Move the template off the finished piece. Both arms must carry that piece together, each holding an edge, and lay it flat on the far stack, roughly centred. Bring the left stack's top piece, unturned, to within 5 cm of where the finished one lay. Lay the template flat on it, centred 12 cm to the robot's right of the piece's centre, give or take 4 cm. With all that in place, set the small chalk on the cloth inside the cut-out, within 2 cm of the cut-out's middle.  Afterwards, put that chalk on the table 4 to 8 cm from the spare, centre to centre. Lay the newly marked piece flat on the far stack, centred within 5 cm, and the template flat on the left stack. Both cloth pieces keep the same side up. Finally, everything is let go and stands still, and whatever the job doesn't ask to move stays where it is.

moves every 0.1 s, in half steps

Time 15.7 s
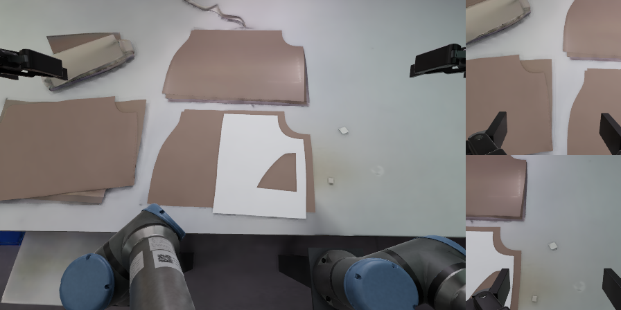C568 R587588325501588548600499498088 L406590326500588547600501499088

R496508500498500500460
R494514499498500500460
R478552496492500501460
R467580492486502500466
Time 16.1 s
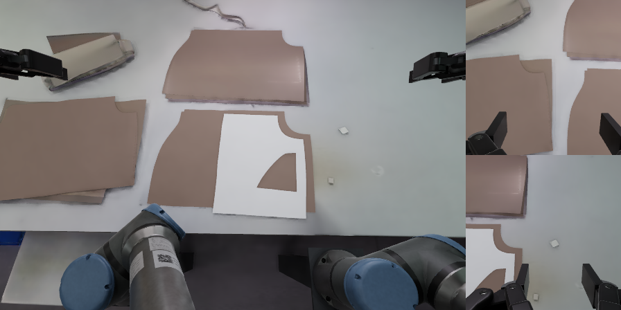C568 R586591325501588547600500498054 L406590326500588547600501499088

R449616488480502500482
R443628488478504500490
R439644489476502501500
R439642489474502501500
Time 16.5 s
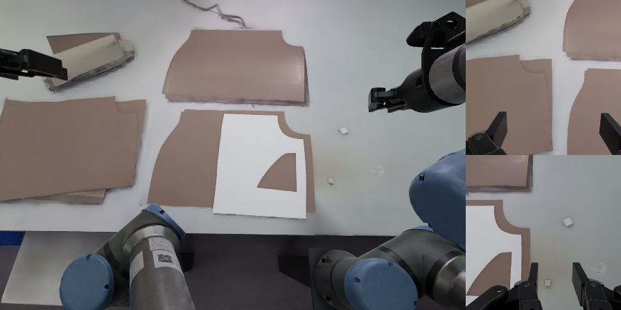C568 R575616322502594533600500496035 L406590326500588547600501499088

R439642487474502501500
R439640487474504501500
R439640487476504501500
R439642487476502501500
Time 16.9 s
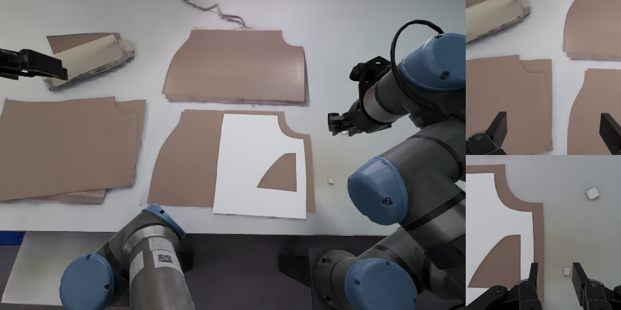C568 R564642320501598517600500494035 L406590326500588547600501499088

R439642487476502501500
R439642487475502503500
R449640488480502502500
R457640489482502502500
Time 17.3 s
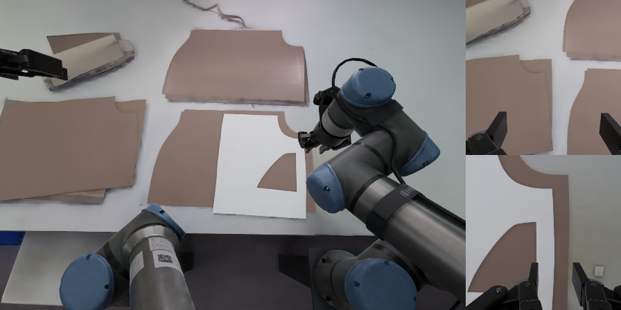C568 R555664318500600505600500493035 L406590326500588547600501499088

R477626493490502501500
R486614496494502501500
R498574498
R500544498
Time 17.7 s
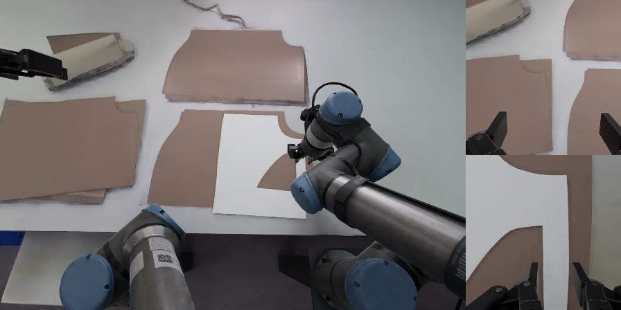C568 R552685318499600500600501492035 L406590326500588547600501499088

R500514500
R500506500
hold
hold
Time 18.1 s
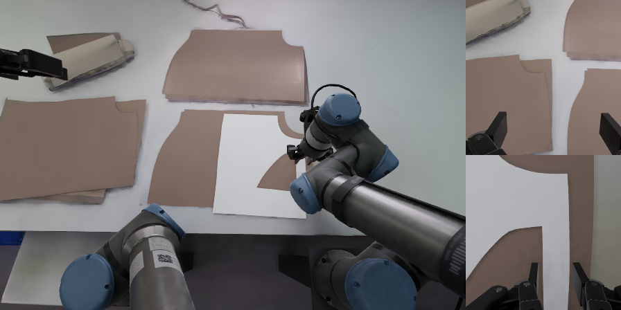C568 R552686318500600500600500492035 L406590326500588547600501499088

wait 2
R500502500
R500504498
R500506498
R500506496
R500508496
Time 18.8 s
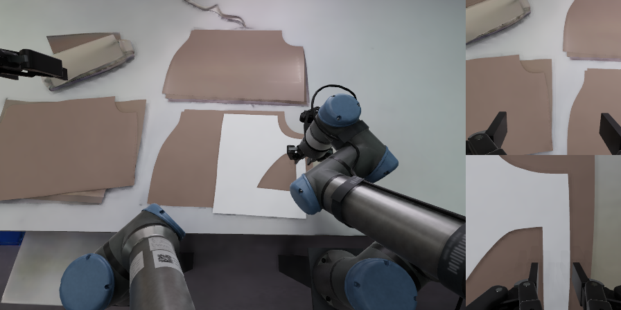C568 R552687317499600500600501492035 L406590326500588547600501499088

R501508494
R501508494
R500506496
R500506498
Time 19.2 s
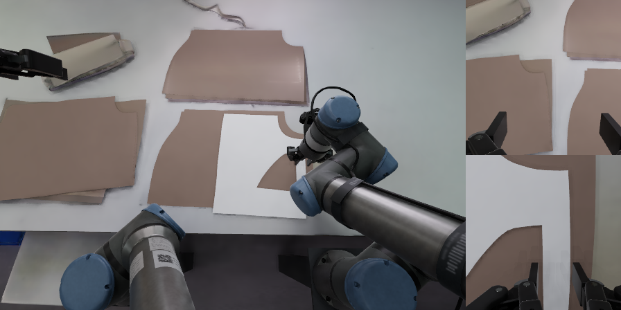C568 R552688317499600500600501492035 L406590326500588547600501499088

R500506496
R500506496
R500506496
R500506496
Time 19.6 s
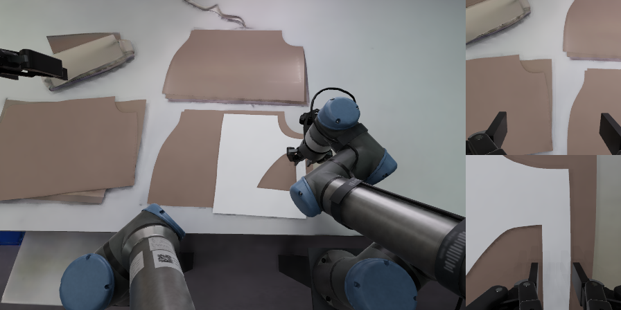C568 R552688317499600500600501492035 L406590326500588547600501499088

R501508494
R500508496
R500508496
R500506496
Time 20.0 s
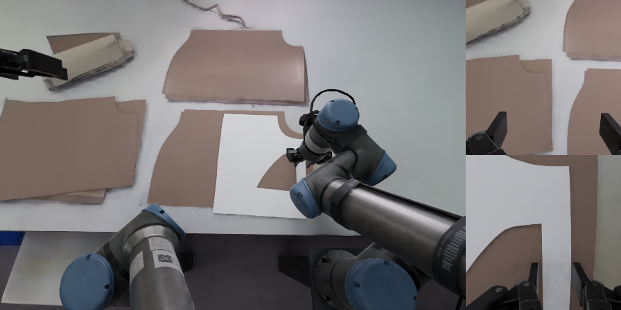C568 R552689316499600500600501492035 L406590326500588547600501499088

R500506496
R500506498
R500508498
R500508496
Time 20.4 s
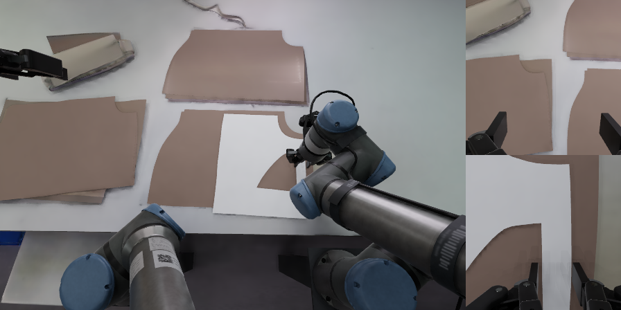C568 R552690316499600500600501492035 L406590326500588547600501499088

R500508496
R500508498
R500508498
R500508498
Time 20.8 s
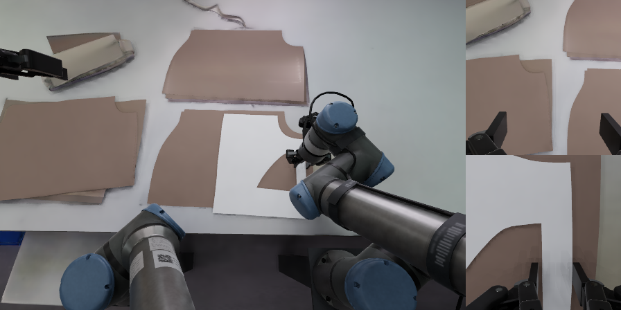C568 R552691316499600500600501492035 L406590326500588547600501499088

R500506498
R500506498
R500506498
R500506498
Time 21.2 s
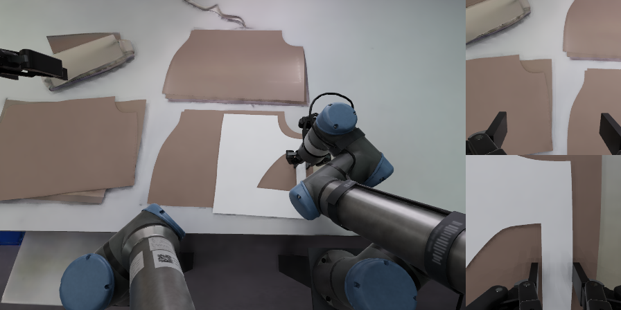C568 R552692316499600500600501492035 L406590326500588547600501499088

R500504498
R500504498
R500504498
R500504498
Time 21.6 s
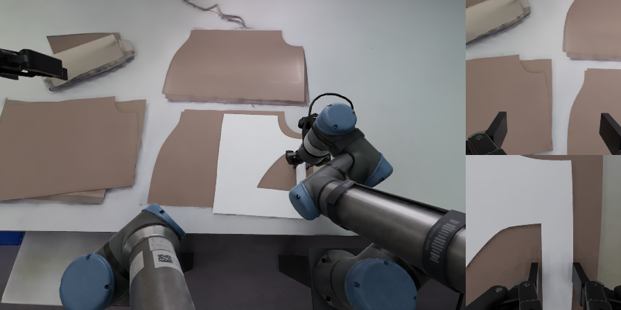C568 R552692316499600500600501492035 L406590326500588547600501499088

R500504498
hold
R500504500
hold
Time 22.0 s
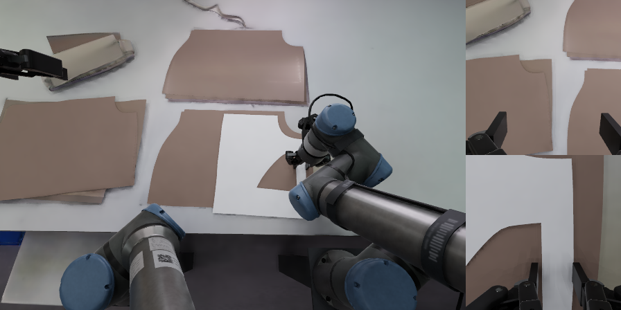C568 R552693315499600500600501492035 L406590326500588547600501499088

R502504500
hold
R502504500
hold
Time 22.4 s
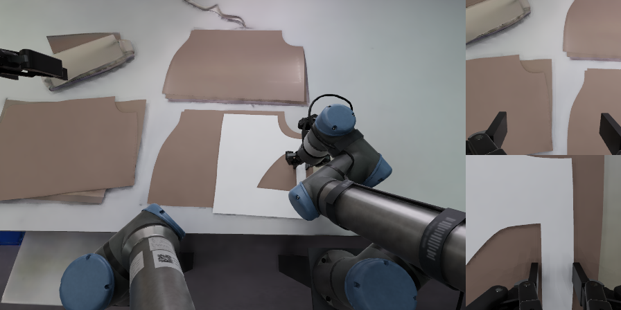C568 R552693315499600500600501492035 L406590326500588547600501499088

hold
R500500500
hold
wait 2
R500500500500500500464
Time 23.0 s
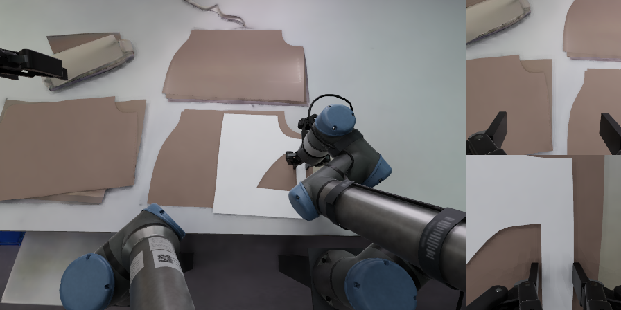C568 R552693315499600500600501492034 L406590326500588547600501499088

R500500500500500500464
R500500500500500500466
R500500500500500500474
R500500500500500500474
R500500500500500500474
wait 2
R500490500
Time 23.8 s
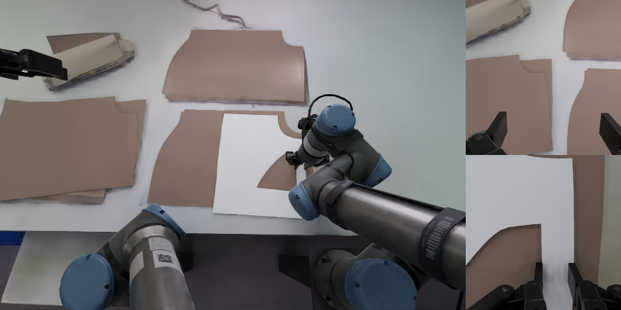C568 R552693315499600500600501492026 L406590326500588547600501499088

R500480500
R504454504
R509438511
R536448536
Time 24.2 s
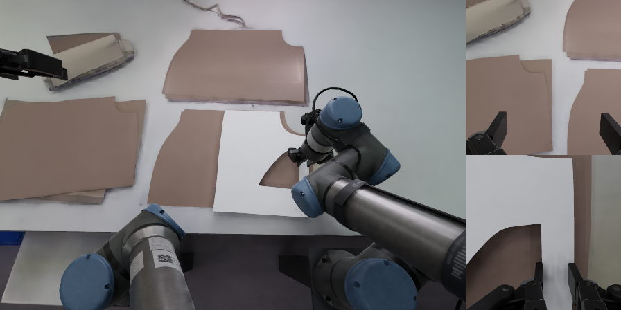C568 R553686316500600500600500492026 L406590326500588547600501499088

R560470559
R593492589
R605496600
R619500608
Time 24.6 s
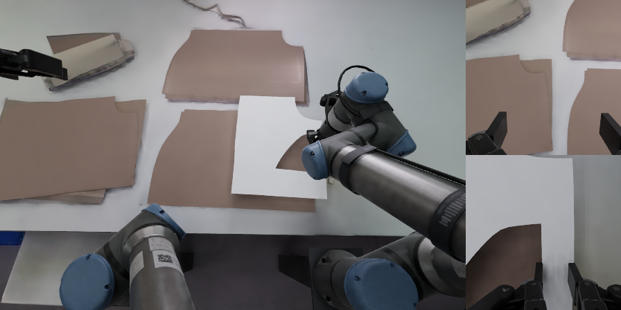C568 R570684331500600500600500492026 L406590326500588547600501499088

R619500608
R619500608
R618500610
R618500610
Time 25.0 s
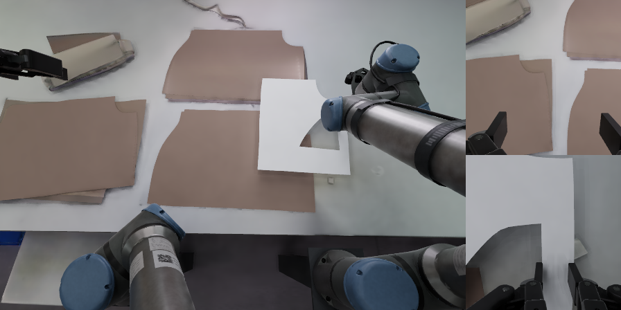C568 R591684351500600500600500492026 L406590326500588547600501499087

R618500610
R619500608
R619500608
R619502608
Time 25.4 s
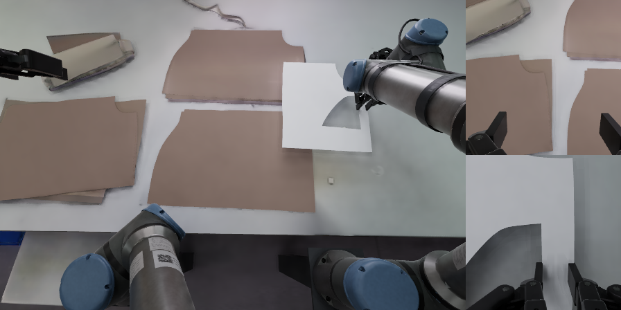C568 R613684370500600500600500492026 L406590326500588547600501499087

R618502610
R618502610
R618500610
R617500608
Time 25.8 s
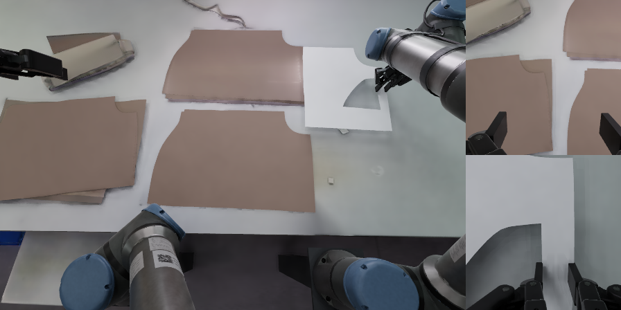C568 R634684390499600500600501492026 L406590326500588547600501499087

R617500606
R599510590
R582516576
R545536543
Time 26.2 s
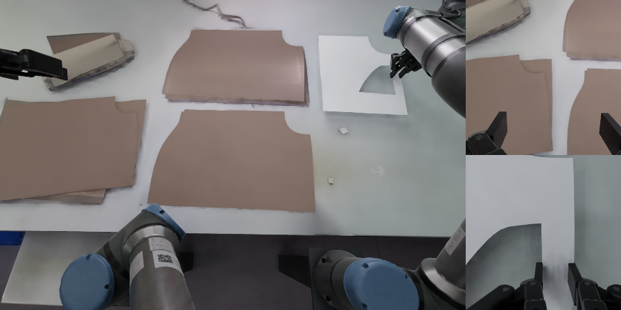C568 R651685406499600500600501492026 L406590326500588547600501499087

R526550523
R506548505
R502532502
R500514500
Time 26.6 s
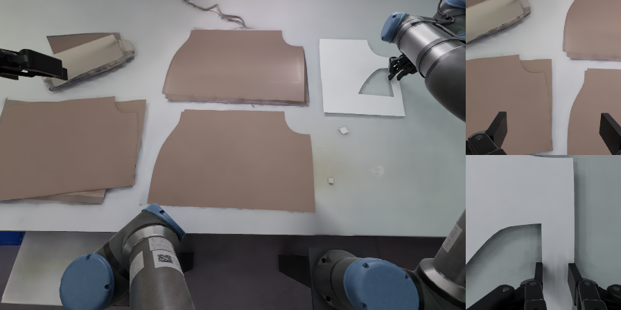C568 R653692407499600500600501492026 L406590326500588547600501499087

R500508500
hold
hold
hold
hold
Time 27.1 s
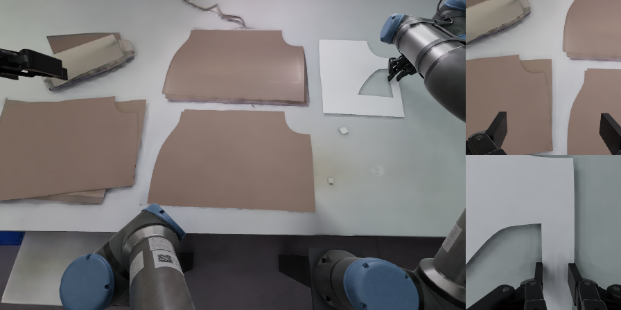C568 R653693407499600500600501492026 L406590326500588547600501499087

R500500502500500500514
R498498502500500500509
R498488502500500500509
R498480500
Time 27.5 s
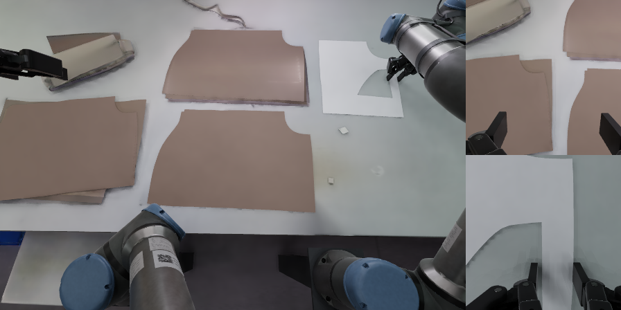C568 R653692407499600500600501492036 L406590326500588547600501499087

R494454497
R492430497
R466434478
R442452461
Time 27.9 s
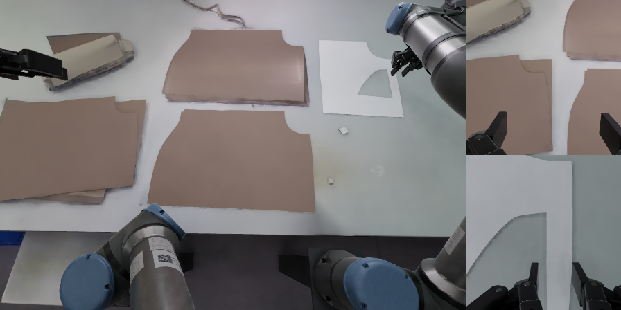C568 R650684405499600500600501492035 L406590326500588547600501499087

R407476431 L504508504498502500460
R392484419500498498500 L507516507498502500460
R378492408 L526552523492506501460
R377492410 L538584536486510500465
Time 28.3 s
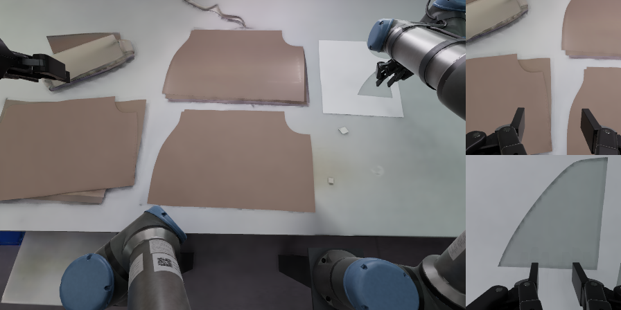C568 R630682390500600499600500493035 L409595328500590545600501496052

R378494408 L558620555480516500481
R380494408 L562634561478518502491
R380494408 L569644566476520501500
R378494408502498500500 L569644566475520503500
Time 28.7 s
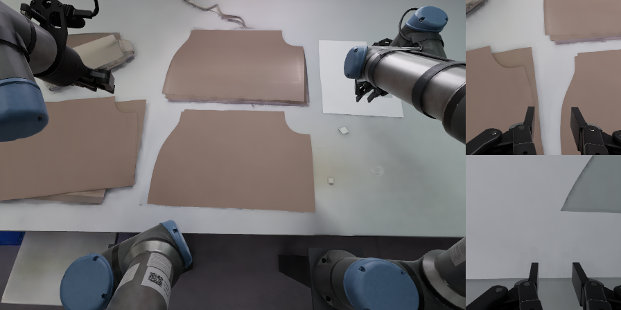C568 R609682373500600499600500493035 L420619340504595531599501485038

R378494408 L569644564475520503500
R378494408 L569644564475520505500
R378494408 L567646564475520505500
R378496408 L567644566477520505500
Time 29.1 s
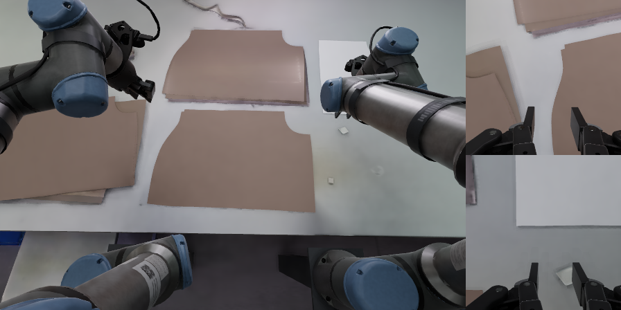C568 R587681356500600500600500494035 L432645351504599516596500472038

R380496408 L567642566477520505500
R381496410500498500500 L565640566477520507500
R402504427 L556642555481516508500
R422514441 L547642546485512506500
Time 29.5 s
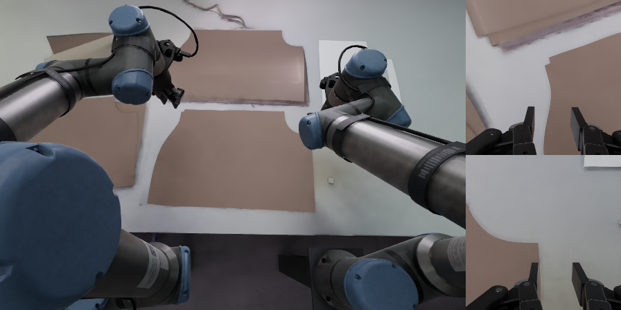C568 R569681343500600499600500495035 L442667361501600504593500462038

R457532469 L527628525492506503500
R478544483 L514614516494504501500
R496540498 L502576502
R498528496 L502548500
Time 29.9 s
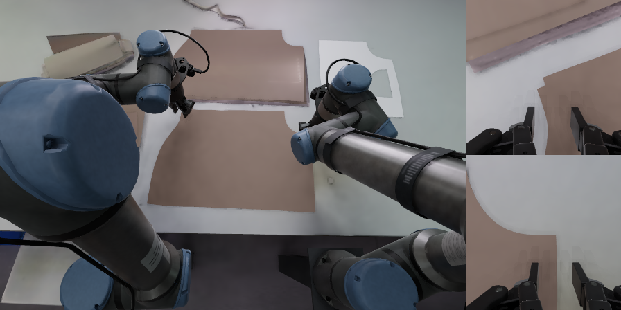C568 R563688339500600500600500495035 L446688365500600499591500460038

R498510498 L500516498
R500504498 L500508498
hold
hold
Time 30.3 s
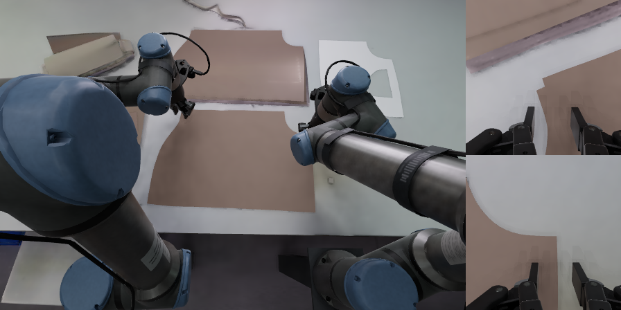C568 R563690338500600500600500495035 L446690365500600499591500459038

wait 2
R498506500 L498508502
R496514502 L496514502
R496516502 L494518501
R496516502500498500500 L494514501
R498510502 L496510502
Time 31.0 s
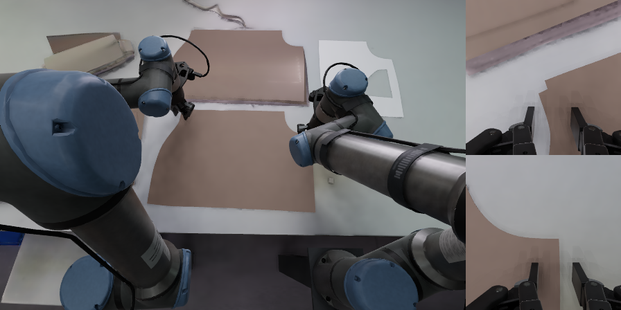C568 R563692339500600500600500495035 L445692365500600499591500459038

R498508502 L498508500
R498504500500500500465 L498504500500500500462
R498502502500500500465 L498502500500500500462
R498500500500500500466 L498500500500500500463
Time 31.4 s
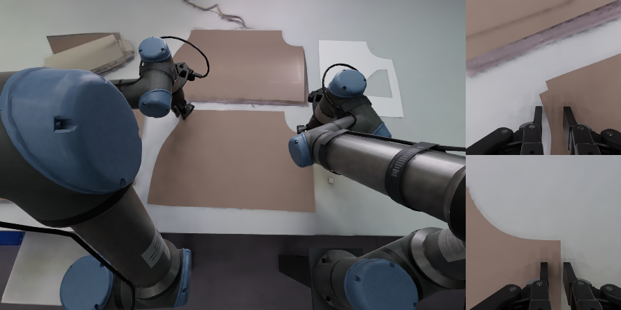C568 R563693339500600500600500495013 L445693365500600499591500459016

R500500500500500500483 L500500500500500500478
R498500500500500500492 L502500500500500500491
R498500502500500500491 L502500500500500500491
R498500502500500500491 L502500500500500500491
hold
R498484504 L502486502
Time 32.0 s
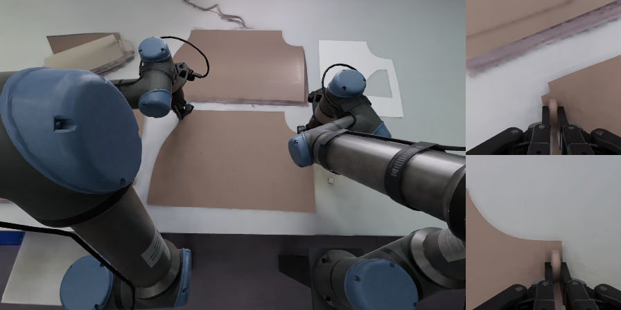C568 R563693339500600499600500495009 L445693365500600499591500459009

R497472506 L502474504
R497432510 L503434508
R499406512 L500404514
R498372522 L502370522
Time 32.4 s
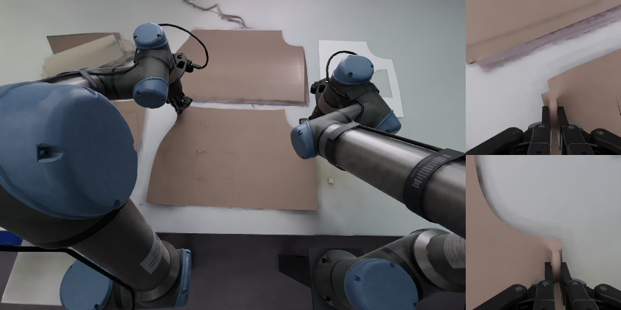C568 R562683340500600499600500495009 L445684366500600499591500459009

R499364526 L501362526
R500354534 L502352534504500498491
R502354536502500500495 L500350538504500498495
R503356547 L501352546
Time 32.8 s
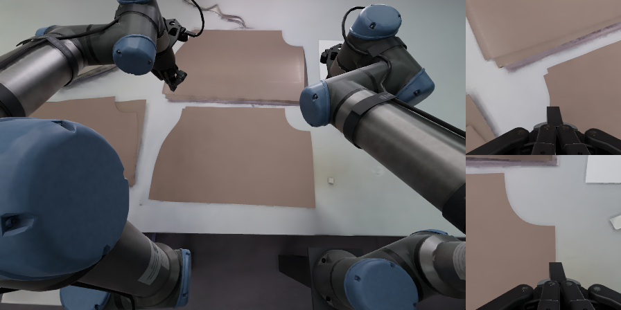C568 R562655346500600500600500495000 L446656372501600500591499459000

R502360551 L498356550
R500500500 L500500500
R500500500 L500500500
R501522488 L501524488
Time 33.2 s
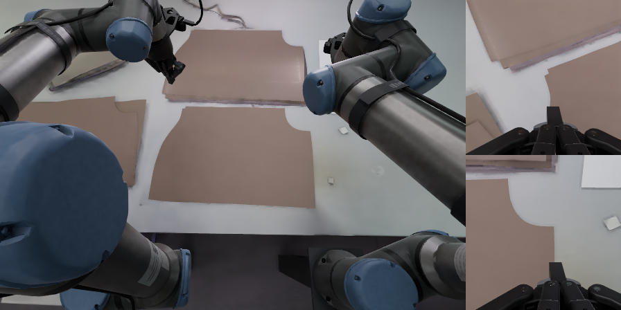C568 R562649348500600500600500495000 L446649374501600500591499459000

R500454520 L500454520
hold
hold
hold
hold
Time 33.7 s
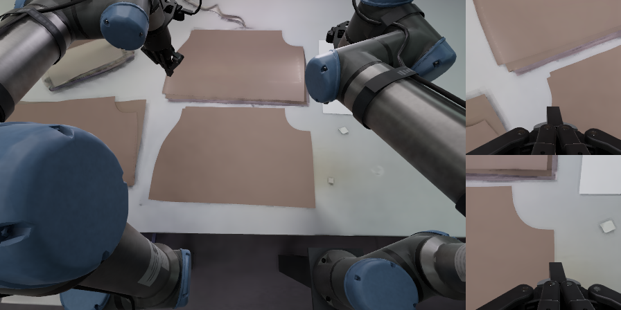C568 R562646350500600500600500495000 L446647375501600501591500459000

R502506498500500500538 L498504498500500500538
R502512498500500500538 L498512496500500500538
R503546490500500500536 L499544488498500500537
R504574484500500500523 L498572482498500500525
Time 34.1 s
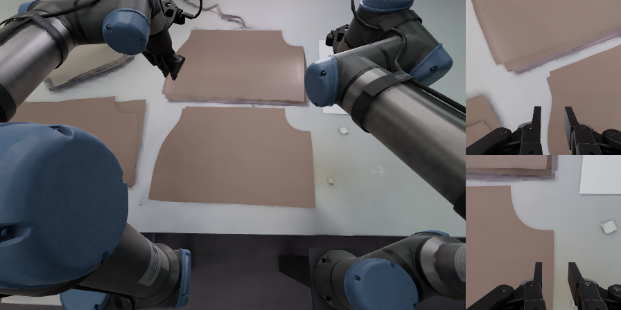C568 R562650349500600500600500495032 L446651374501600500591499459031

R505612474498500500511 L499608474498498502513
R503622472 L497622472
R503632474 L497632473
R502632478 L498630478
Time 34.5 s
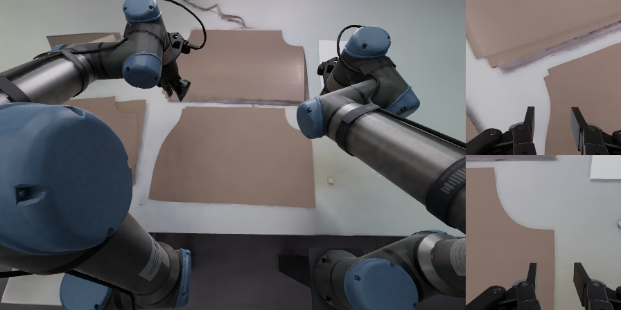C568 R563672344500600500600500495038 L445672369500600500592500460038

R501620488 L497618488
R501608492 L499606492
R498570498 L498570498
R500542498 L500544498
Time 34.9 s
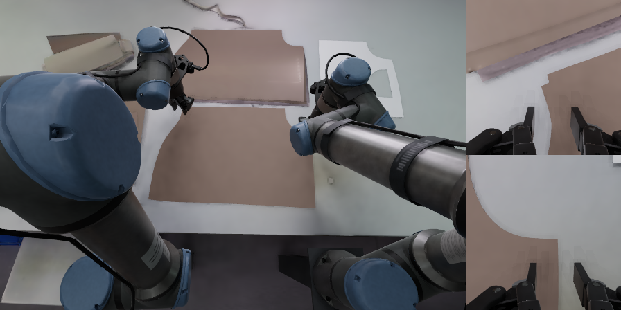C568 R563688343500600500600500495038 L445688368500600500592500460038

R498514500 L500516500
R500508498 L500508498
hold
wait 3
R498508500 L502510500
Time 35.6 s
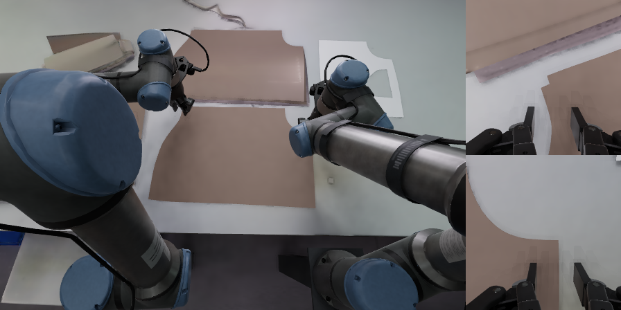C568 R563690343500600500600500495038 L445689368500600500592500460038

R496514498 L502516502
R498516496 L502520502498502500500
R499514494 L502516502
R500510496 L502512502
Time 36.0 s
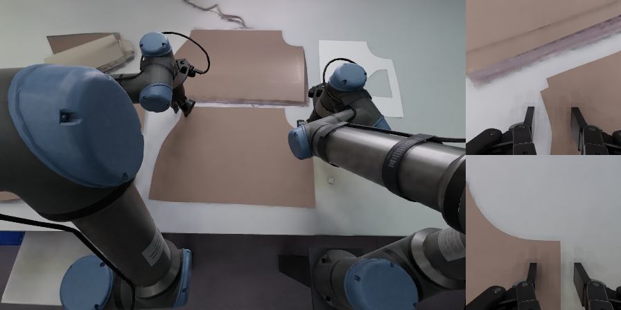C568 R563692342500600500600500495038 L445692368500600499591499459038

R500508496 L502506502
R500504498500500500462 L502502502502502500462
R500502500500500500462 L500502502502502500462
R500500500500500500463 L500502500500502500463
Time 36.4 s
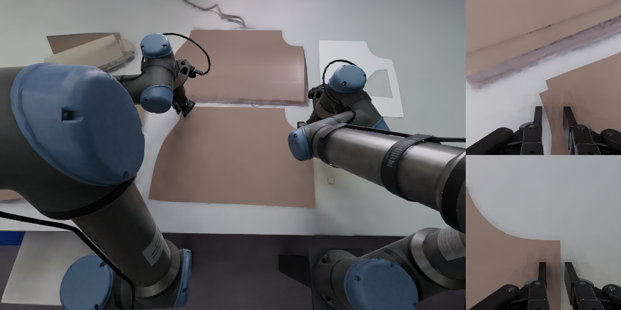C568 R563693342500600500600500495014 L445693368500600499591500459016

R500500500500500500480 L500500500500500500478
R498500500500500500491 L502500500500500500491
R498500500500500500491 L502500502500500500491
R498500500500500500491 L500500500500500500491
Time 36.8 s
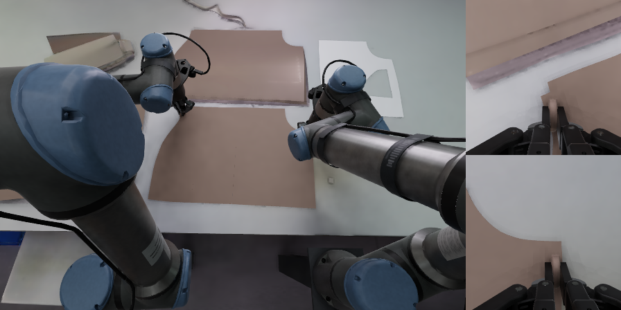C568 R563693342500600500600500495009 L445693368500600499591500459009

hold
hold
hold
hold
R500486502 L502488500
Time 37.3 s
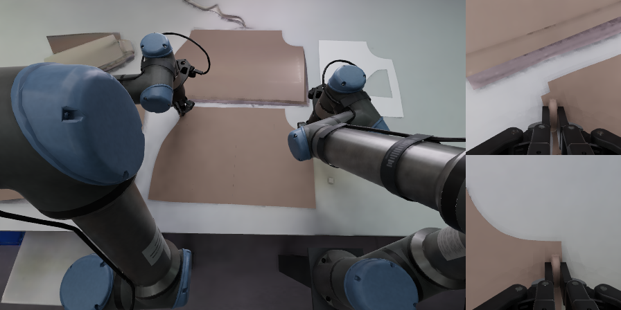C568 R563693342500600500600500495009 L445693368500600499591500459009

R498472504 L502474502
R497434510 L503436508
R496408514 L502406514
R498376520 L502374522
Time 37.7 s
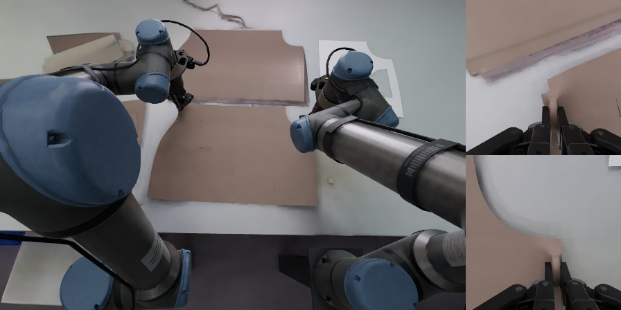C568 R563681343500600499600500495009 L446682370500600499591500459009

R499366524 L501364524
R500354532 L500354534
R502354538 L500352538502500498491
R503356545 L499354544
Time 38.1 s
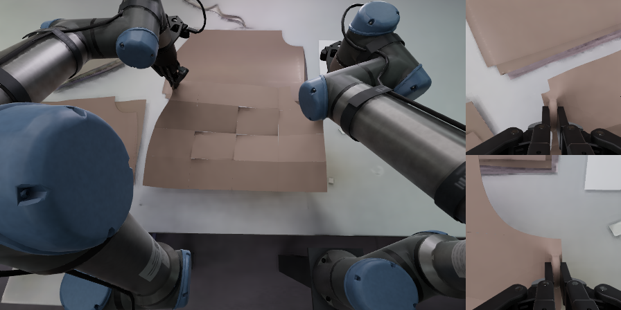C568 R563656349500600499600500495009 L446656375501600499591499459009

R503358547 L501356546504500498491
R502370553 L500368552506500501491
R503378559 L502376557506498499491
R504406571500498500491 L501402564506498499491
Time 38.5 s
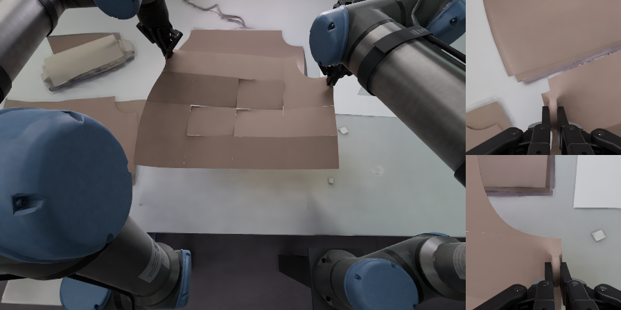C568 R563633359500600500600500495009 L447633385501600502591500459009

R505424577 L502424571504498496491
R506470587500496500491 L501468579506498499491
R508498591 L503496585506498497491
R507540597 L502538591506496499491
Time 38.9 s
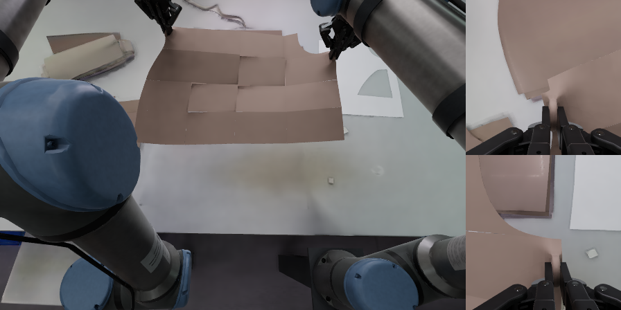C568 R564627375500600500600500497009 L447628399503600506592500460009

R506554603500498500491 L501554597506498497491
R506574607 L501574601506498497491
R506580607 L501578603506500497491
R504588607 L500584607508498497491
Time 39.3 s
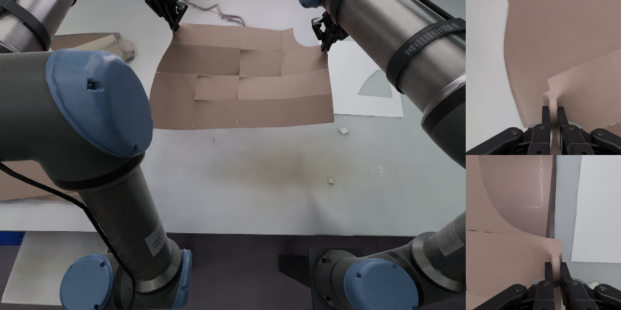C568 R565640394500600500600500498009 L448640417505599510592499461009

R504590607 L500586609508498499491
R504590607 L500588607508498497491
R504592605 L500590605506500499491
R505594601 L501592601506500497491
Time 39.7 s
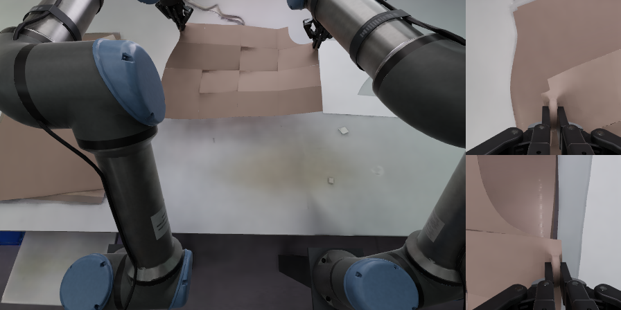C568 R565656413500600500600500498009 L448656436506599514592500462009

R503594597 L499592599
R504594593 L499590595504500498491
R504592591 L498590592504500498491
R505588581 L499586580
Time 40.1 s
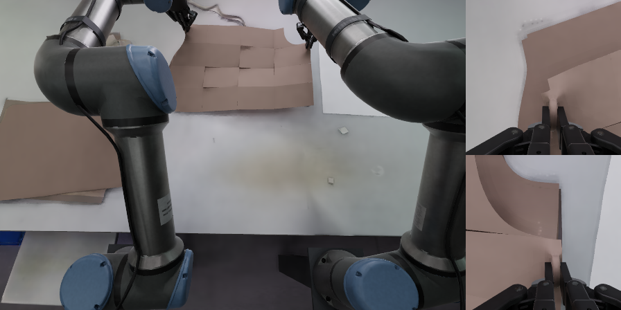C568 R565670428500600500600500498009 L448670450507598517592500462009

R504582573 L498580572504500498491
R504572557 L497570558
R503566547 L498564550
R502552534 L498552538
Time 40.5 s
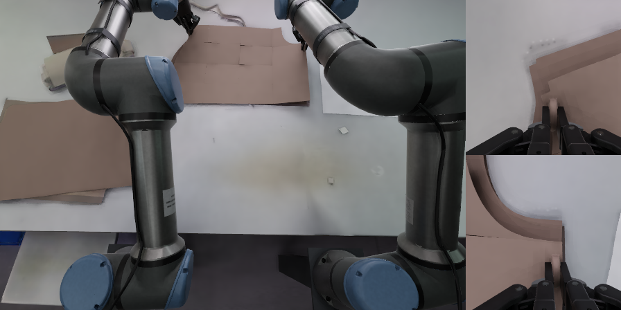C568 R566684440500600500600500498009 L448684463508598519592500462009

R501546528 L499544530
R502530518 L500528518
R503522510 L501520512
R502510504 L500510504
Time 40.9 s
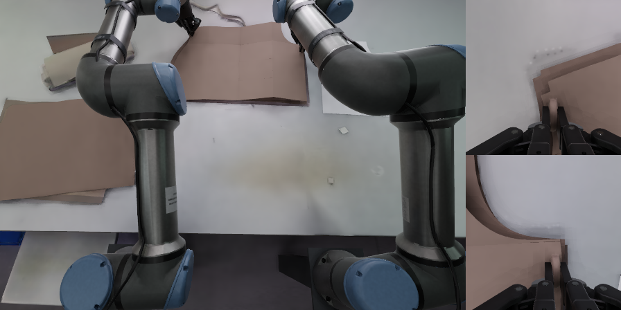C568 R566689443500600500600500498009 L448689466508598519592500462009

R502506502 L500506502
hold
hold
hold
hold
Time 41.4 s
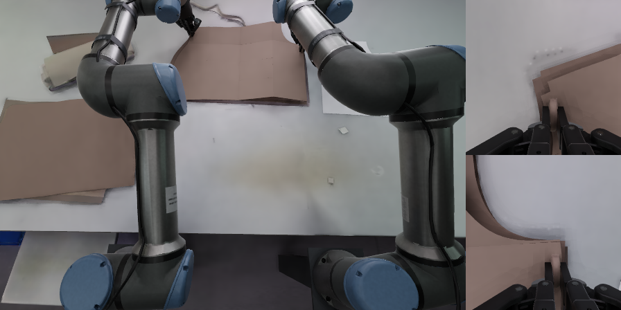C568 R566690444500600500600500498009 L448690466508598519592500462009

R502502498500498500529 L498498500500500500529
R502500498500498500529 L496496500500500500529
R502498500500498500529 L498496500500500500529
R500492502500500500517 L498494502500500500519
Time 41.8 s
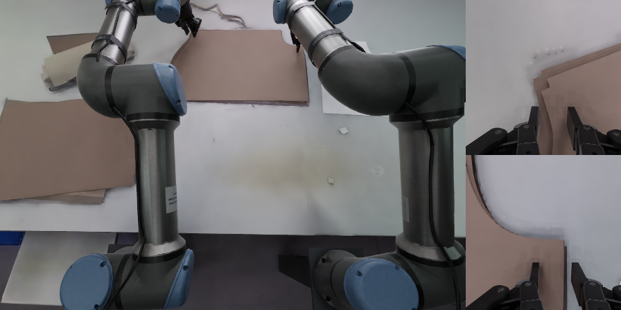C568 R566690444500600500600500499035 L448690466508598518592500462034

R500482502 L500484502500500500507
R500478498 L500476502
R506456497 L497456494
R513436495 L495434491
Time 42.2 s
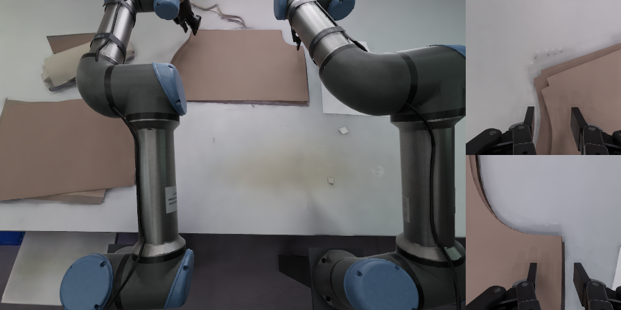C568 R566686443500600499600500499038 L448685466508598518592500462038

R548446483 L484434460500494500500
R578468469502502500500 L476458431498490502500
R620488451 L460478389496484502500
R637490443502504500500 L454484372496484504500
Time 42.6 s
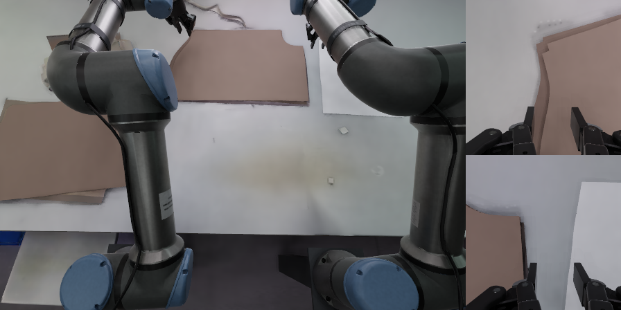C568 R582681437500600500600500498038 L443679452506598516595500468038

R652492439 L448492353494482501500
R650492438500504500500 L448492353494482503500
R650492438 L448492353494482501500
R650494438500504500500 L448492353494482503500
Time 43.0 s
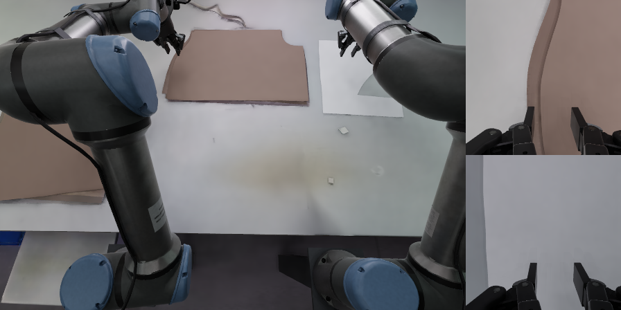C568 R605681427500600499600500496038 L435679429503599513597500477038

R650494436 L448492353494482501500
R648494438502504500500 L448494353494482501500
R648494438 L448494353494482501500
R648494438502504500500 L450494353494482501500
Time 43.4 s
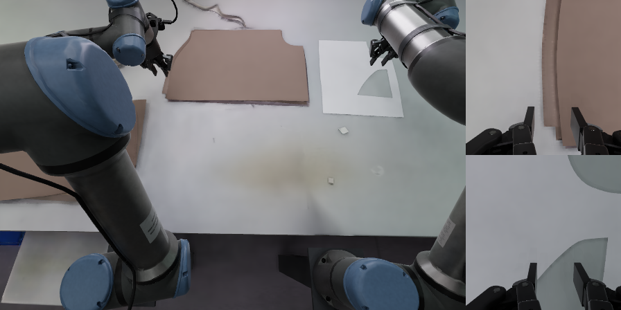C568 R636681415500600500600500493038 L425678399501600508599500489038

R627504446 L450494353494482501500
R606512456 L450494353494482501500
R561536475 L448494353494482501500
R534558486 L448496353494482499500
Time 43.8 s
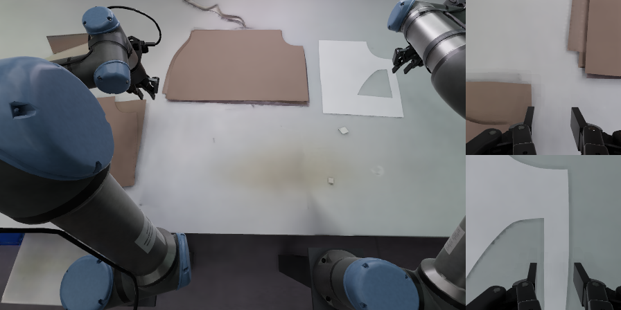C568 R653684408500600500600500492038 L416678372500600504600500501038

R507554495 L450496353494482499500
R502536498 L452496356494482499500
R498516498 L459504381496484502500
R498508500 L467514404496488500500
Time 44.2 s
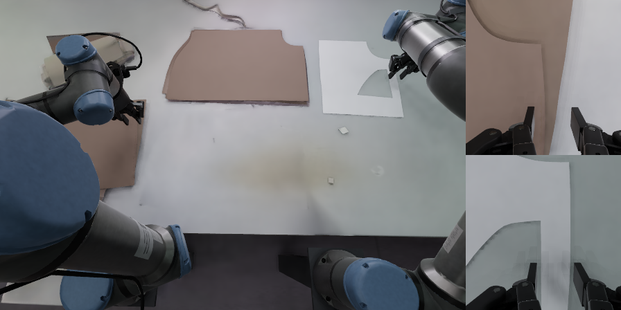C568 R653690407500600500600500492038 L408678348500600500599500511038

R498502498 L482532448498494500500
L491544473
L498542496
L498530496
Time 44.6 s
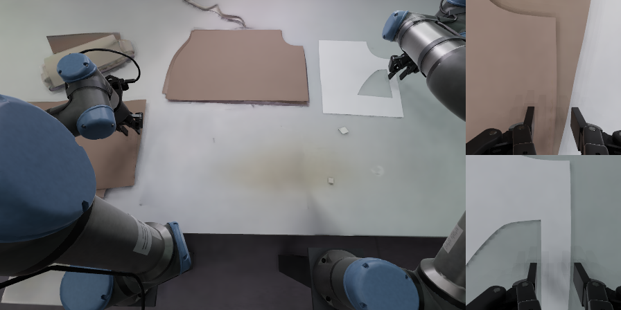C568 R653690407500600500600500492038 L406685343500600499599500513038

L500512498
L500506498
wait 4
R500500502
R500502502 L500502502
R502504502500502500500 L498504502
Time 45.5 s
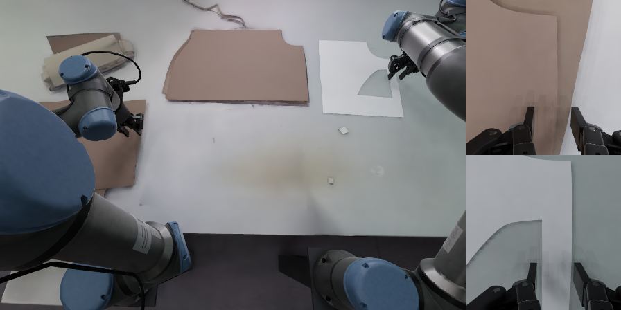C568 R653690407500600500600500493038 L406686343500600499599500513038

R502504500 L498506502
R502506500 L498506502
R500508498 L500506502
R500510500 L500506502
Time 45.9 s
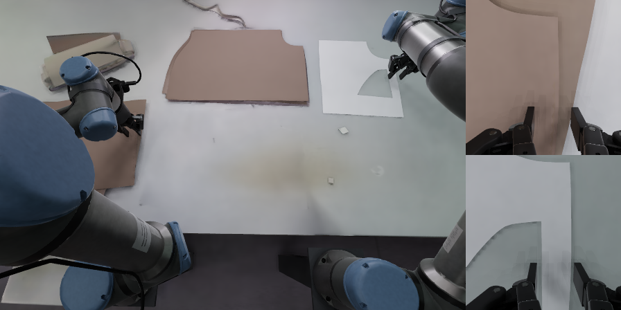C568 R653690407500600500600500492038 L406687344500600499599500513038

R500510500 L500506502
R500510500 L500506502
R500510500 L498506502
R500508500 L500504502
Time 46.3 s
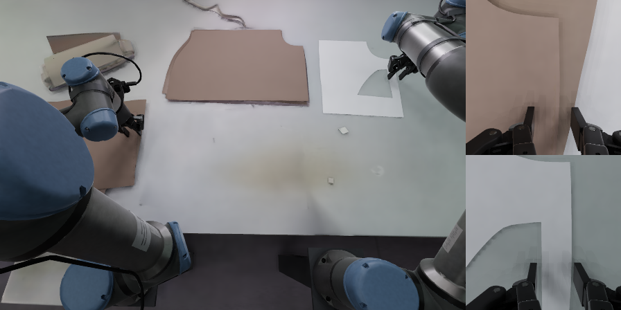C568 R653691408500600500600500492038 L406688344500600499599500513038

R500510498 L498504502
R500508498 L500504502
R500510498 L498504504
R500510500 L498504504
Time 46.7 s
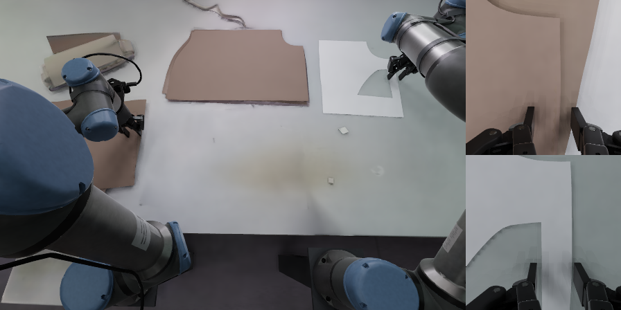C568 R653691408500600500600500492038 L405689344500600499599500513038

R500510500 L498504504
R500508500 L497504506
R500508500 L497504506
R500506500 L498502504
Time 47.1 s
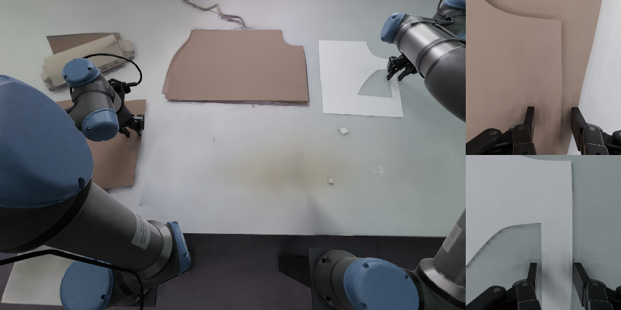C568 R653692408500600500600500492038 L405690345500600499599500513038

R500506500498502500500 L498502504
R500504500 L498502504
R500504498 L498502504
R502504498
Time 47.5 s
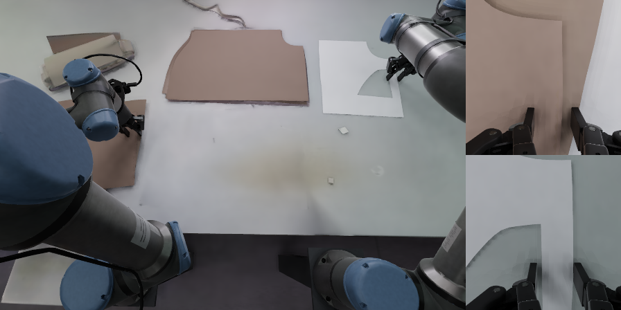C568 R653693408500600499600500491038 L405690345500600499599500513038

hold
hold
R502502500
hold
R502502500
R500502500
hold
R500504500
R500504500
R500500500
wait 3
L500502500
L500506500
R500500500500500500462 L500504500500500500462
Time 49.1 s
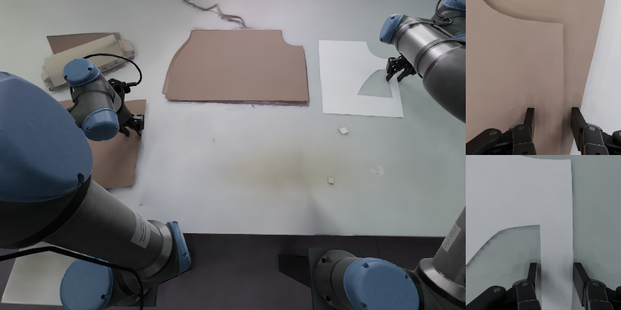C568 R653694408500600499600500491037 L405690345500600499599500513038

R500500500500500500462 L500502498500500500462
R500500500500500500464 L500500498500500500463
R498500500500500500474 L500500498500500500477
R498500500500500500474 L502500500500500500491
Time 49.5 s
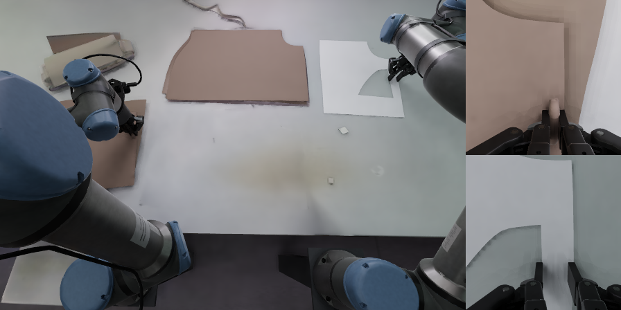C568 R654693408500600500600500491026 L405691345500600499599500513009

R498500500500500500474 L502500498500500500491
L500500498500500500491
hold
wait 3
L500490502
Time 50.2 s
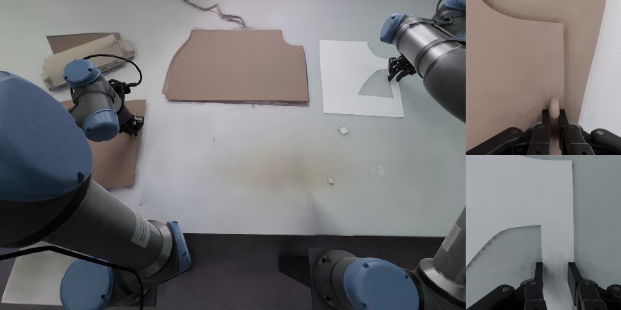C568 R654693408500600500600500491026 L405690345500600499599500513009

L500480502
L502458500
L502446500
L522456498
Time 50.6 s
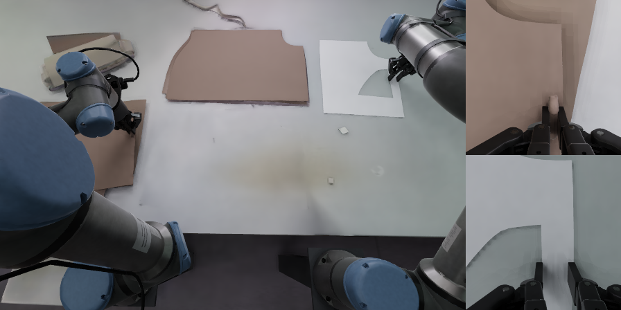C568 R654693408500600500600500491026 L405685345500600499599500513009

L539476494
L582494485
L609498478
L636502475
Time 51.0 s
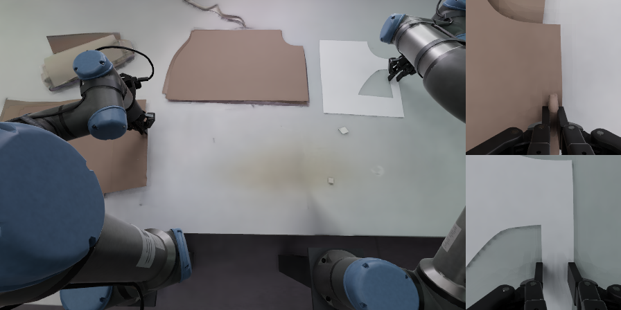C568 R654693408500600500600500491026 L420682342500600499599500513009

L638500475
L642500474
L640500471
L642500474
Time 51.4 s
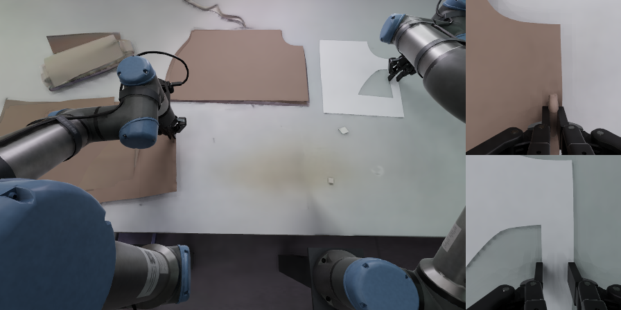C568 R654693408500600500600500491026 L442682339500600500599500513009

L642500476
L642500486
L640502492
L641502498
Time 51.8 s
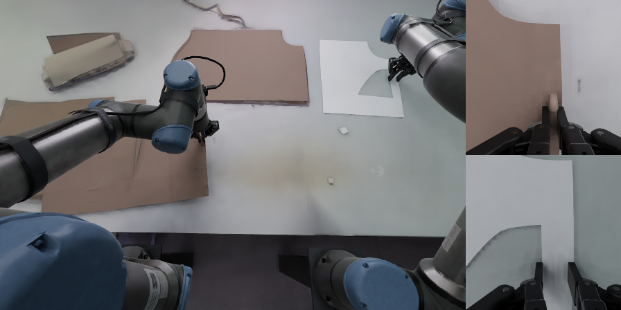C568 R654693408500600500600500491026 L471682335500600500599500513009

L641502498
L641502498
L641502498
L641502498
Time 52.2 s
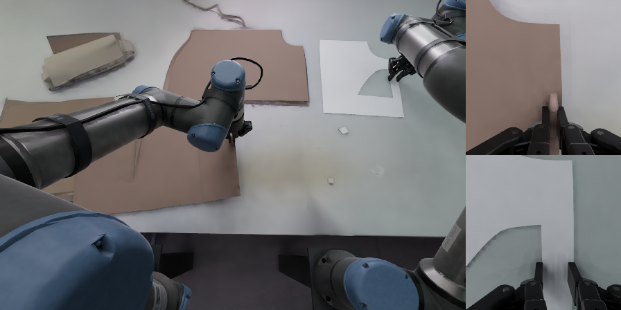C568 R654693408500600500600500491026 L493682335500600500599500513009

L643502498
L641502498
L641502498
L641502498
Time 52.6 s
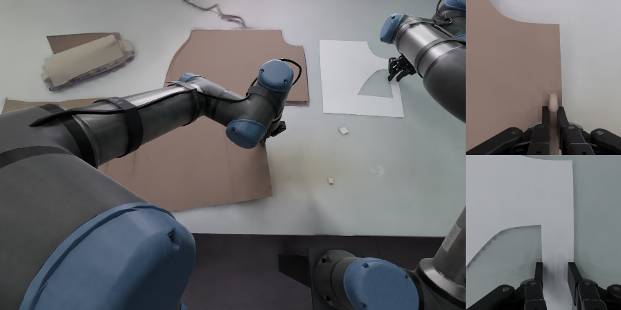C568 R654693408500600500600500491026 L521681335500600500599500513009

L641502498
L641514498
L641526498
L627550498
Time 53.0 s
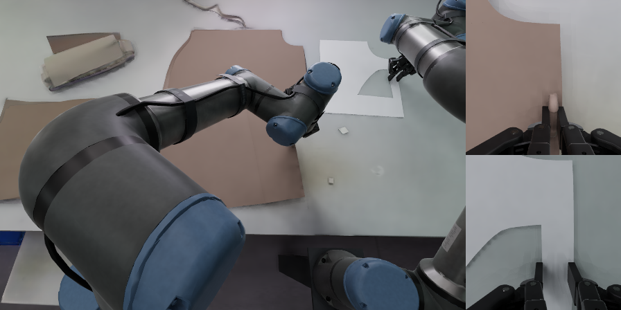C568 R654693408500600500600500491026 L547684335500600500599500513009

L613562499
L571554498
L544534499
L512514499
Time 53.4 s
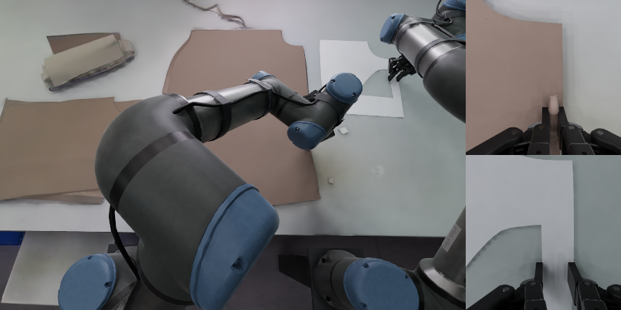C568 R654693408500600500600500491026 L559692334500600499599500513009

L508508501
hold
hold
L500504500500498500529
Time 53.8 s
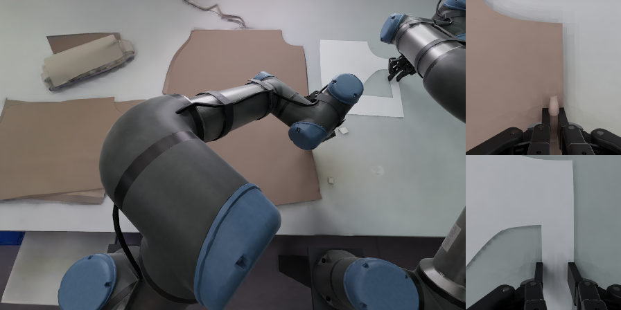C568 R654693408500600500600500491026 L560692334500600499599500513009

L500504500500498500529
L500502500500500500529
L498500498500500500519
L498490498500500500507
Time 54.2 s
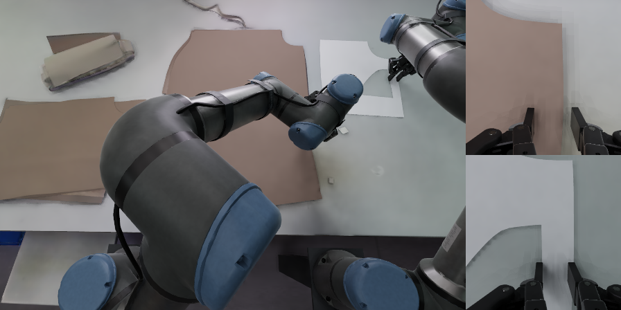C568 R654693408500600500600500491026 L560693334500600500599500513038

L498482500
R498492500 L500444500500500500506
R498482500 L500414502500500500506
R494456497 L473388503502500500506
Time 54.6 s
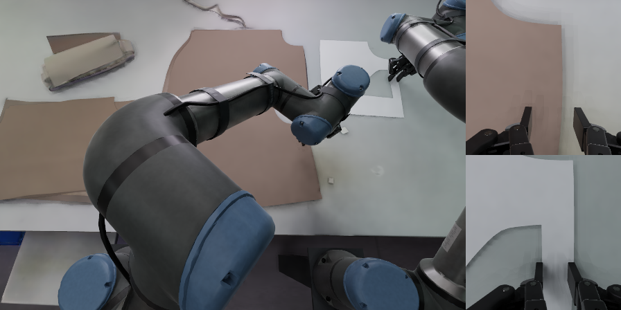C568 R653693407500600499600500491026 L559685334500600499599501514043

R492430497 L449388504
R468434478502496500490 L399416507
R446454460 L368448507
R411478430502492500490 L342480506
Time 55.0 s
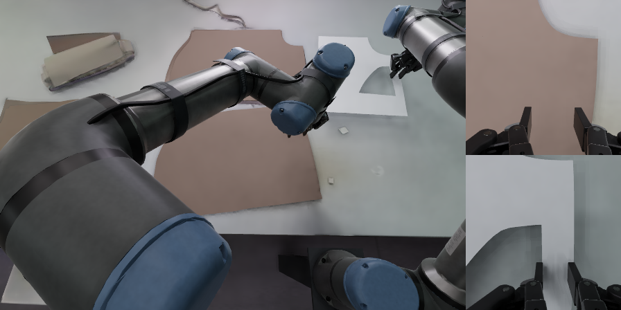C568 R647684402500600499600500493026 L541670335499600500599501514044

R397486418502492500490 L340488508
R382492406502490500490 L338496506500498498500
R382492406502492500490 L336496508
R380492404502492500490 L338496506
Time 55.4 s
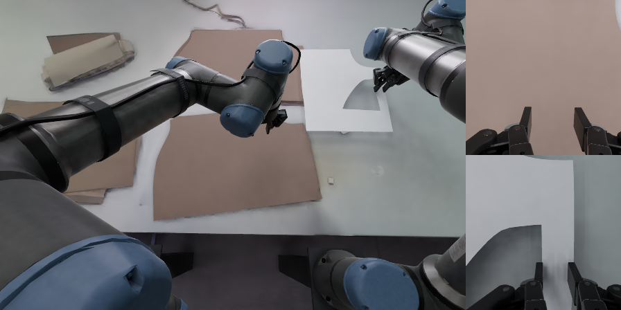C568 R627683385500600499600500498026 L512669336500600499599500515044

R382492404502492500490 L338496508
R382494404502490500490 L338496508
R382494404502490500490 L338496508
R382494404500490500490 L352498506500498500500
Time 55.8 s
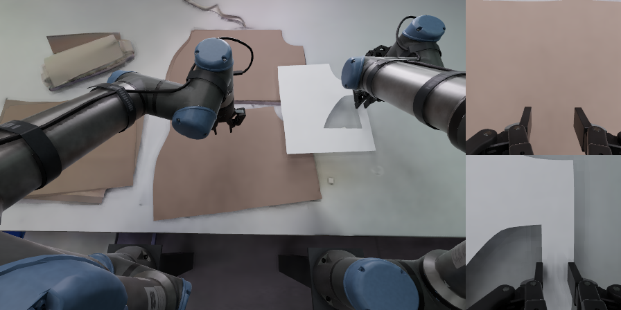C568 R606683367500600500600500504026 L483669337500600499599500515044

R382494404500492500490 L369498505
R382496404500492500490 L415498505
R382496404502492500490 L449498502
R382496404502490500490 L484498500
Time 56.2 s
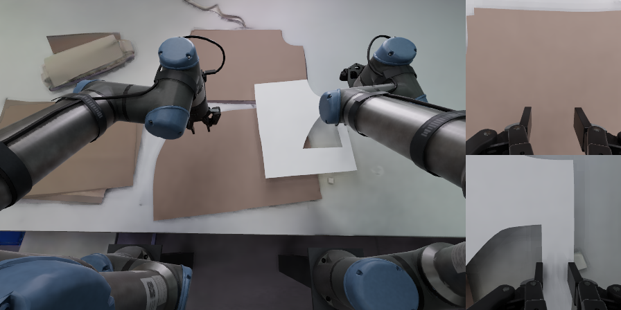C568 R585683350500600499600500509026 L468669338500600499599500516044

R382494404502490500490 L492498499
R384496404502490500490
R386496407502492500490
R408510423502494500490
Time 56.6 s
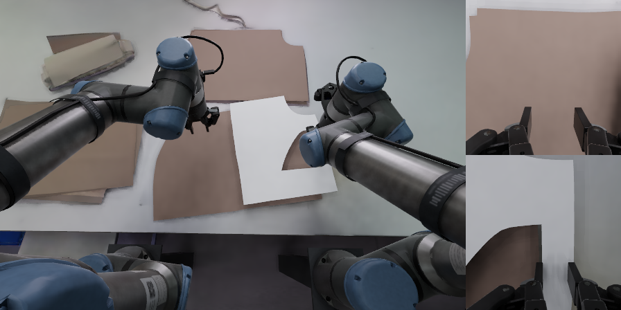C568 R565683333500600500599500514026 L468669338500600499599500516044

R426520441500494500490
R461542469
R477552485
R494548495
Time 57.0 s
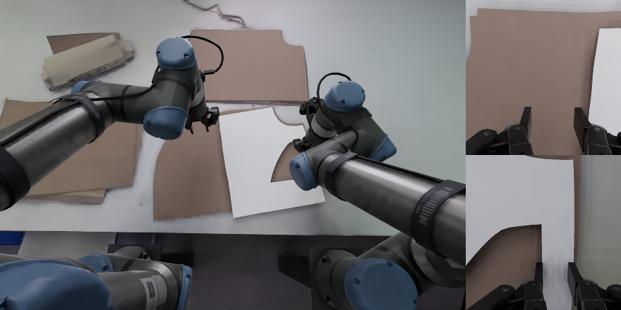C568 R558690327500600500599500516026 L468669338500600499599500516044

R496530498
R498512500
R500504500
hold
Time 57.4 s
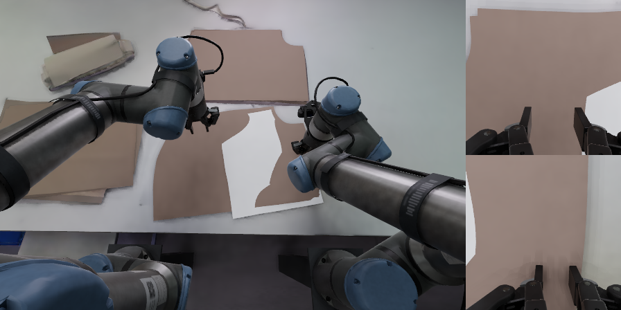C568 R557693327500600500599500516026 L468669338500600499599500516044

hold
hold
hold
hold
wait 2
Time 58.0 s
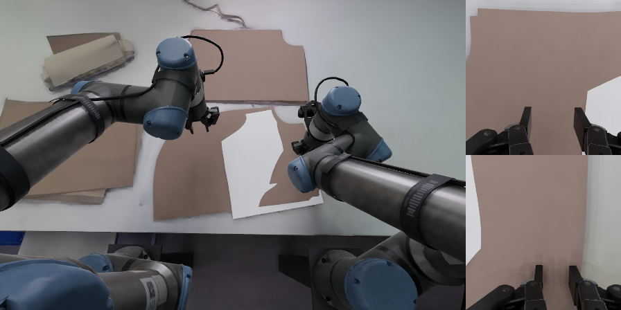C568 R557692327500600500599500516026 L468669338500600499599500516044

R500500500500500500514
R500500502500500500509
R500490502500500500510
R500480502
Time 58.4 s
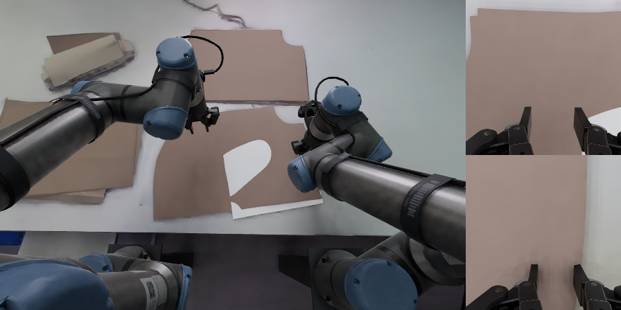C568 R557692327500600500599500516035 L468669338500600499599500516044

R502460496500502500491
R507448493502502500491
R528458469502508500491
R548478449500512500500
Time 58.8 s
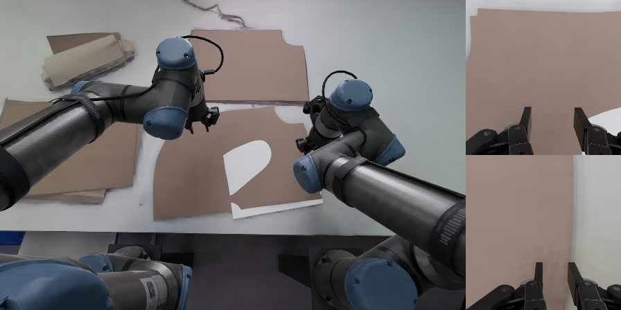C568 R560684324500600500599500514026 L468669338500600499599500516044

R576496418500518500500
R585498405500520500500
R579506408500520500500
R565512427500516500500
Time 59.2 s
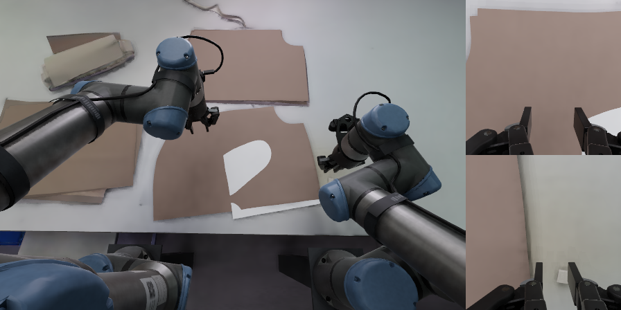C568 R574684308500600500600500502026 L468669338500600499599500516044

R537524460500510500500
R518532480
R502528496
R502520496
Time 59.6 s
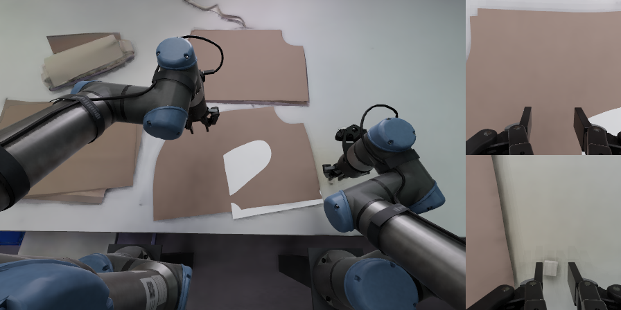C568 R577689304500600501600500499026 L468669338500600499599500516044

R500508500
R500506500
hold
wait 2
R498508496498508500500
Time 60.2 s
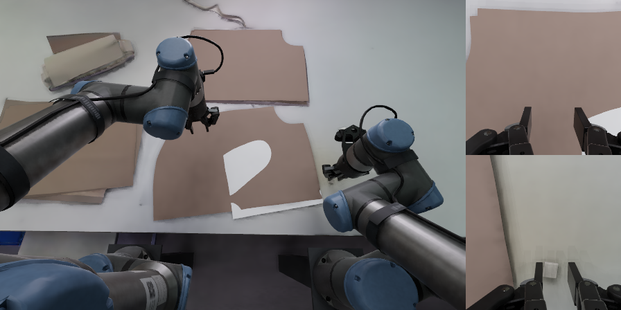C568 R577690304500600500600500499026 L468669338500600499599500516044

R497516494500516500500
R495518493500522500500
R495516493500520500500
R496510498498514500500
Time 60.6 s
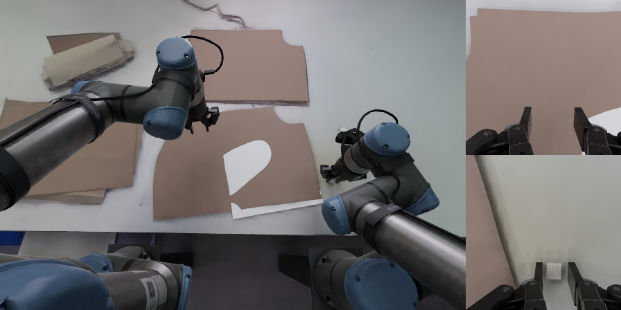C568 R577693303500600500599500487026 L468669338500600499599500516044

R498508498500508500500
R498502500500504500474
R500500500500502500474
R500500500500500500475
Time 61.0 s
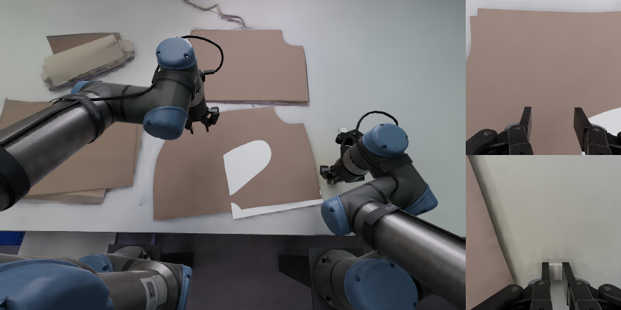C568 R577693303500600500599500484014 L468669338500600499599500516044

R500500502500500500486
R500500500500500500486
R500500500500500500486
hold
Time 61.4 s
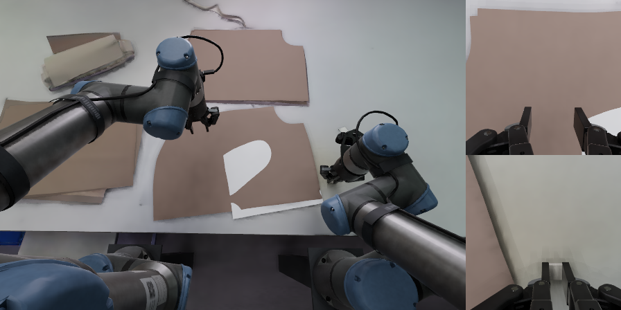C568 R577693303500600500599500484014 L468669338500600499599500516044

hold
hold
hold
R500492498
R500482498
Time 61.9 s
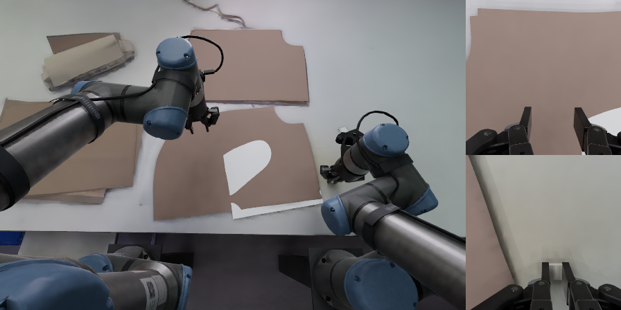C568 R577693303500600500599500484014 L468669338500600499599500516044

R496460502
R491444505
R466454516
R443474524
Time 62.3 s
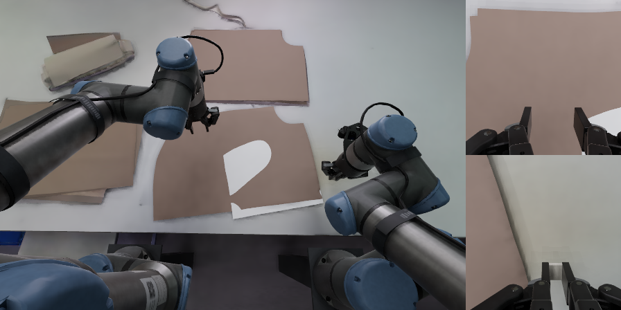C568 R573685304499600500599501484014 L468669338500600499599500516044

R409494536
R392496544
R380500549
R382500549
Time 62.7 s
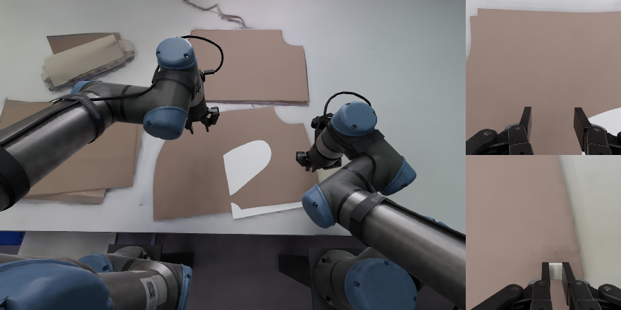C568 R557684311499600500599501485014 L468669338500600499599500516044

R403508539
R424516532
R458534517
R479546510
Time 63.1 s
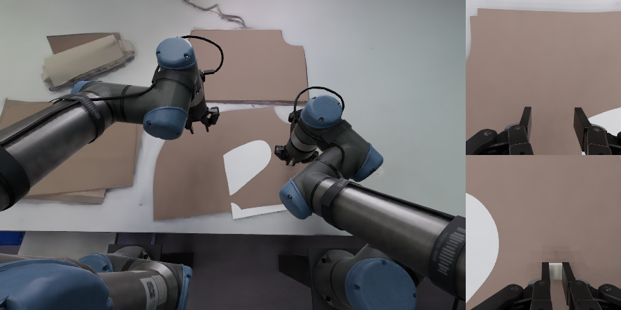C568 R542688317499600500599501485014 L468669338500600499599500516044

R496542502
R500528500
R500510500
R500506500
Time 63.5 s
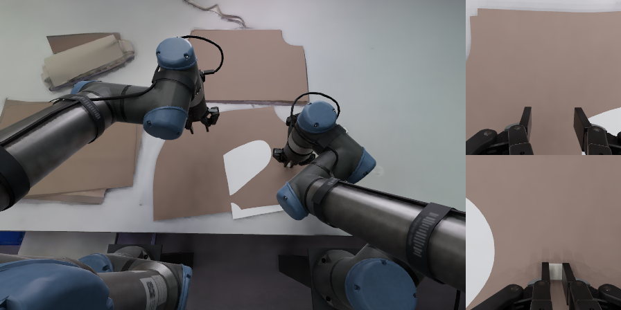C568 R542692317499600500599501485014 L468669338500600499599500516044

hold
hold
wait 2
R502500500500500500514
R502500500500500500512
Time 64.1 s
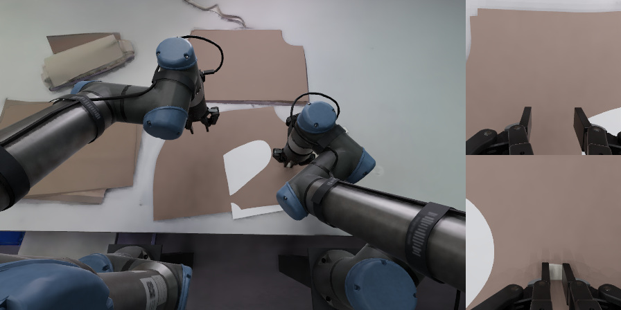C568 R542692317499600500599501484018 L468669338500600499599500516044

R502496500500500500512
R502490500
R500478502
R500466504
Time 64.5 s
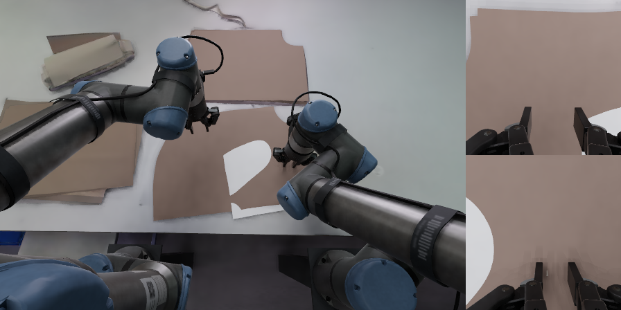C568 R542690317500600500599500484026 L468669338500600499599500516044

R500470502
R500478502
R500490502
R498494502
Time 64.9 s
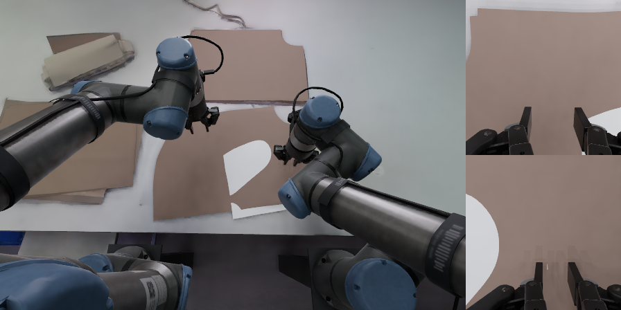C568 R542687317500600500599500484026 L468669338500600499599500516044

hold
hold
R500506502
R498516502
R498524500
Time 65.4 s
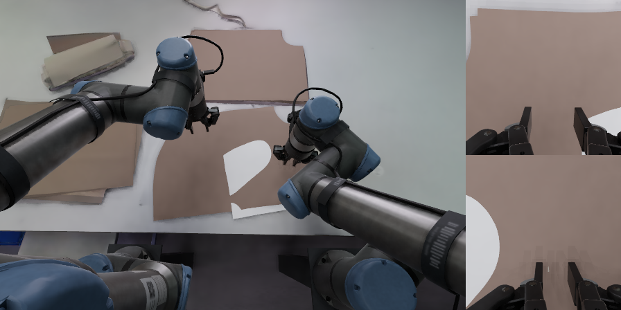C568 R542689317499600500599501484026 L468669338500600499599500516044

R500524498
R500520498
R500516500
R500512500
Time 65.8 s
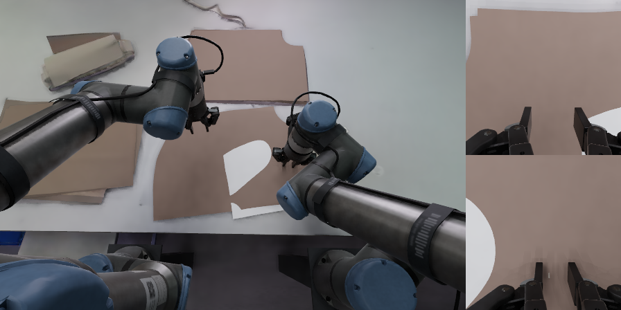C568 R542692317499600500599501484026 L468669338500600499599500516044

R500508500
R500504498500500500474
R500502500500500500474
R500502500500500500475
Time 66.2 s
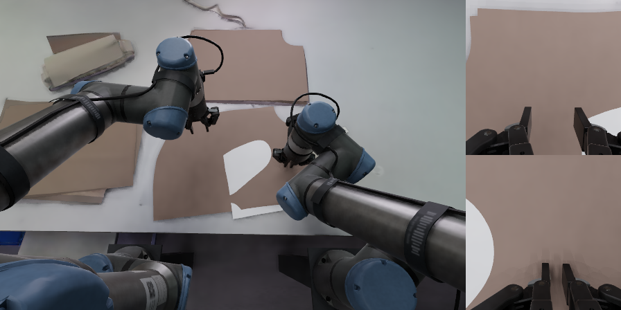C568 R542693317499600500599501484014 L468669338500600499599500516044

R500500500500500500486
R500500500500500500486
R500500500500500500486
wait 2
R500490500
R500480500
R504456504
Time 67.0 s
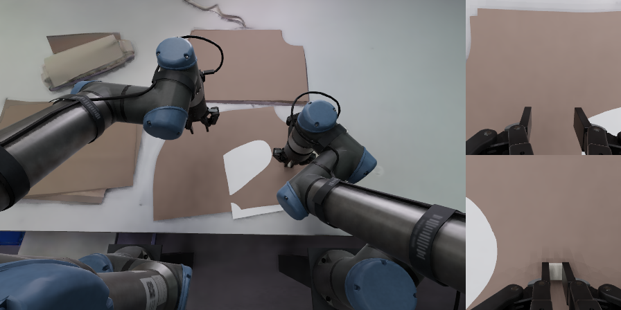C568 R542691317499600500599501484014 L468669338500600499599500516044

R509444507500498500490
R541454529500490500490
R569478548500484500490
R607496572500478500490
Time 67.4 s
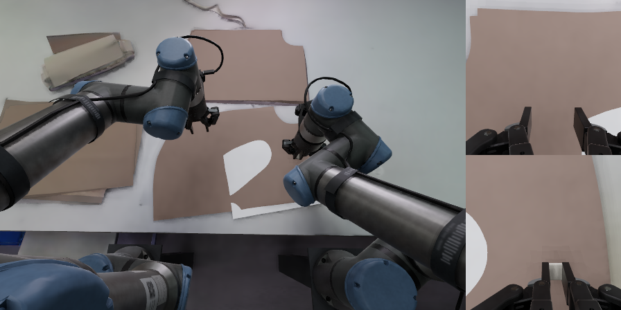C568 R548684321500600500599500489014 L468669338500600499599500516044

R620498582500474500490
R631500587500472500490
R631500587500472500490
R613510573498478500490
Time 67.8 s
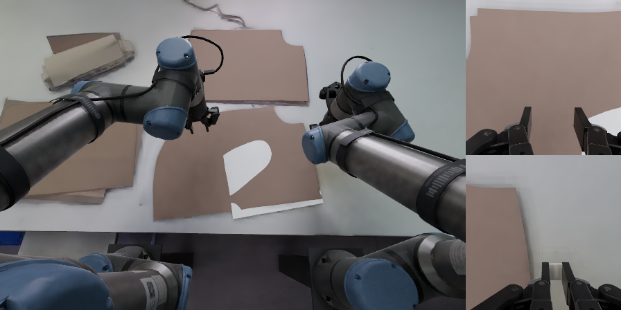C568 R573684338500600501600500508014 L468669338500600499599500516044

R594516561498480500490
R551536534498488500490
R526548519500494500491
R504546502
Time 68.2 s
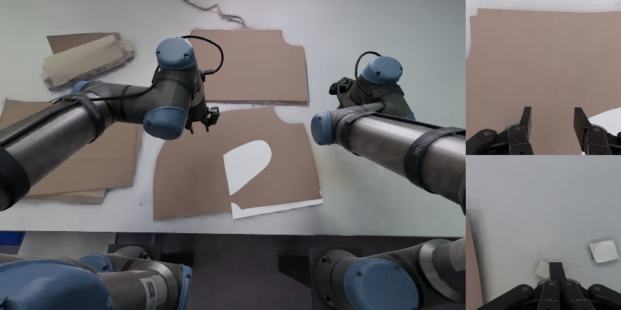C568 R582690345500600500599500515000 L468669338500600499599500516044

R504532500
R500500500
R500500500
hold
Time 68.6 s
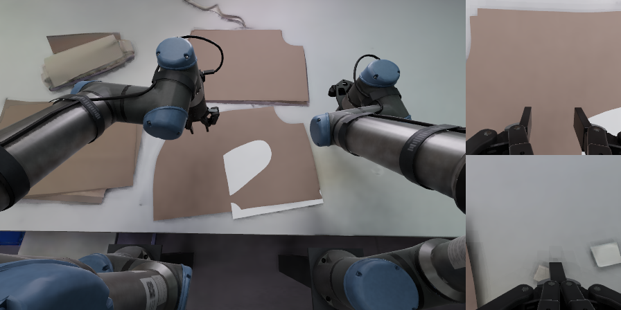C568 R582691345500600500599500515000 L468669338500600499599500516044

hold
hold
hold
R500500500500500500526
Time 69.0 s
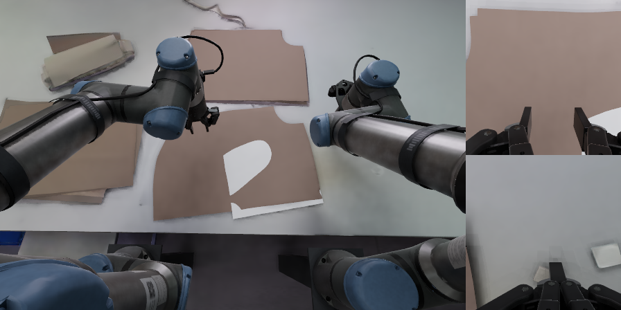C568 R582692345500600500599500515001 L468669338500600499599500516044

R500498500500500500526
R498496498500504500524
R498492498500508500511
R494492495500526500500
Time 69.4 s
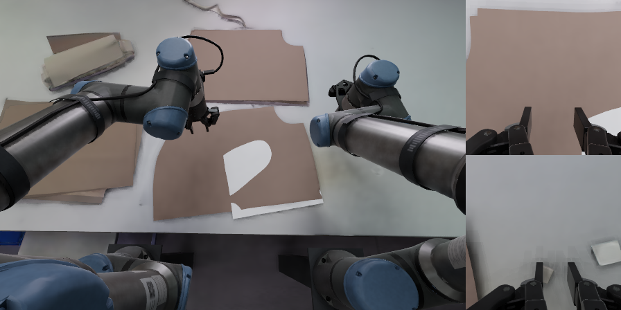C568 R582691344500600500599500513026 L468669338500600499599500516044

R491494493500542500500
R487498490502554500500
R487498490502556500500
R491498495502540500500
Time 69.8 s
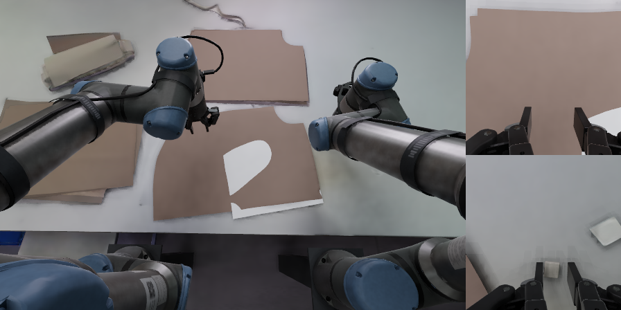C568 R580691343500600500598500480026 L468669338500600499599500516044

R494496497500526500500
R498498500500508500500
hold
hold
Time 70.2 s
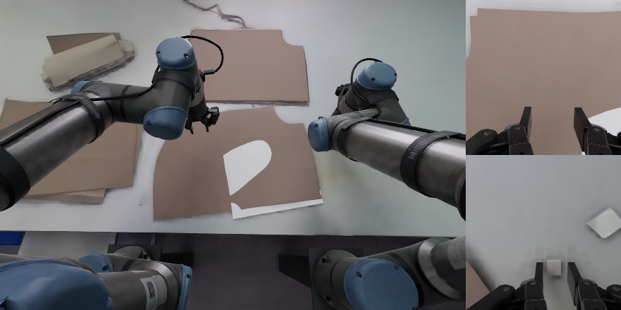C568 R579691342500600500596500473026 L468669338500600499599500516044

hold
R500502502
R500506502
R500510502
R500512498500502500500
R500508498
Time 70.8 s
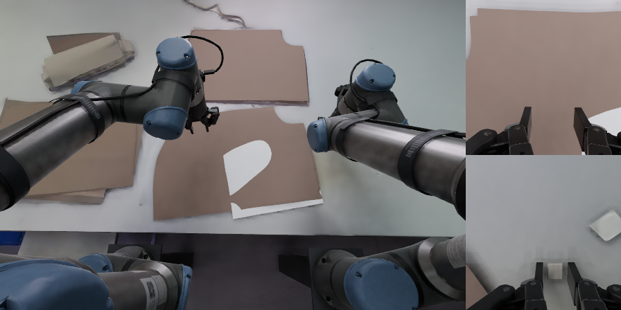C568 R579692343500600500596500472026 L468669338500600499599500516044

R500506498
R500504500500500500474
R500504500500500500474
R500502498500500500476
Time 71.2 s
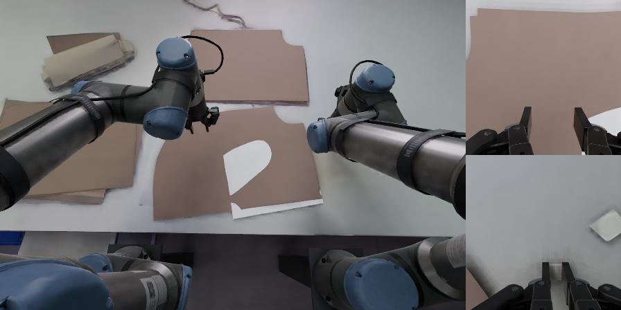C568 R579693343500600501596500472014 L468669338500600499599500516044

R500502498498500500486
R500502498498500500486
R500500498498500500486
hold
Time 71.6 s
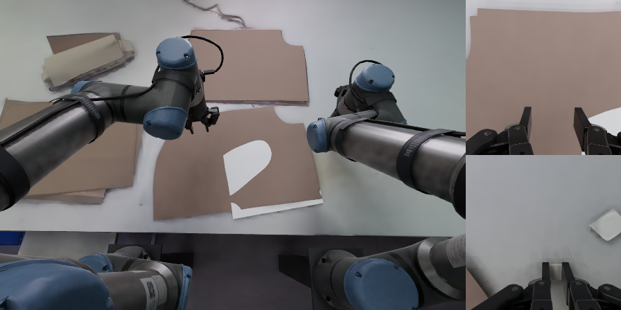C568 R579693343500600500596500472014 L468669338500600499599500516044

hold
R500498500
R500496500
R502490500
R506482503
R511486507
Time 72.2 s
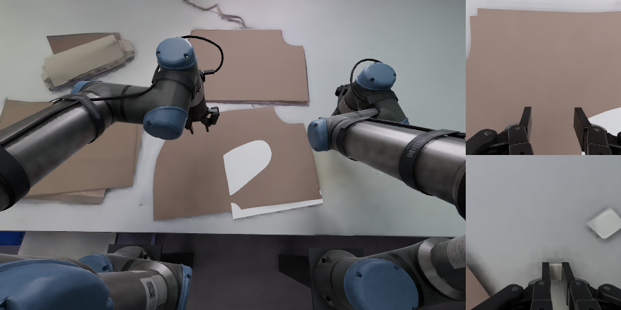C568 R580691342500600499596500472014 L468669338500600499599500516044

R517494512
R515506510
R511512507
R504512502
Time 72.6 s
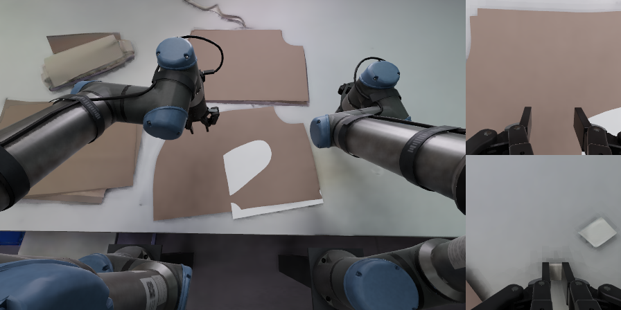C568 R582692344500600500596500472014 L468669338500600499599500516044

R502510500
R500504500
hold
hold
hold
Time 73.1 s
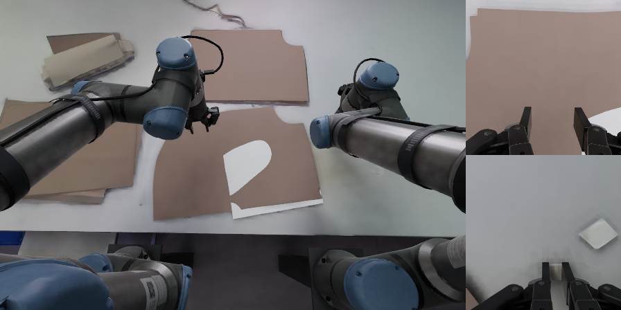C568 R582693344500600500596500472014 L468669338500600499599500516044

R500500500500502500514 L508500501
R502500500500502500512 L514498500
R502492500500500500512 L553498494
R502484500 L586500490
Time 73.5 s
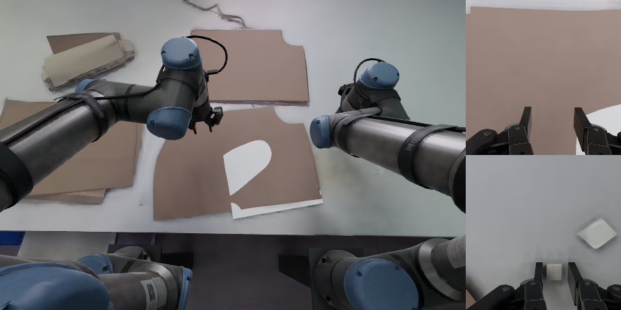C568 R583693344500600499596500472026 L473669337500600499599500516044

R504454500502498500512 L629502484
R508430501502498500512 L643502482
R540424502502490500511 L655500481
R568436502500482500500 L655500481
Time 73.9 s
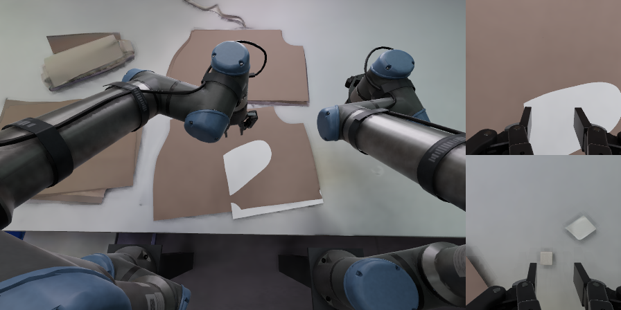C568 R586682344500600500597500476038 L498669334500600500599500516044

R613464501500472500500 L657502481
R633480499500466500500 L657502479
R651496499502462500500 L657502479
R651500499500462500500 L655502479
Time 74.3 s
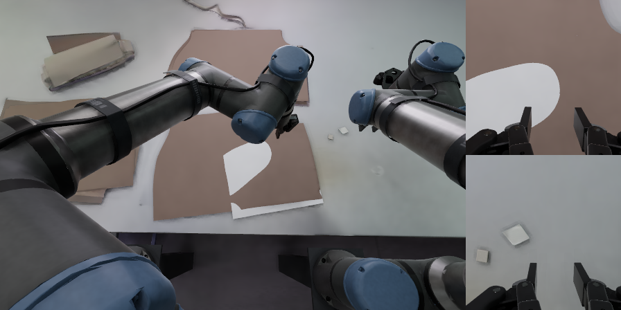C568 R610679344500600500600500497038 L526669331500600500599500516044

R635500499500466500500 L653514479
R617500499500470500500 L651526481
R575500498500480500500 L627556484
R544500499500488500500 L604578486
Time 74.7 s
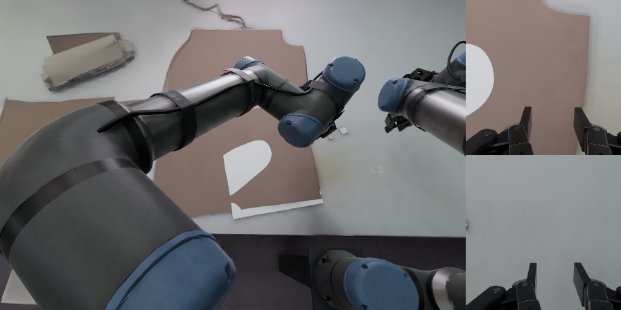C568 R629679344500600500599500514038 L551674328500600500599500516044

R512500499 L557592490
R506500499 L531586495
L506560499
L502538498
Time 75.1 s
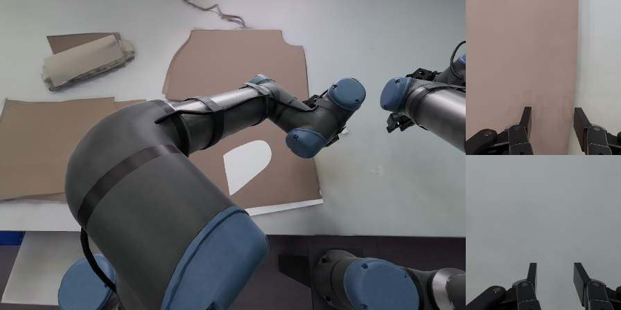C568 R630679344500600500599500515038 L557687327500600500599500516044

L500514498
L498510498
L500504498
L500504498
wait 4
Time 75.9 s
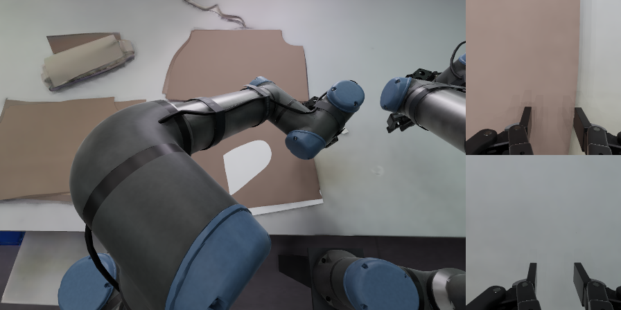C568 R630679343500600500599500515038 L557689327500600499599500516044

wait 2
L500502500
L500504500
L500506500
L500506500
L498506500
L498506500
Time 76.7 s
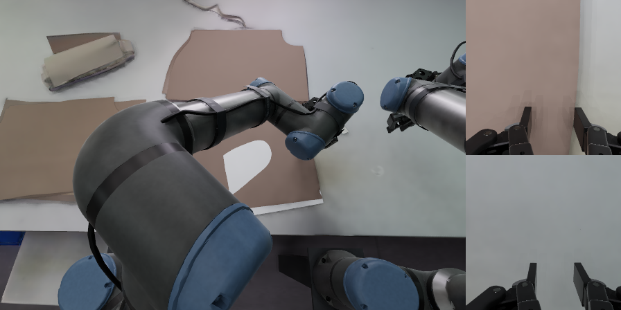C568 R630679343500600500599500515038 L557690327500600499599500516044

L498506500
L500508500
L500506500
L500506498
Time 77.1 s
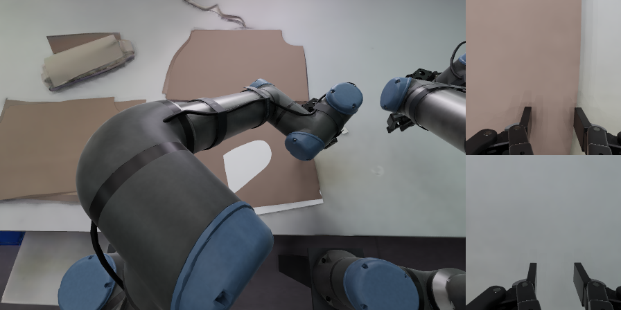C568 R630679343500600500599500515038 L557691327500600499599500516044

L498504500
L498506500
L498506500
L500508500
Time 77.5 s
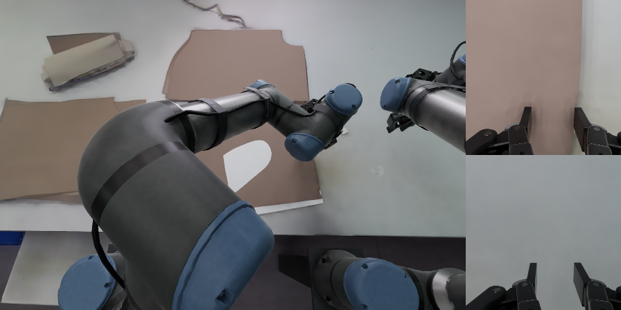C568 R630679343500600500599500515038 L557692327500600499599500516044

L498508500
L498506500
L498504500
L500506500
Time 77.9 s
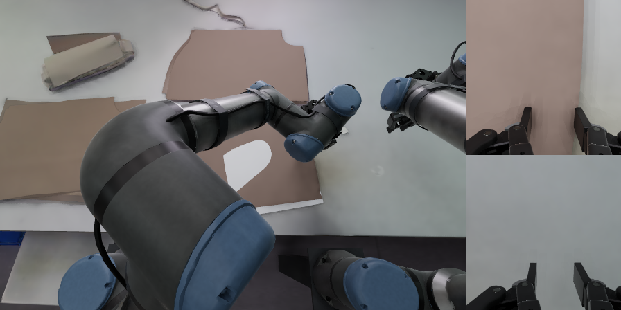C568 R630679343500600500599500515038 L557693327500600499599500516044

L500506500
L500504500
L498502500
L498504500
L498504500
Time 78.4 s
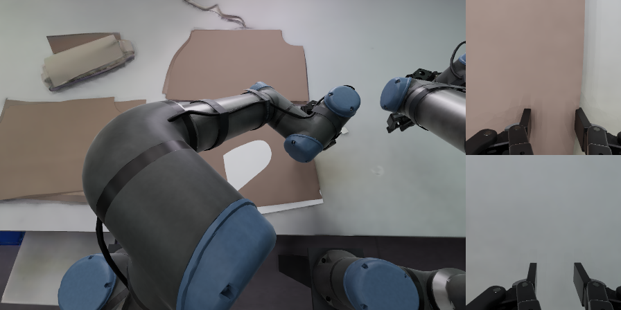C568 R630679343500600500599500515038 L557693327500600499599500516044

hold
L500502500
L500504500
L500504500
L500504500
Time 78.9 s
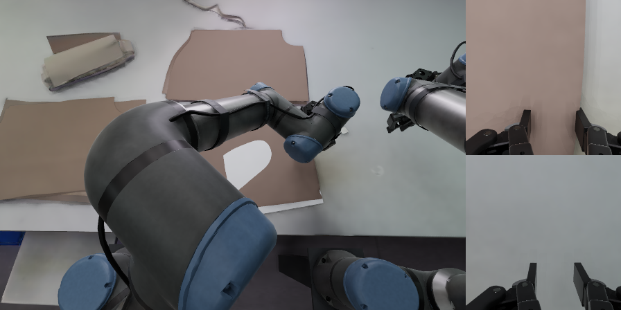C568 R630679343500600500599500515038 L557694327500600499599500516044

hold
L500504500
L500500500
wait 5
L500498500500500500460
L500498500500500500460
L500498500500500500460
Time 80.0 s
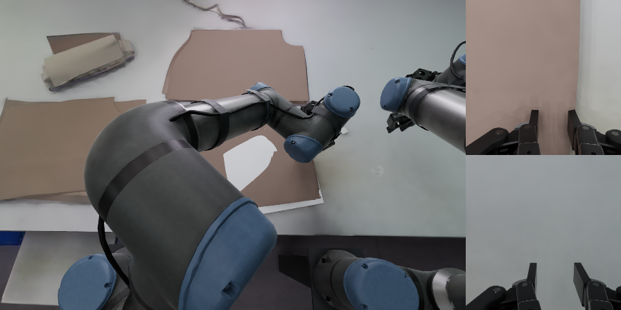C568 R630679343500600500599500515038 L557694327500600499599500516028

L500496500500500500471
L502496502500500500473
L502496502500500500473
L502496500500500500473
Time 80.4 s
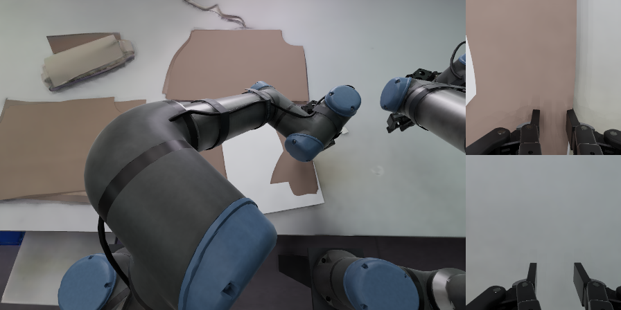C568 R630679343500600500599500515038 L557693327500600499599500515027

hold
hold
hold
L500488500
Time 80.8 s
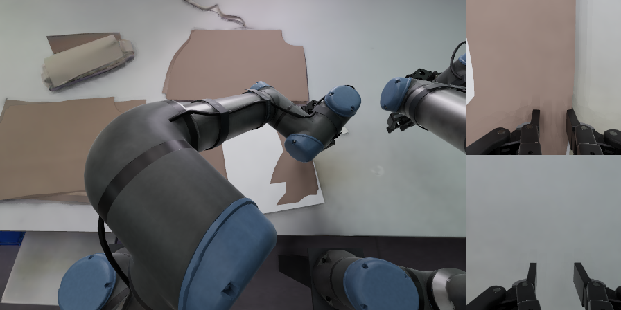C568 R630679343500600500599500515038 L557693327500600499599500515027

L500478500502498500490
L494450501
L488430503
L449436504
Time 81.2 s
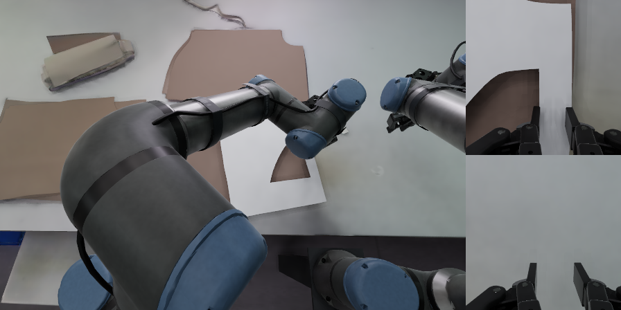C568 R630679343500600500599500515038 L556686326500600500599500516027

L417458507
L372484508
L354492508
L338498510500502500490
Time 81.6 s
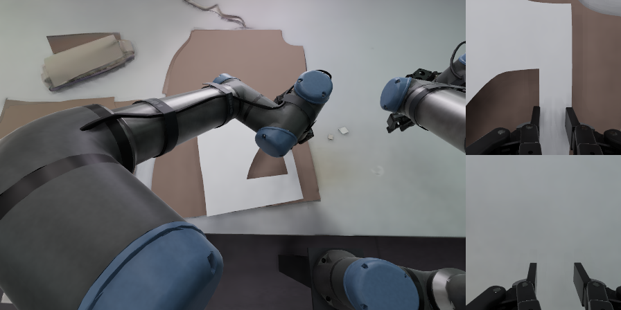C568 R630679343500600500599500515038 L537681327500600500599500516027

L338500510
L340500510
L340500508
L340498508502502500490
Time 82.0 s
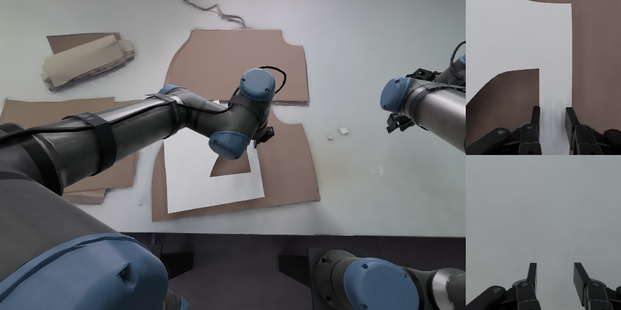C568 R630679343500600500599500515038 L505681329500600500599500515027

L338500508
L338500510
L338500510
L340500510
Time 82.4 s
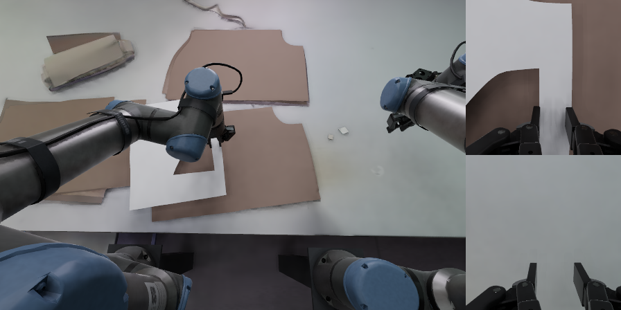C568 R630679343500600500599500515038 L476681331500600500599500515027

L340500508500502498490
L338500508
L338500508
L338500508
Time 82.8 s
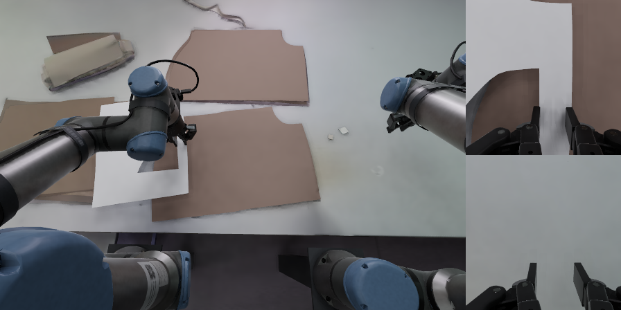C568 R630679343500600500599500515038 L446681332501600500599499514026

L338500508
L338500508500502500490
L338502508
L340502508
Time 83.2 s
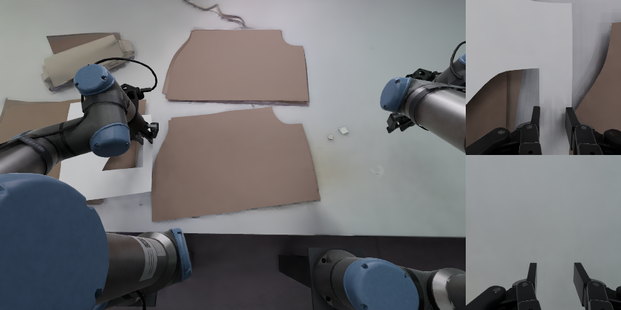C568 R630679343500600500599500515038 L418681333501600501599499513026

L338502508
L340500510
L340500508500502500490
L364510507
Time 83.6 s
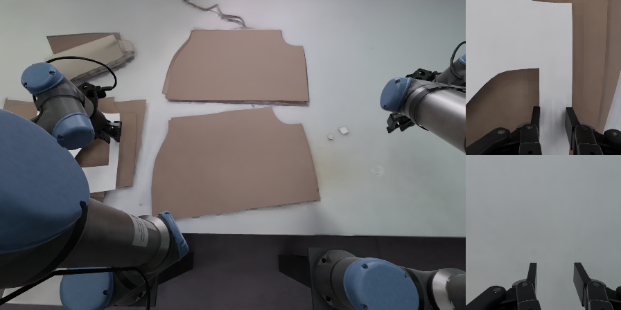C568 R630679343500600500599500515038 L389681335501600501599499512026

L387518505
L435540505
L463554504
L492552501
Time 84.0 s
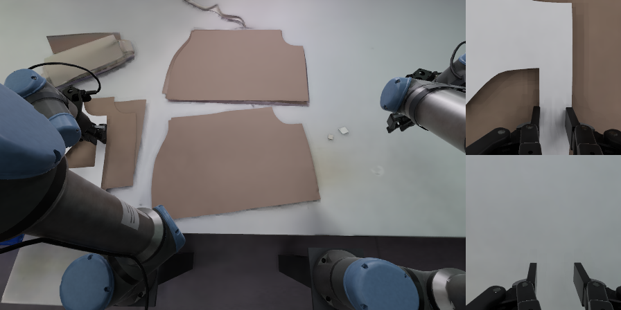C568 R630679343500600500599500515038 L377688336500600501599499512026

L496536498
L500516498
L500508498
hold
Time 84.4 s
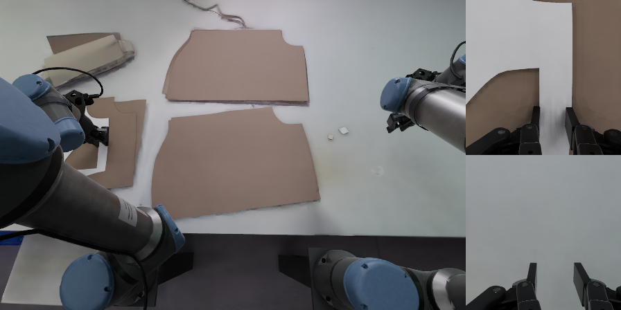C568 R630679343500600500599500515038 L377691336501600501599499512026

hold
R500498502 L500502500500500500514
L500502500500500500509
R492498503 L500490500500500500509
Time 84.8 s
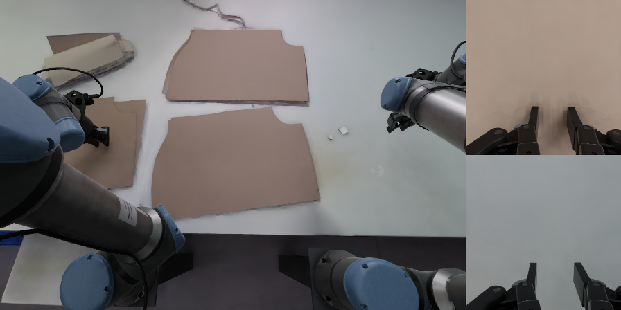C568 R630679344500600500599500515038 L377691335501600501599499512033

R486500502 L500480500498500500505
R449500504 L506454503
R419498507 L509438507500502502500
R376498510 L547446515502508502500
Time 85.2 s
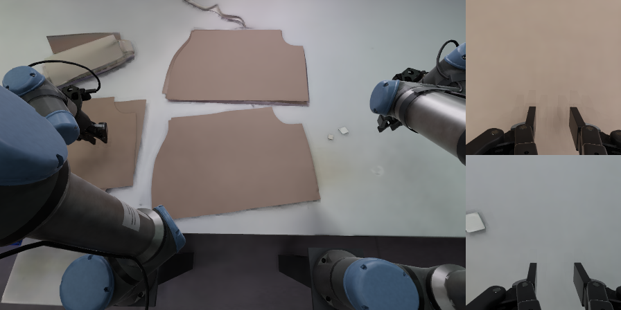C568 R620679344500600500599500515038 L379684336501600500599499511035

R362498511 L578470525502514500500
R348498511 L621490536500520500500
R350498511 L638496542500524500500
R348498511 L652496545500526502500
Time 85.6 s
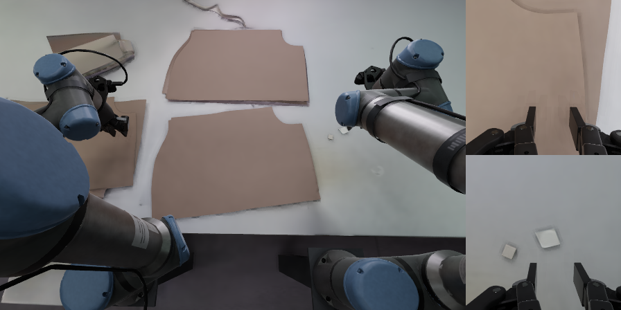C568 R597679346500600500599500515038 L397682341501600500600499501035

R348500511 L652498547502526500500
R350498511 L652496545500526500500
R354500512 L652498545500526500500
R380508509 L628504539500522500500
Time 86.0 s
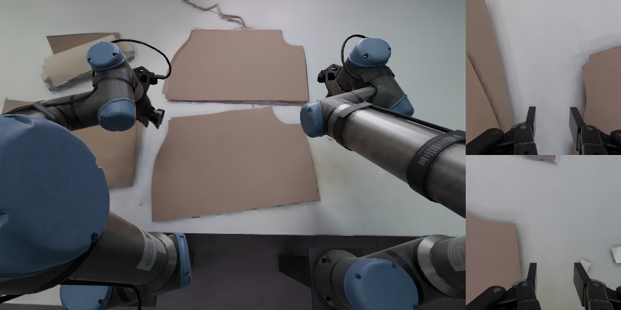C568 R567679348500600500599500515038 L427681350500600500598500482035

R407520508 L605510532502518500500
R449540504 L560526521502510500500
R475554503 L533536512
R496548500 L506534505
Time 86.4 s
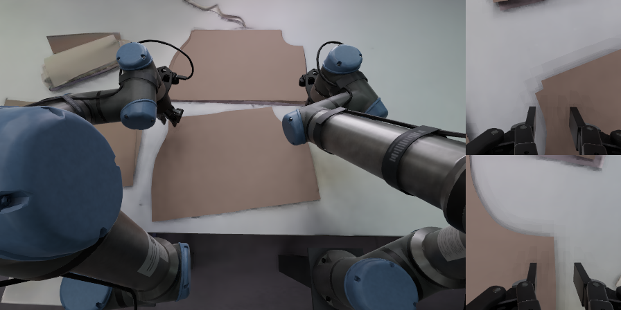C568 R558685349500600500599500515038 L438686353500600501597500476035

R498530500 L502524500
R498512498 L500510500
R500506500 L500506500
hold
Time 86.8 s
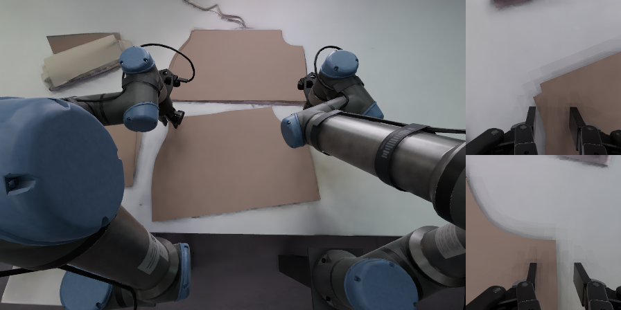C568 R558688349500600500599500515038 L438688353500600501597500476035

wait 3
R498510500 L498508500
R494520499 L496518500
R492524499 L492524497
R492522497 L492522497
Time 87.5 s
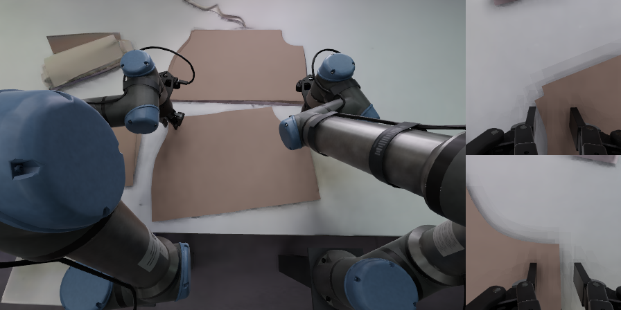C568 R557691349500600500599500515038 L437691353500600501597500476035

R494514497 L494514495498498500500
R496510498 L496510498
R498504500500500500462 L498504498500498500465
R500504500500500500462 L498502502500500500465
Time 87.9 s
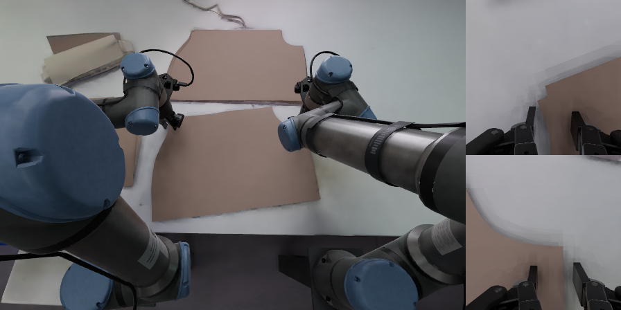C568 R556692349500600500599500515028 L436693353500600500597500477027

R500502500500500500464 L500500500500500500465
R500502498500500500480 L500500500500500500480
R498500498500500500491 L502500500500500500491
R498500498500500500491 L502500500500500500491
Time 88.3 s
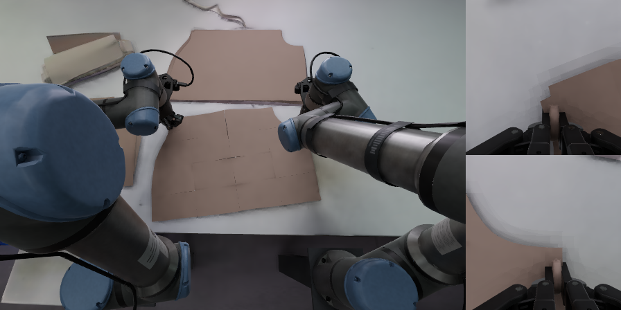C568 R557693349500600500599500515009 L436693353500600500597500477009

R498500500500500500492 L500500500500500500491
hold
hold
hold
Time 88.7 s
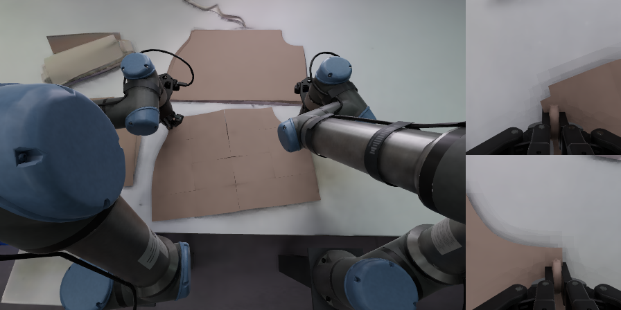C568 R557693349500600500599500515009 L436693353500600500597500477009

R500484502 L500486500
R500470504 L500472502
R497430510 L501430510
R498404514 L500400516
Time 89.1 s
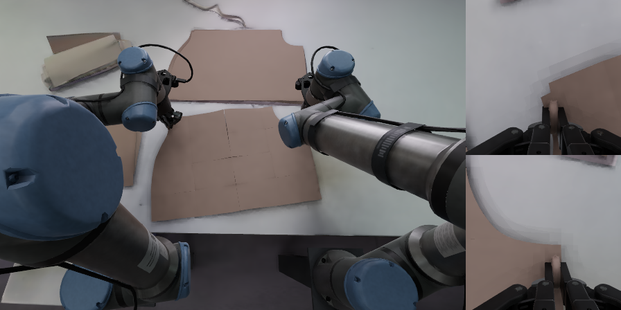C568 R556686349500600500599500515009 L436686353500600500597500477009

R498370522 L501368524
R501360528 L501360528
R502352538 L503350543
R503352547 L503350549504502500491
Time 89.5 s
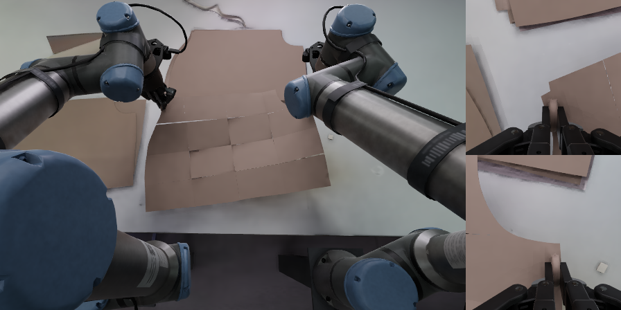C568 R556664354500600500599500515009 L437665358500600500597500477009

R504358553 L503356559
R504362555500502500492 L503362561504502498491
R508378555500504500491 L508374573504504498491
R510392557500506500491 L511388578504504498491
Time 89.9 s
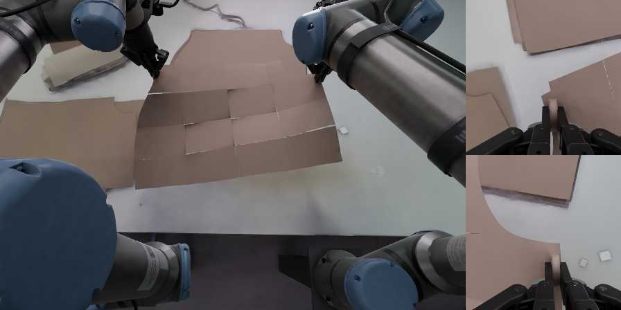C568 R557639363500600500599500514009 L437639369501600502597500476009

R516416558500508500491 L516412588504508498491
R515430560500508500491 L518426593504508498491
R517464562500508500492 L519462599506510499491
R517486564500508500491 L519484601506508499491
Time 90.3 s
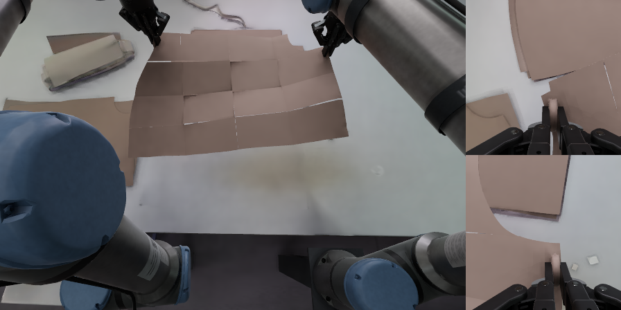C568 R559625374500600500600500509009 L440625385502600505596500471009

R519524567500510500492 L520522605506510499491
R516544568500510500491 L522540611506510499491
R515568578500510500492 L519562613508508499491
R513574584500508500491 L517570615508506497491
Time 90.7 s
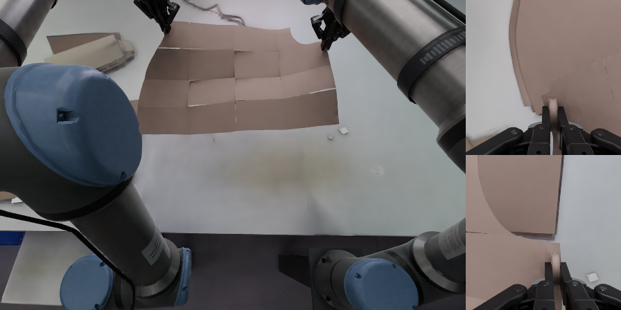C568 R562632386500600500600500503009 L444632404503600509594500466009

R512584594 L513580616508506497491
R509588598498504500492 L511584618506506497491
R509592602 L509588616506504497491
R507594601500504500492 L507588614506502497491
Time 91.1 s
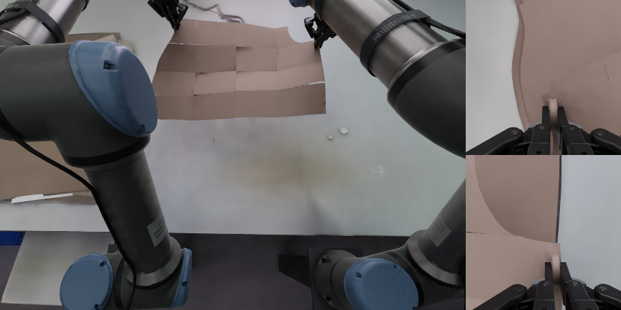C568 R563649406500600500600500500009 L446648428506599514593500463009

R507596599 L508592610508502497491
R505596597 L506592607506502499491
R505596597 L504594603506502499491
R505598595 L501594601504500498491
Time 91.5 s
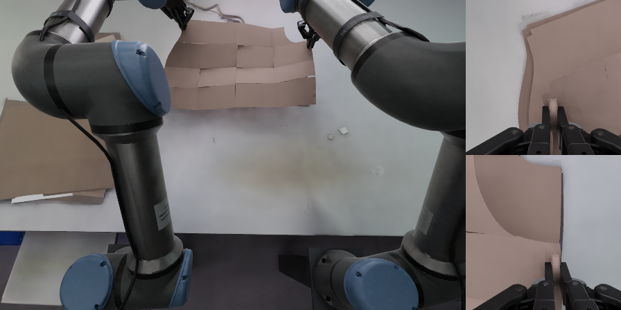C568 R564665423500600501600500499009 L447665447507598518592500462009

R504594589 L500590589504500496491
R505590581 L501584583
R503578565 L501574566502500498491
R504572555 L499568558
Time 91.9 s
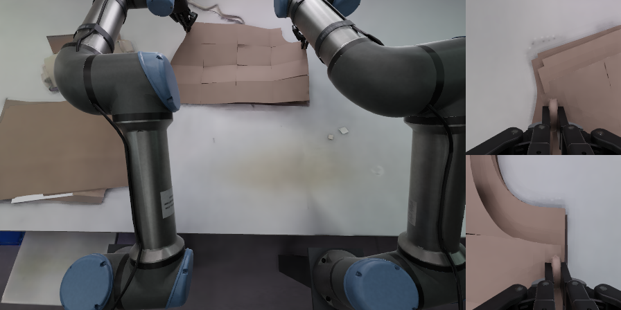C568 R564680437500600501600500499009 L447679461509598519592500462009

R504558539 L501556540
R504550535 L502548534
R504534521 L502532520
R502524514 L500522516
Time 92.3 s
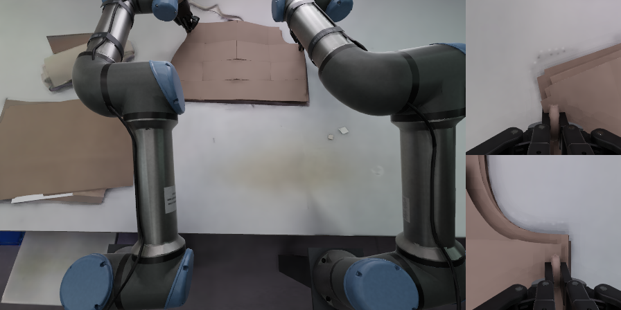C568 R564687443500600501600500499009 L447687466509598520592500462009

R502512504 L501508506
R502508502 L502504504
R502504500
R504504500
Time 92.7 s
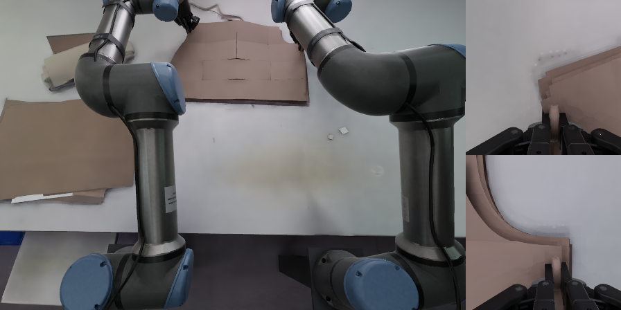C568 R564688443500600500600500499009 L447688467509598520592500462009

R502504500
R502502500
hold
hold
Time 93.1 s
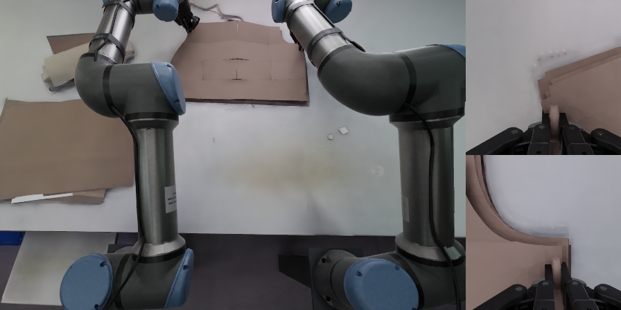C568 R565689443500600500600500499009 L447688467509598520592500462009

hold
R500500500500500500530 L500504500502500500529
R500500500500500500529 L500506498502500500529
R500498500500500500530 L500502498500500500529
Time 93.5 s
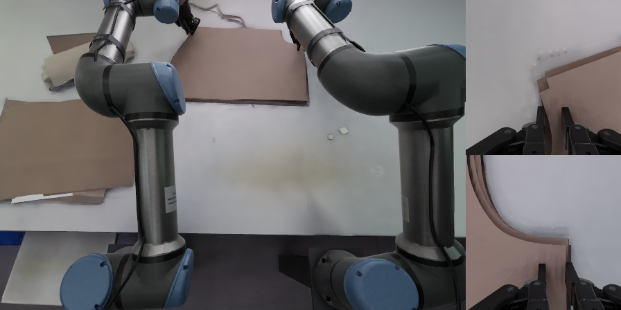C568 R565689443500600500600500499027 L447689467509598520592500462024

R500496500500500500517 L500490500500500500519
R500490500 L502484502500500500507
R500484500 L500486500
R500454500 L500454500
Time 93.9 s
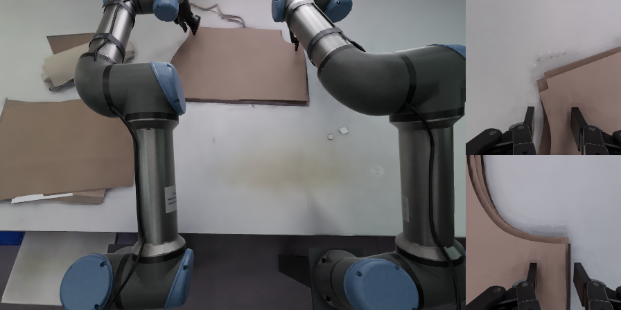C568 R565688443500600500600500499038 L447687467509598520592499462038

R500424500 L498428498
R511396489 L487398487
R523392474 L475394475
R551412443 L446416444
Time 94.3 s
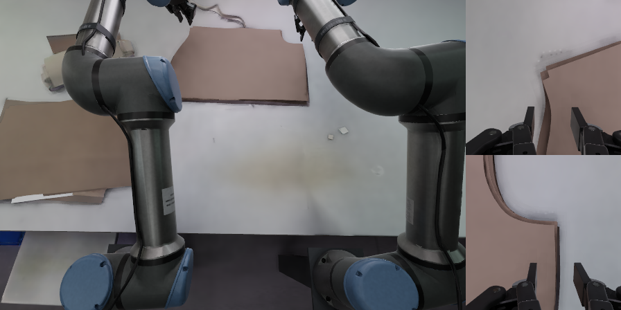C568 R567672440500600500600500499038 L444672464509598520592500462038

R567436423 L428444423
R576466414 L421472413
R569478421 L428482421
R548492445 L451494448
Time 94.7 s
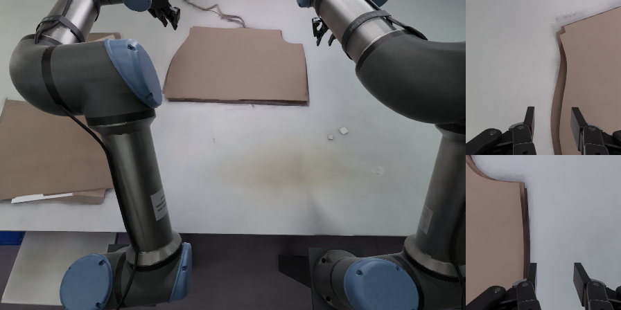C568 R579667426500600500600500499038 L432667449509598520592500462038

R530492467 L469494468
R509492491 L489494491
R504494496 L495494493
R500494500 L498494500
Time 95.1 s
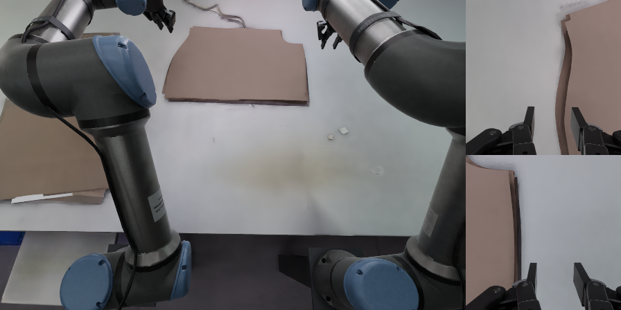C568 R582667423500600500600500499038 L429667447509598520592500462038

R500494500 L500496500
R500494500
hold
hold
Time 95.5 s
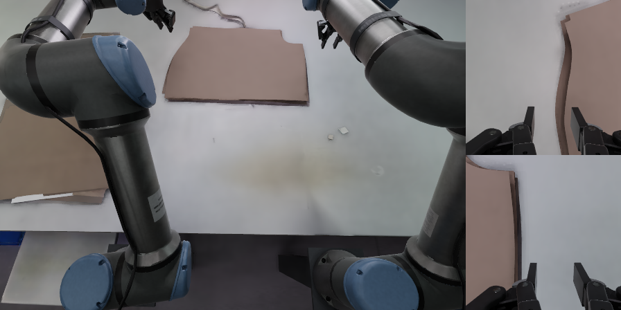C568 R582666423500600500600500499038 L429667447509598520592500462038

hold
hold
hold
hold
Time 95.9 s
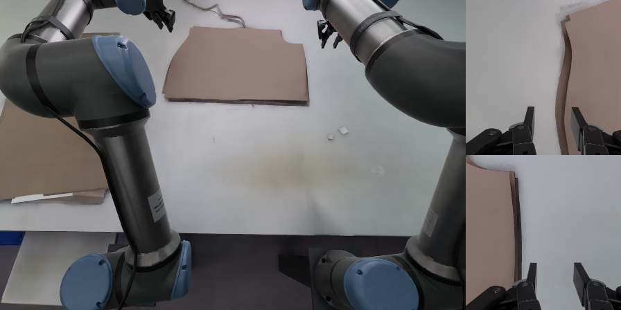C568 R582666423500600500600500499038 L429667447509598520592500462038

hold
hold
hold
hold
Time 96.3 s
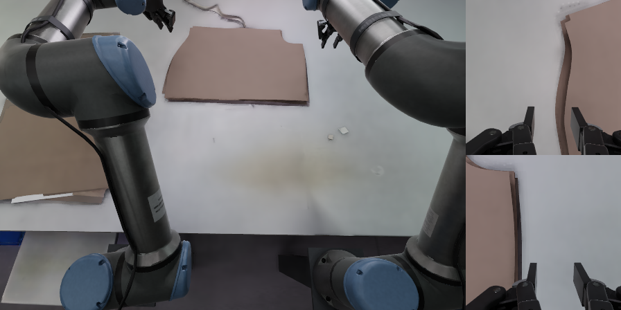C568 R582666423500600500600500499038 L429667447509598520592500462038

hold
hold
hold
hold
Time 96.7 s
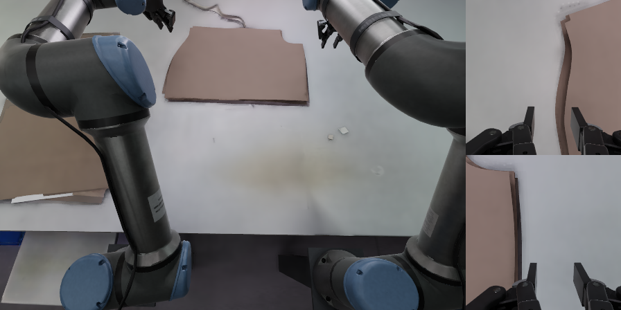C568 R582666423500600500600500499038 L429667447509598520592500462038

done
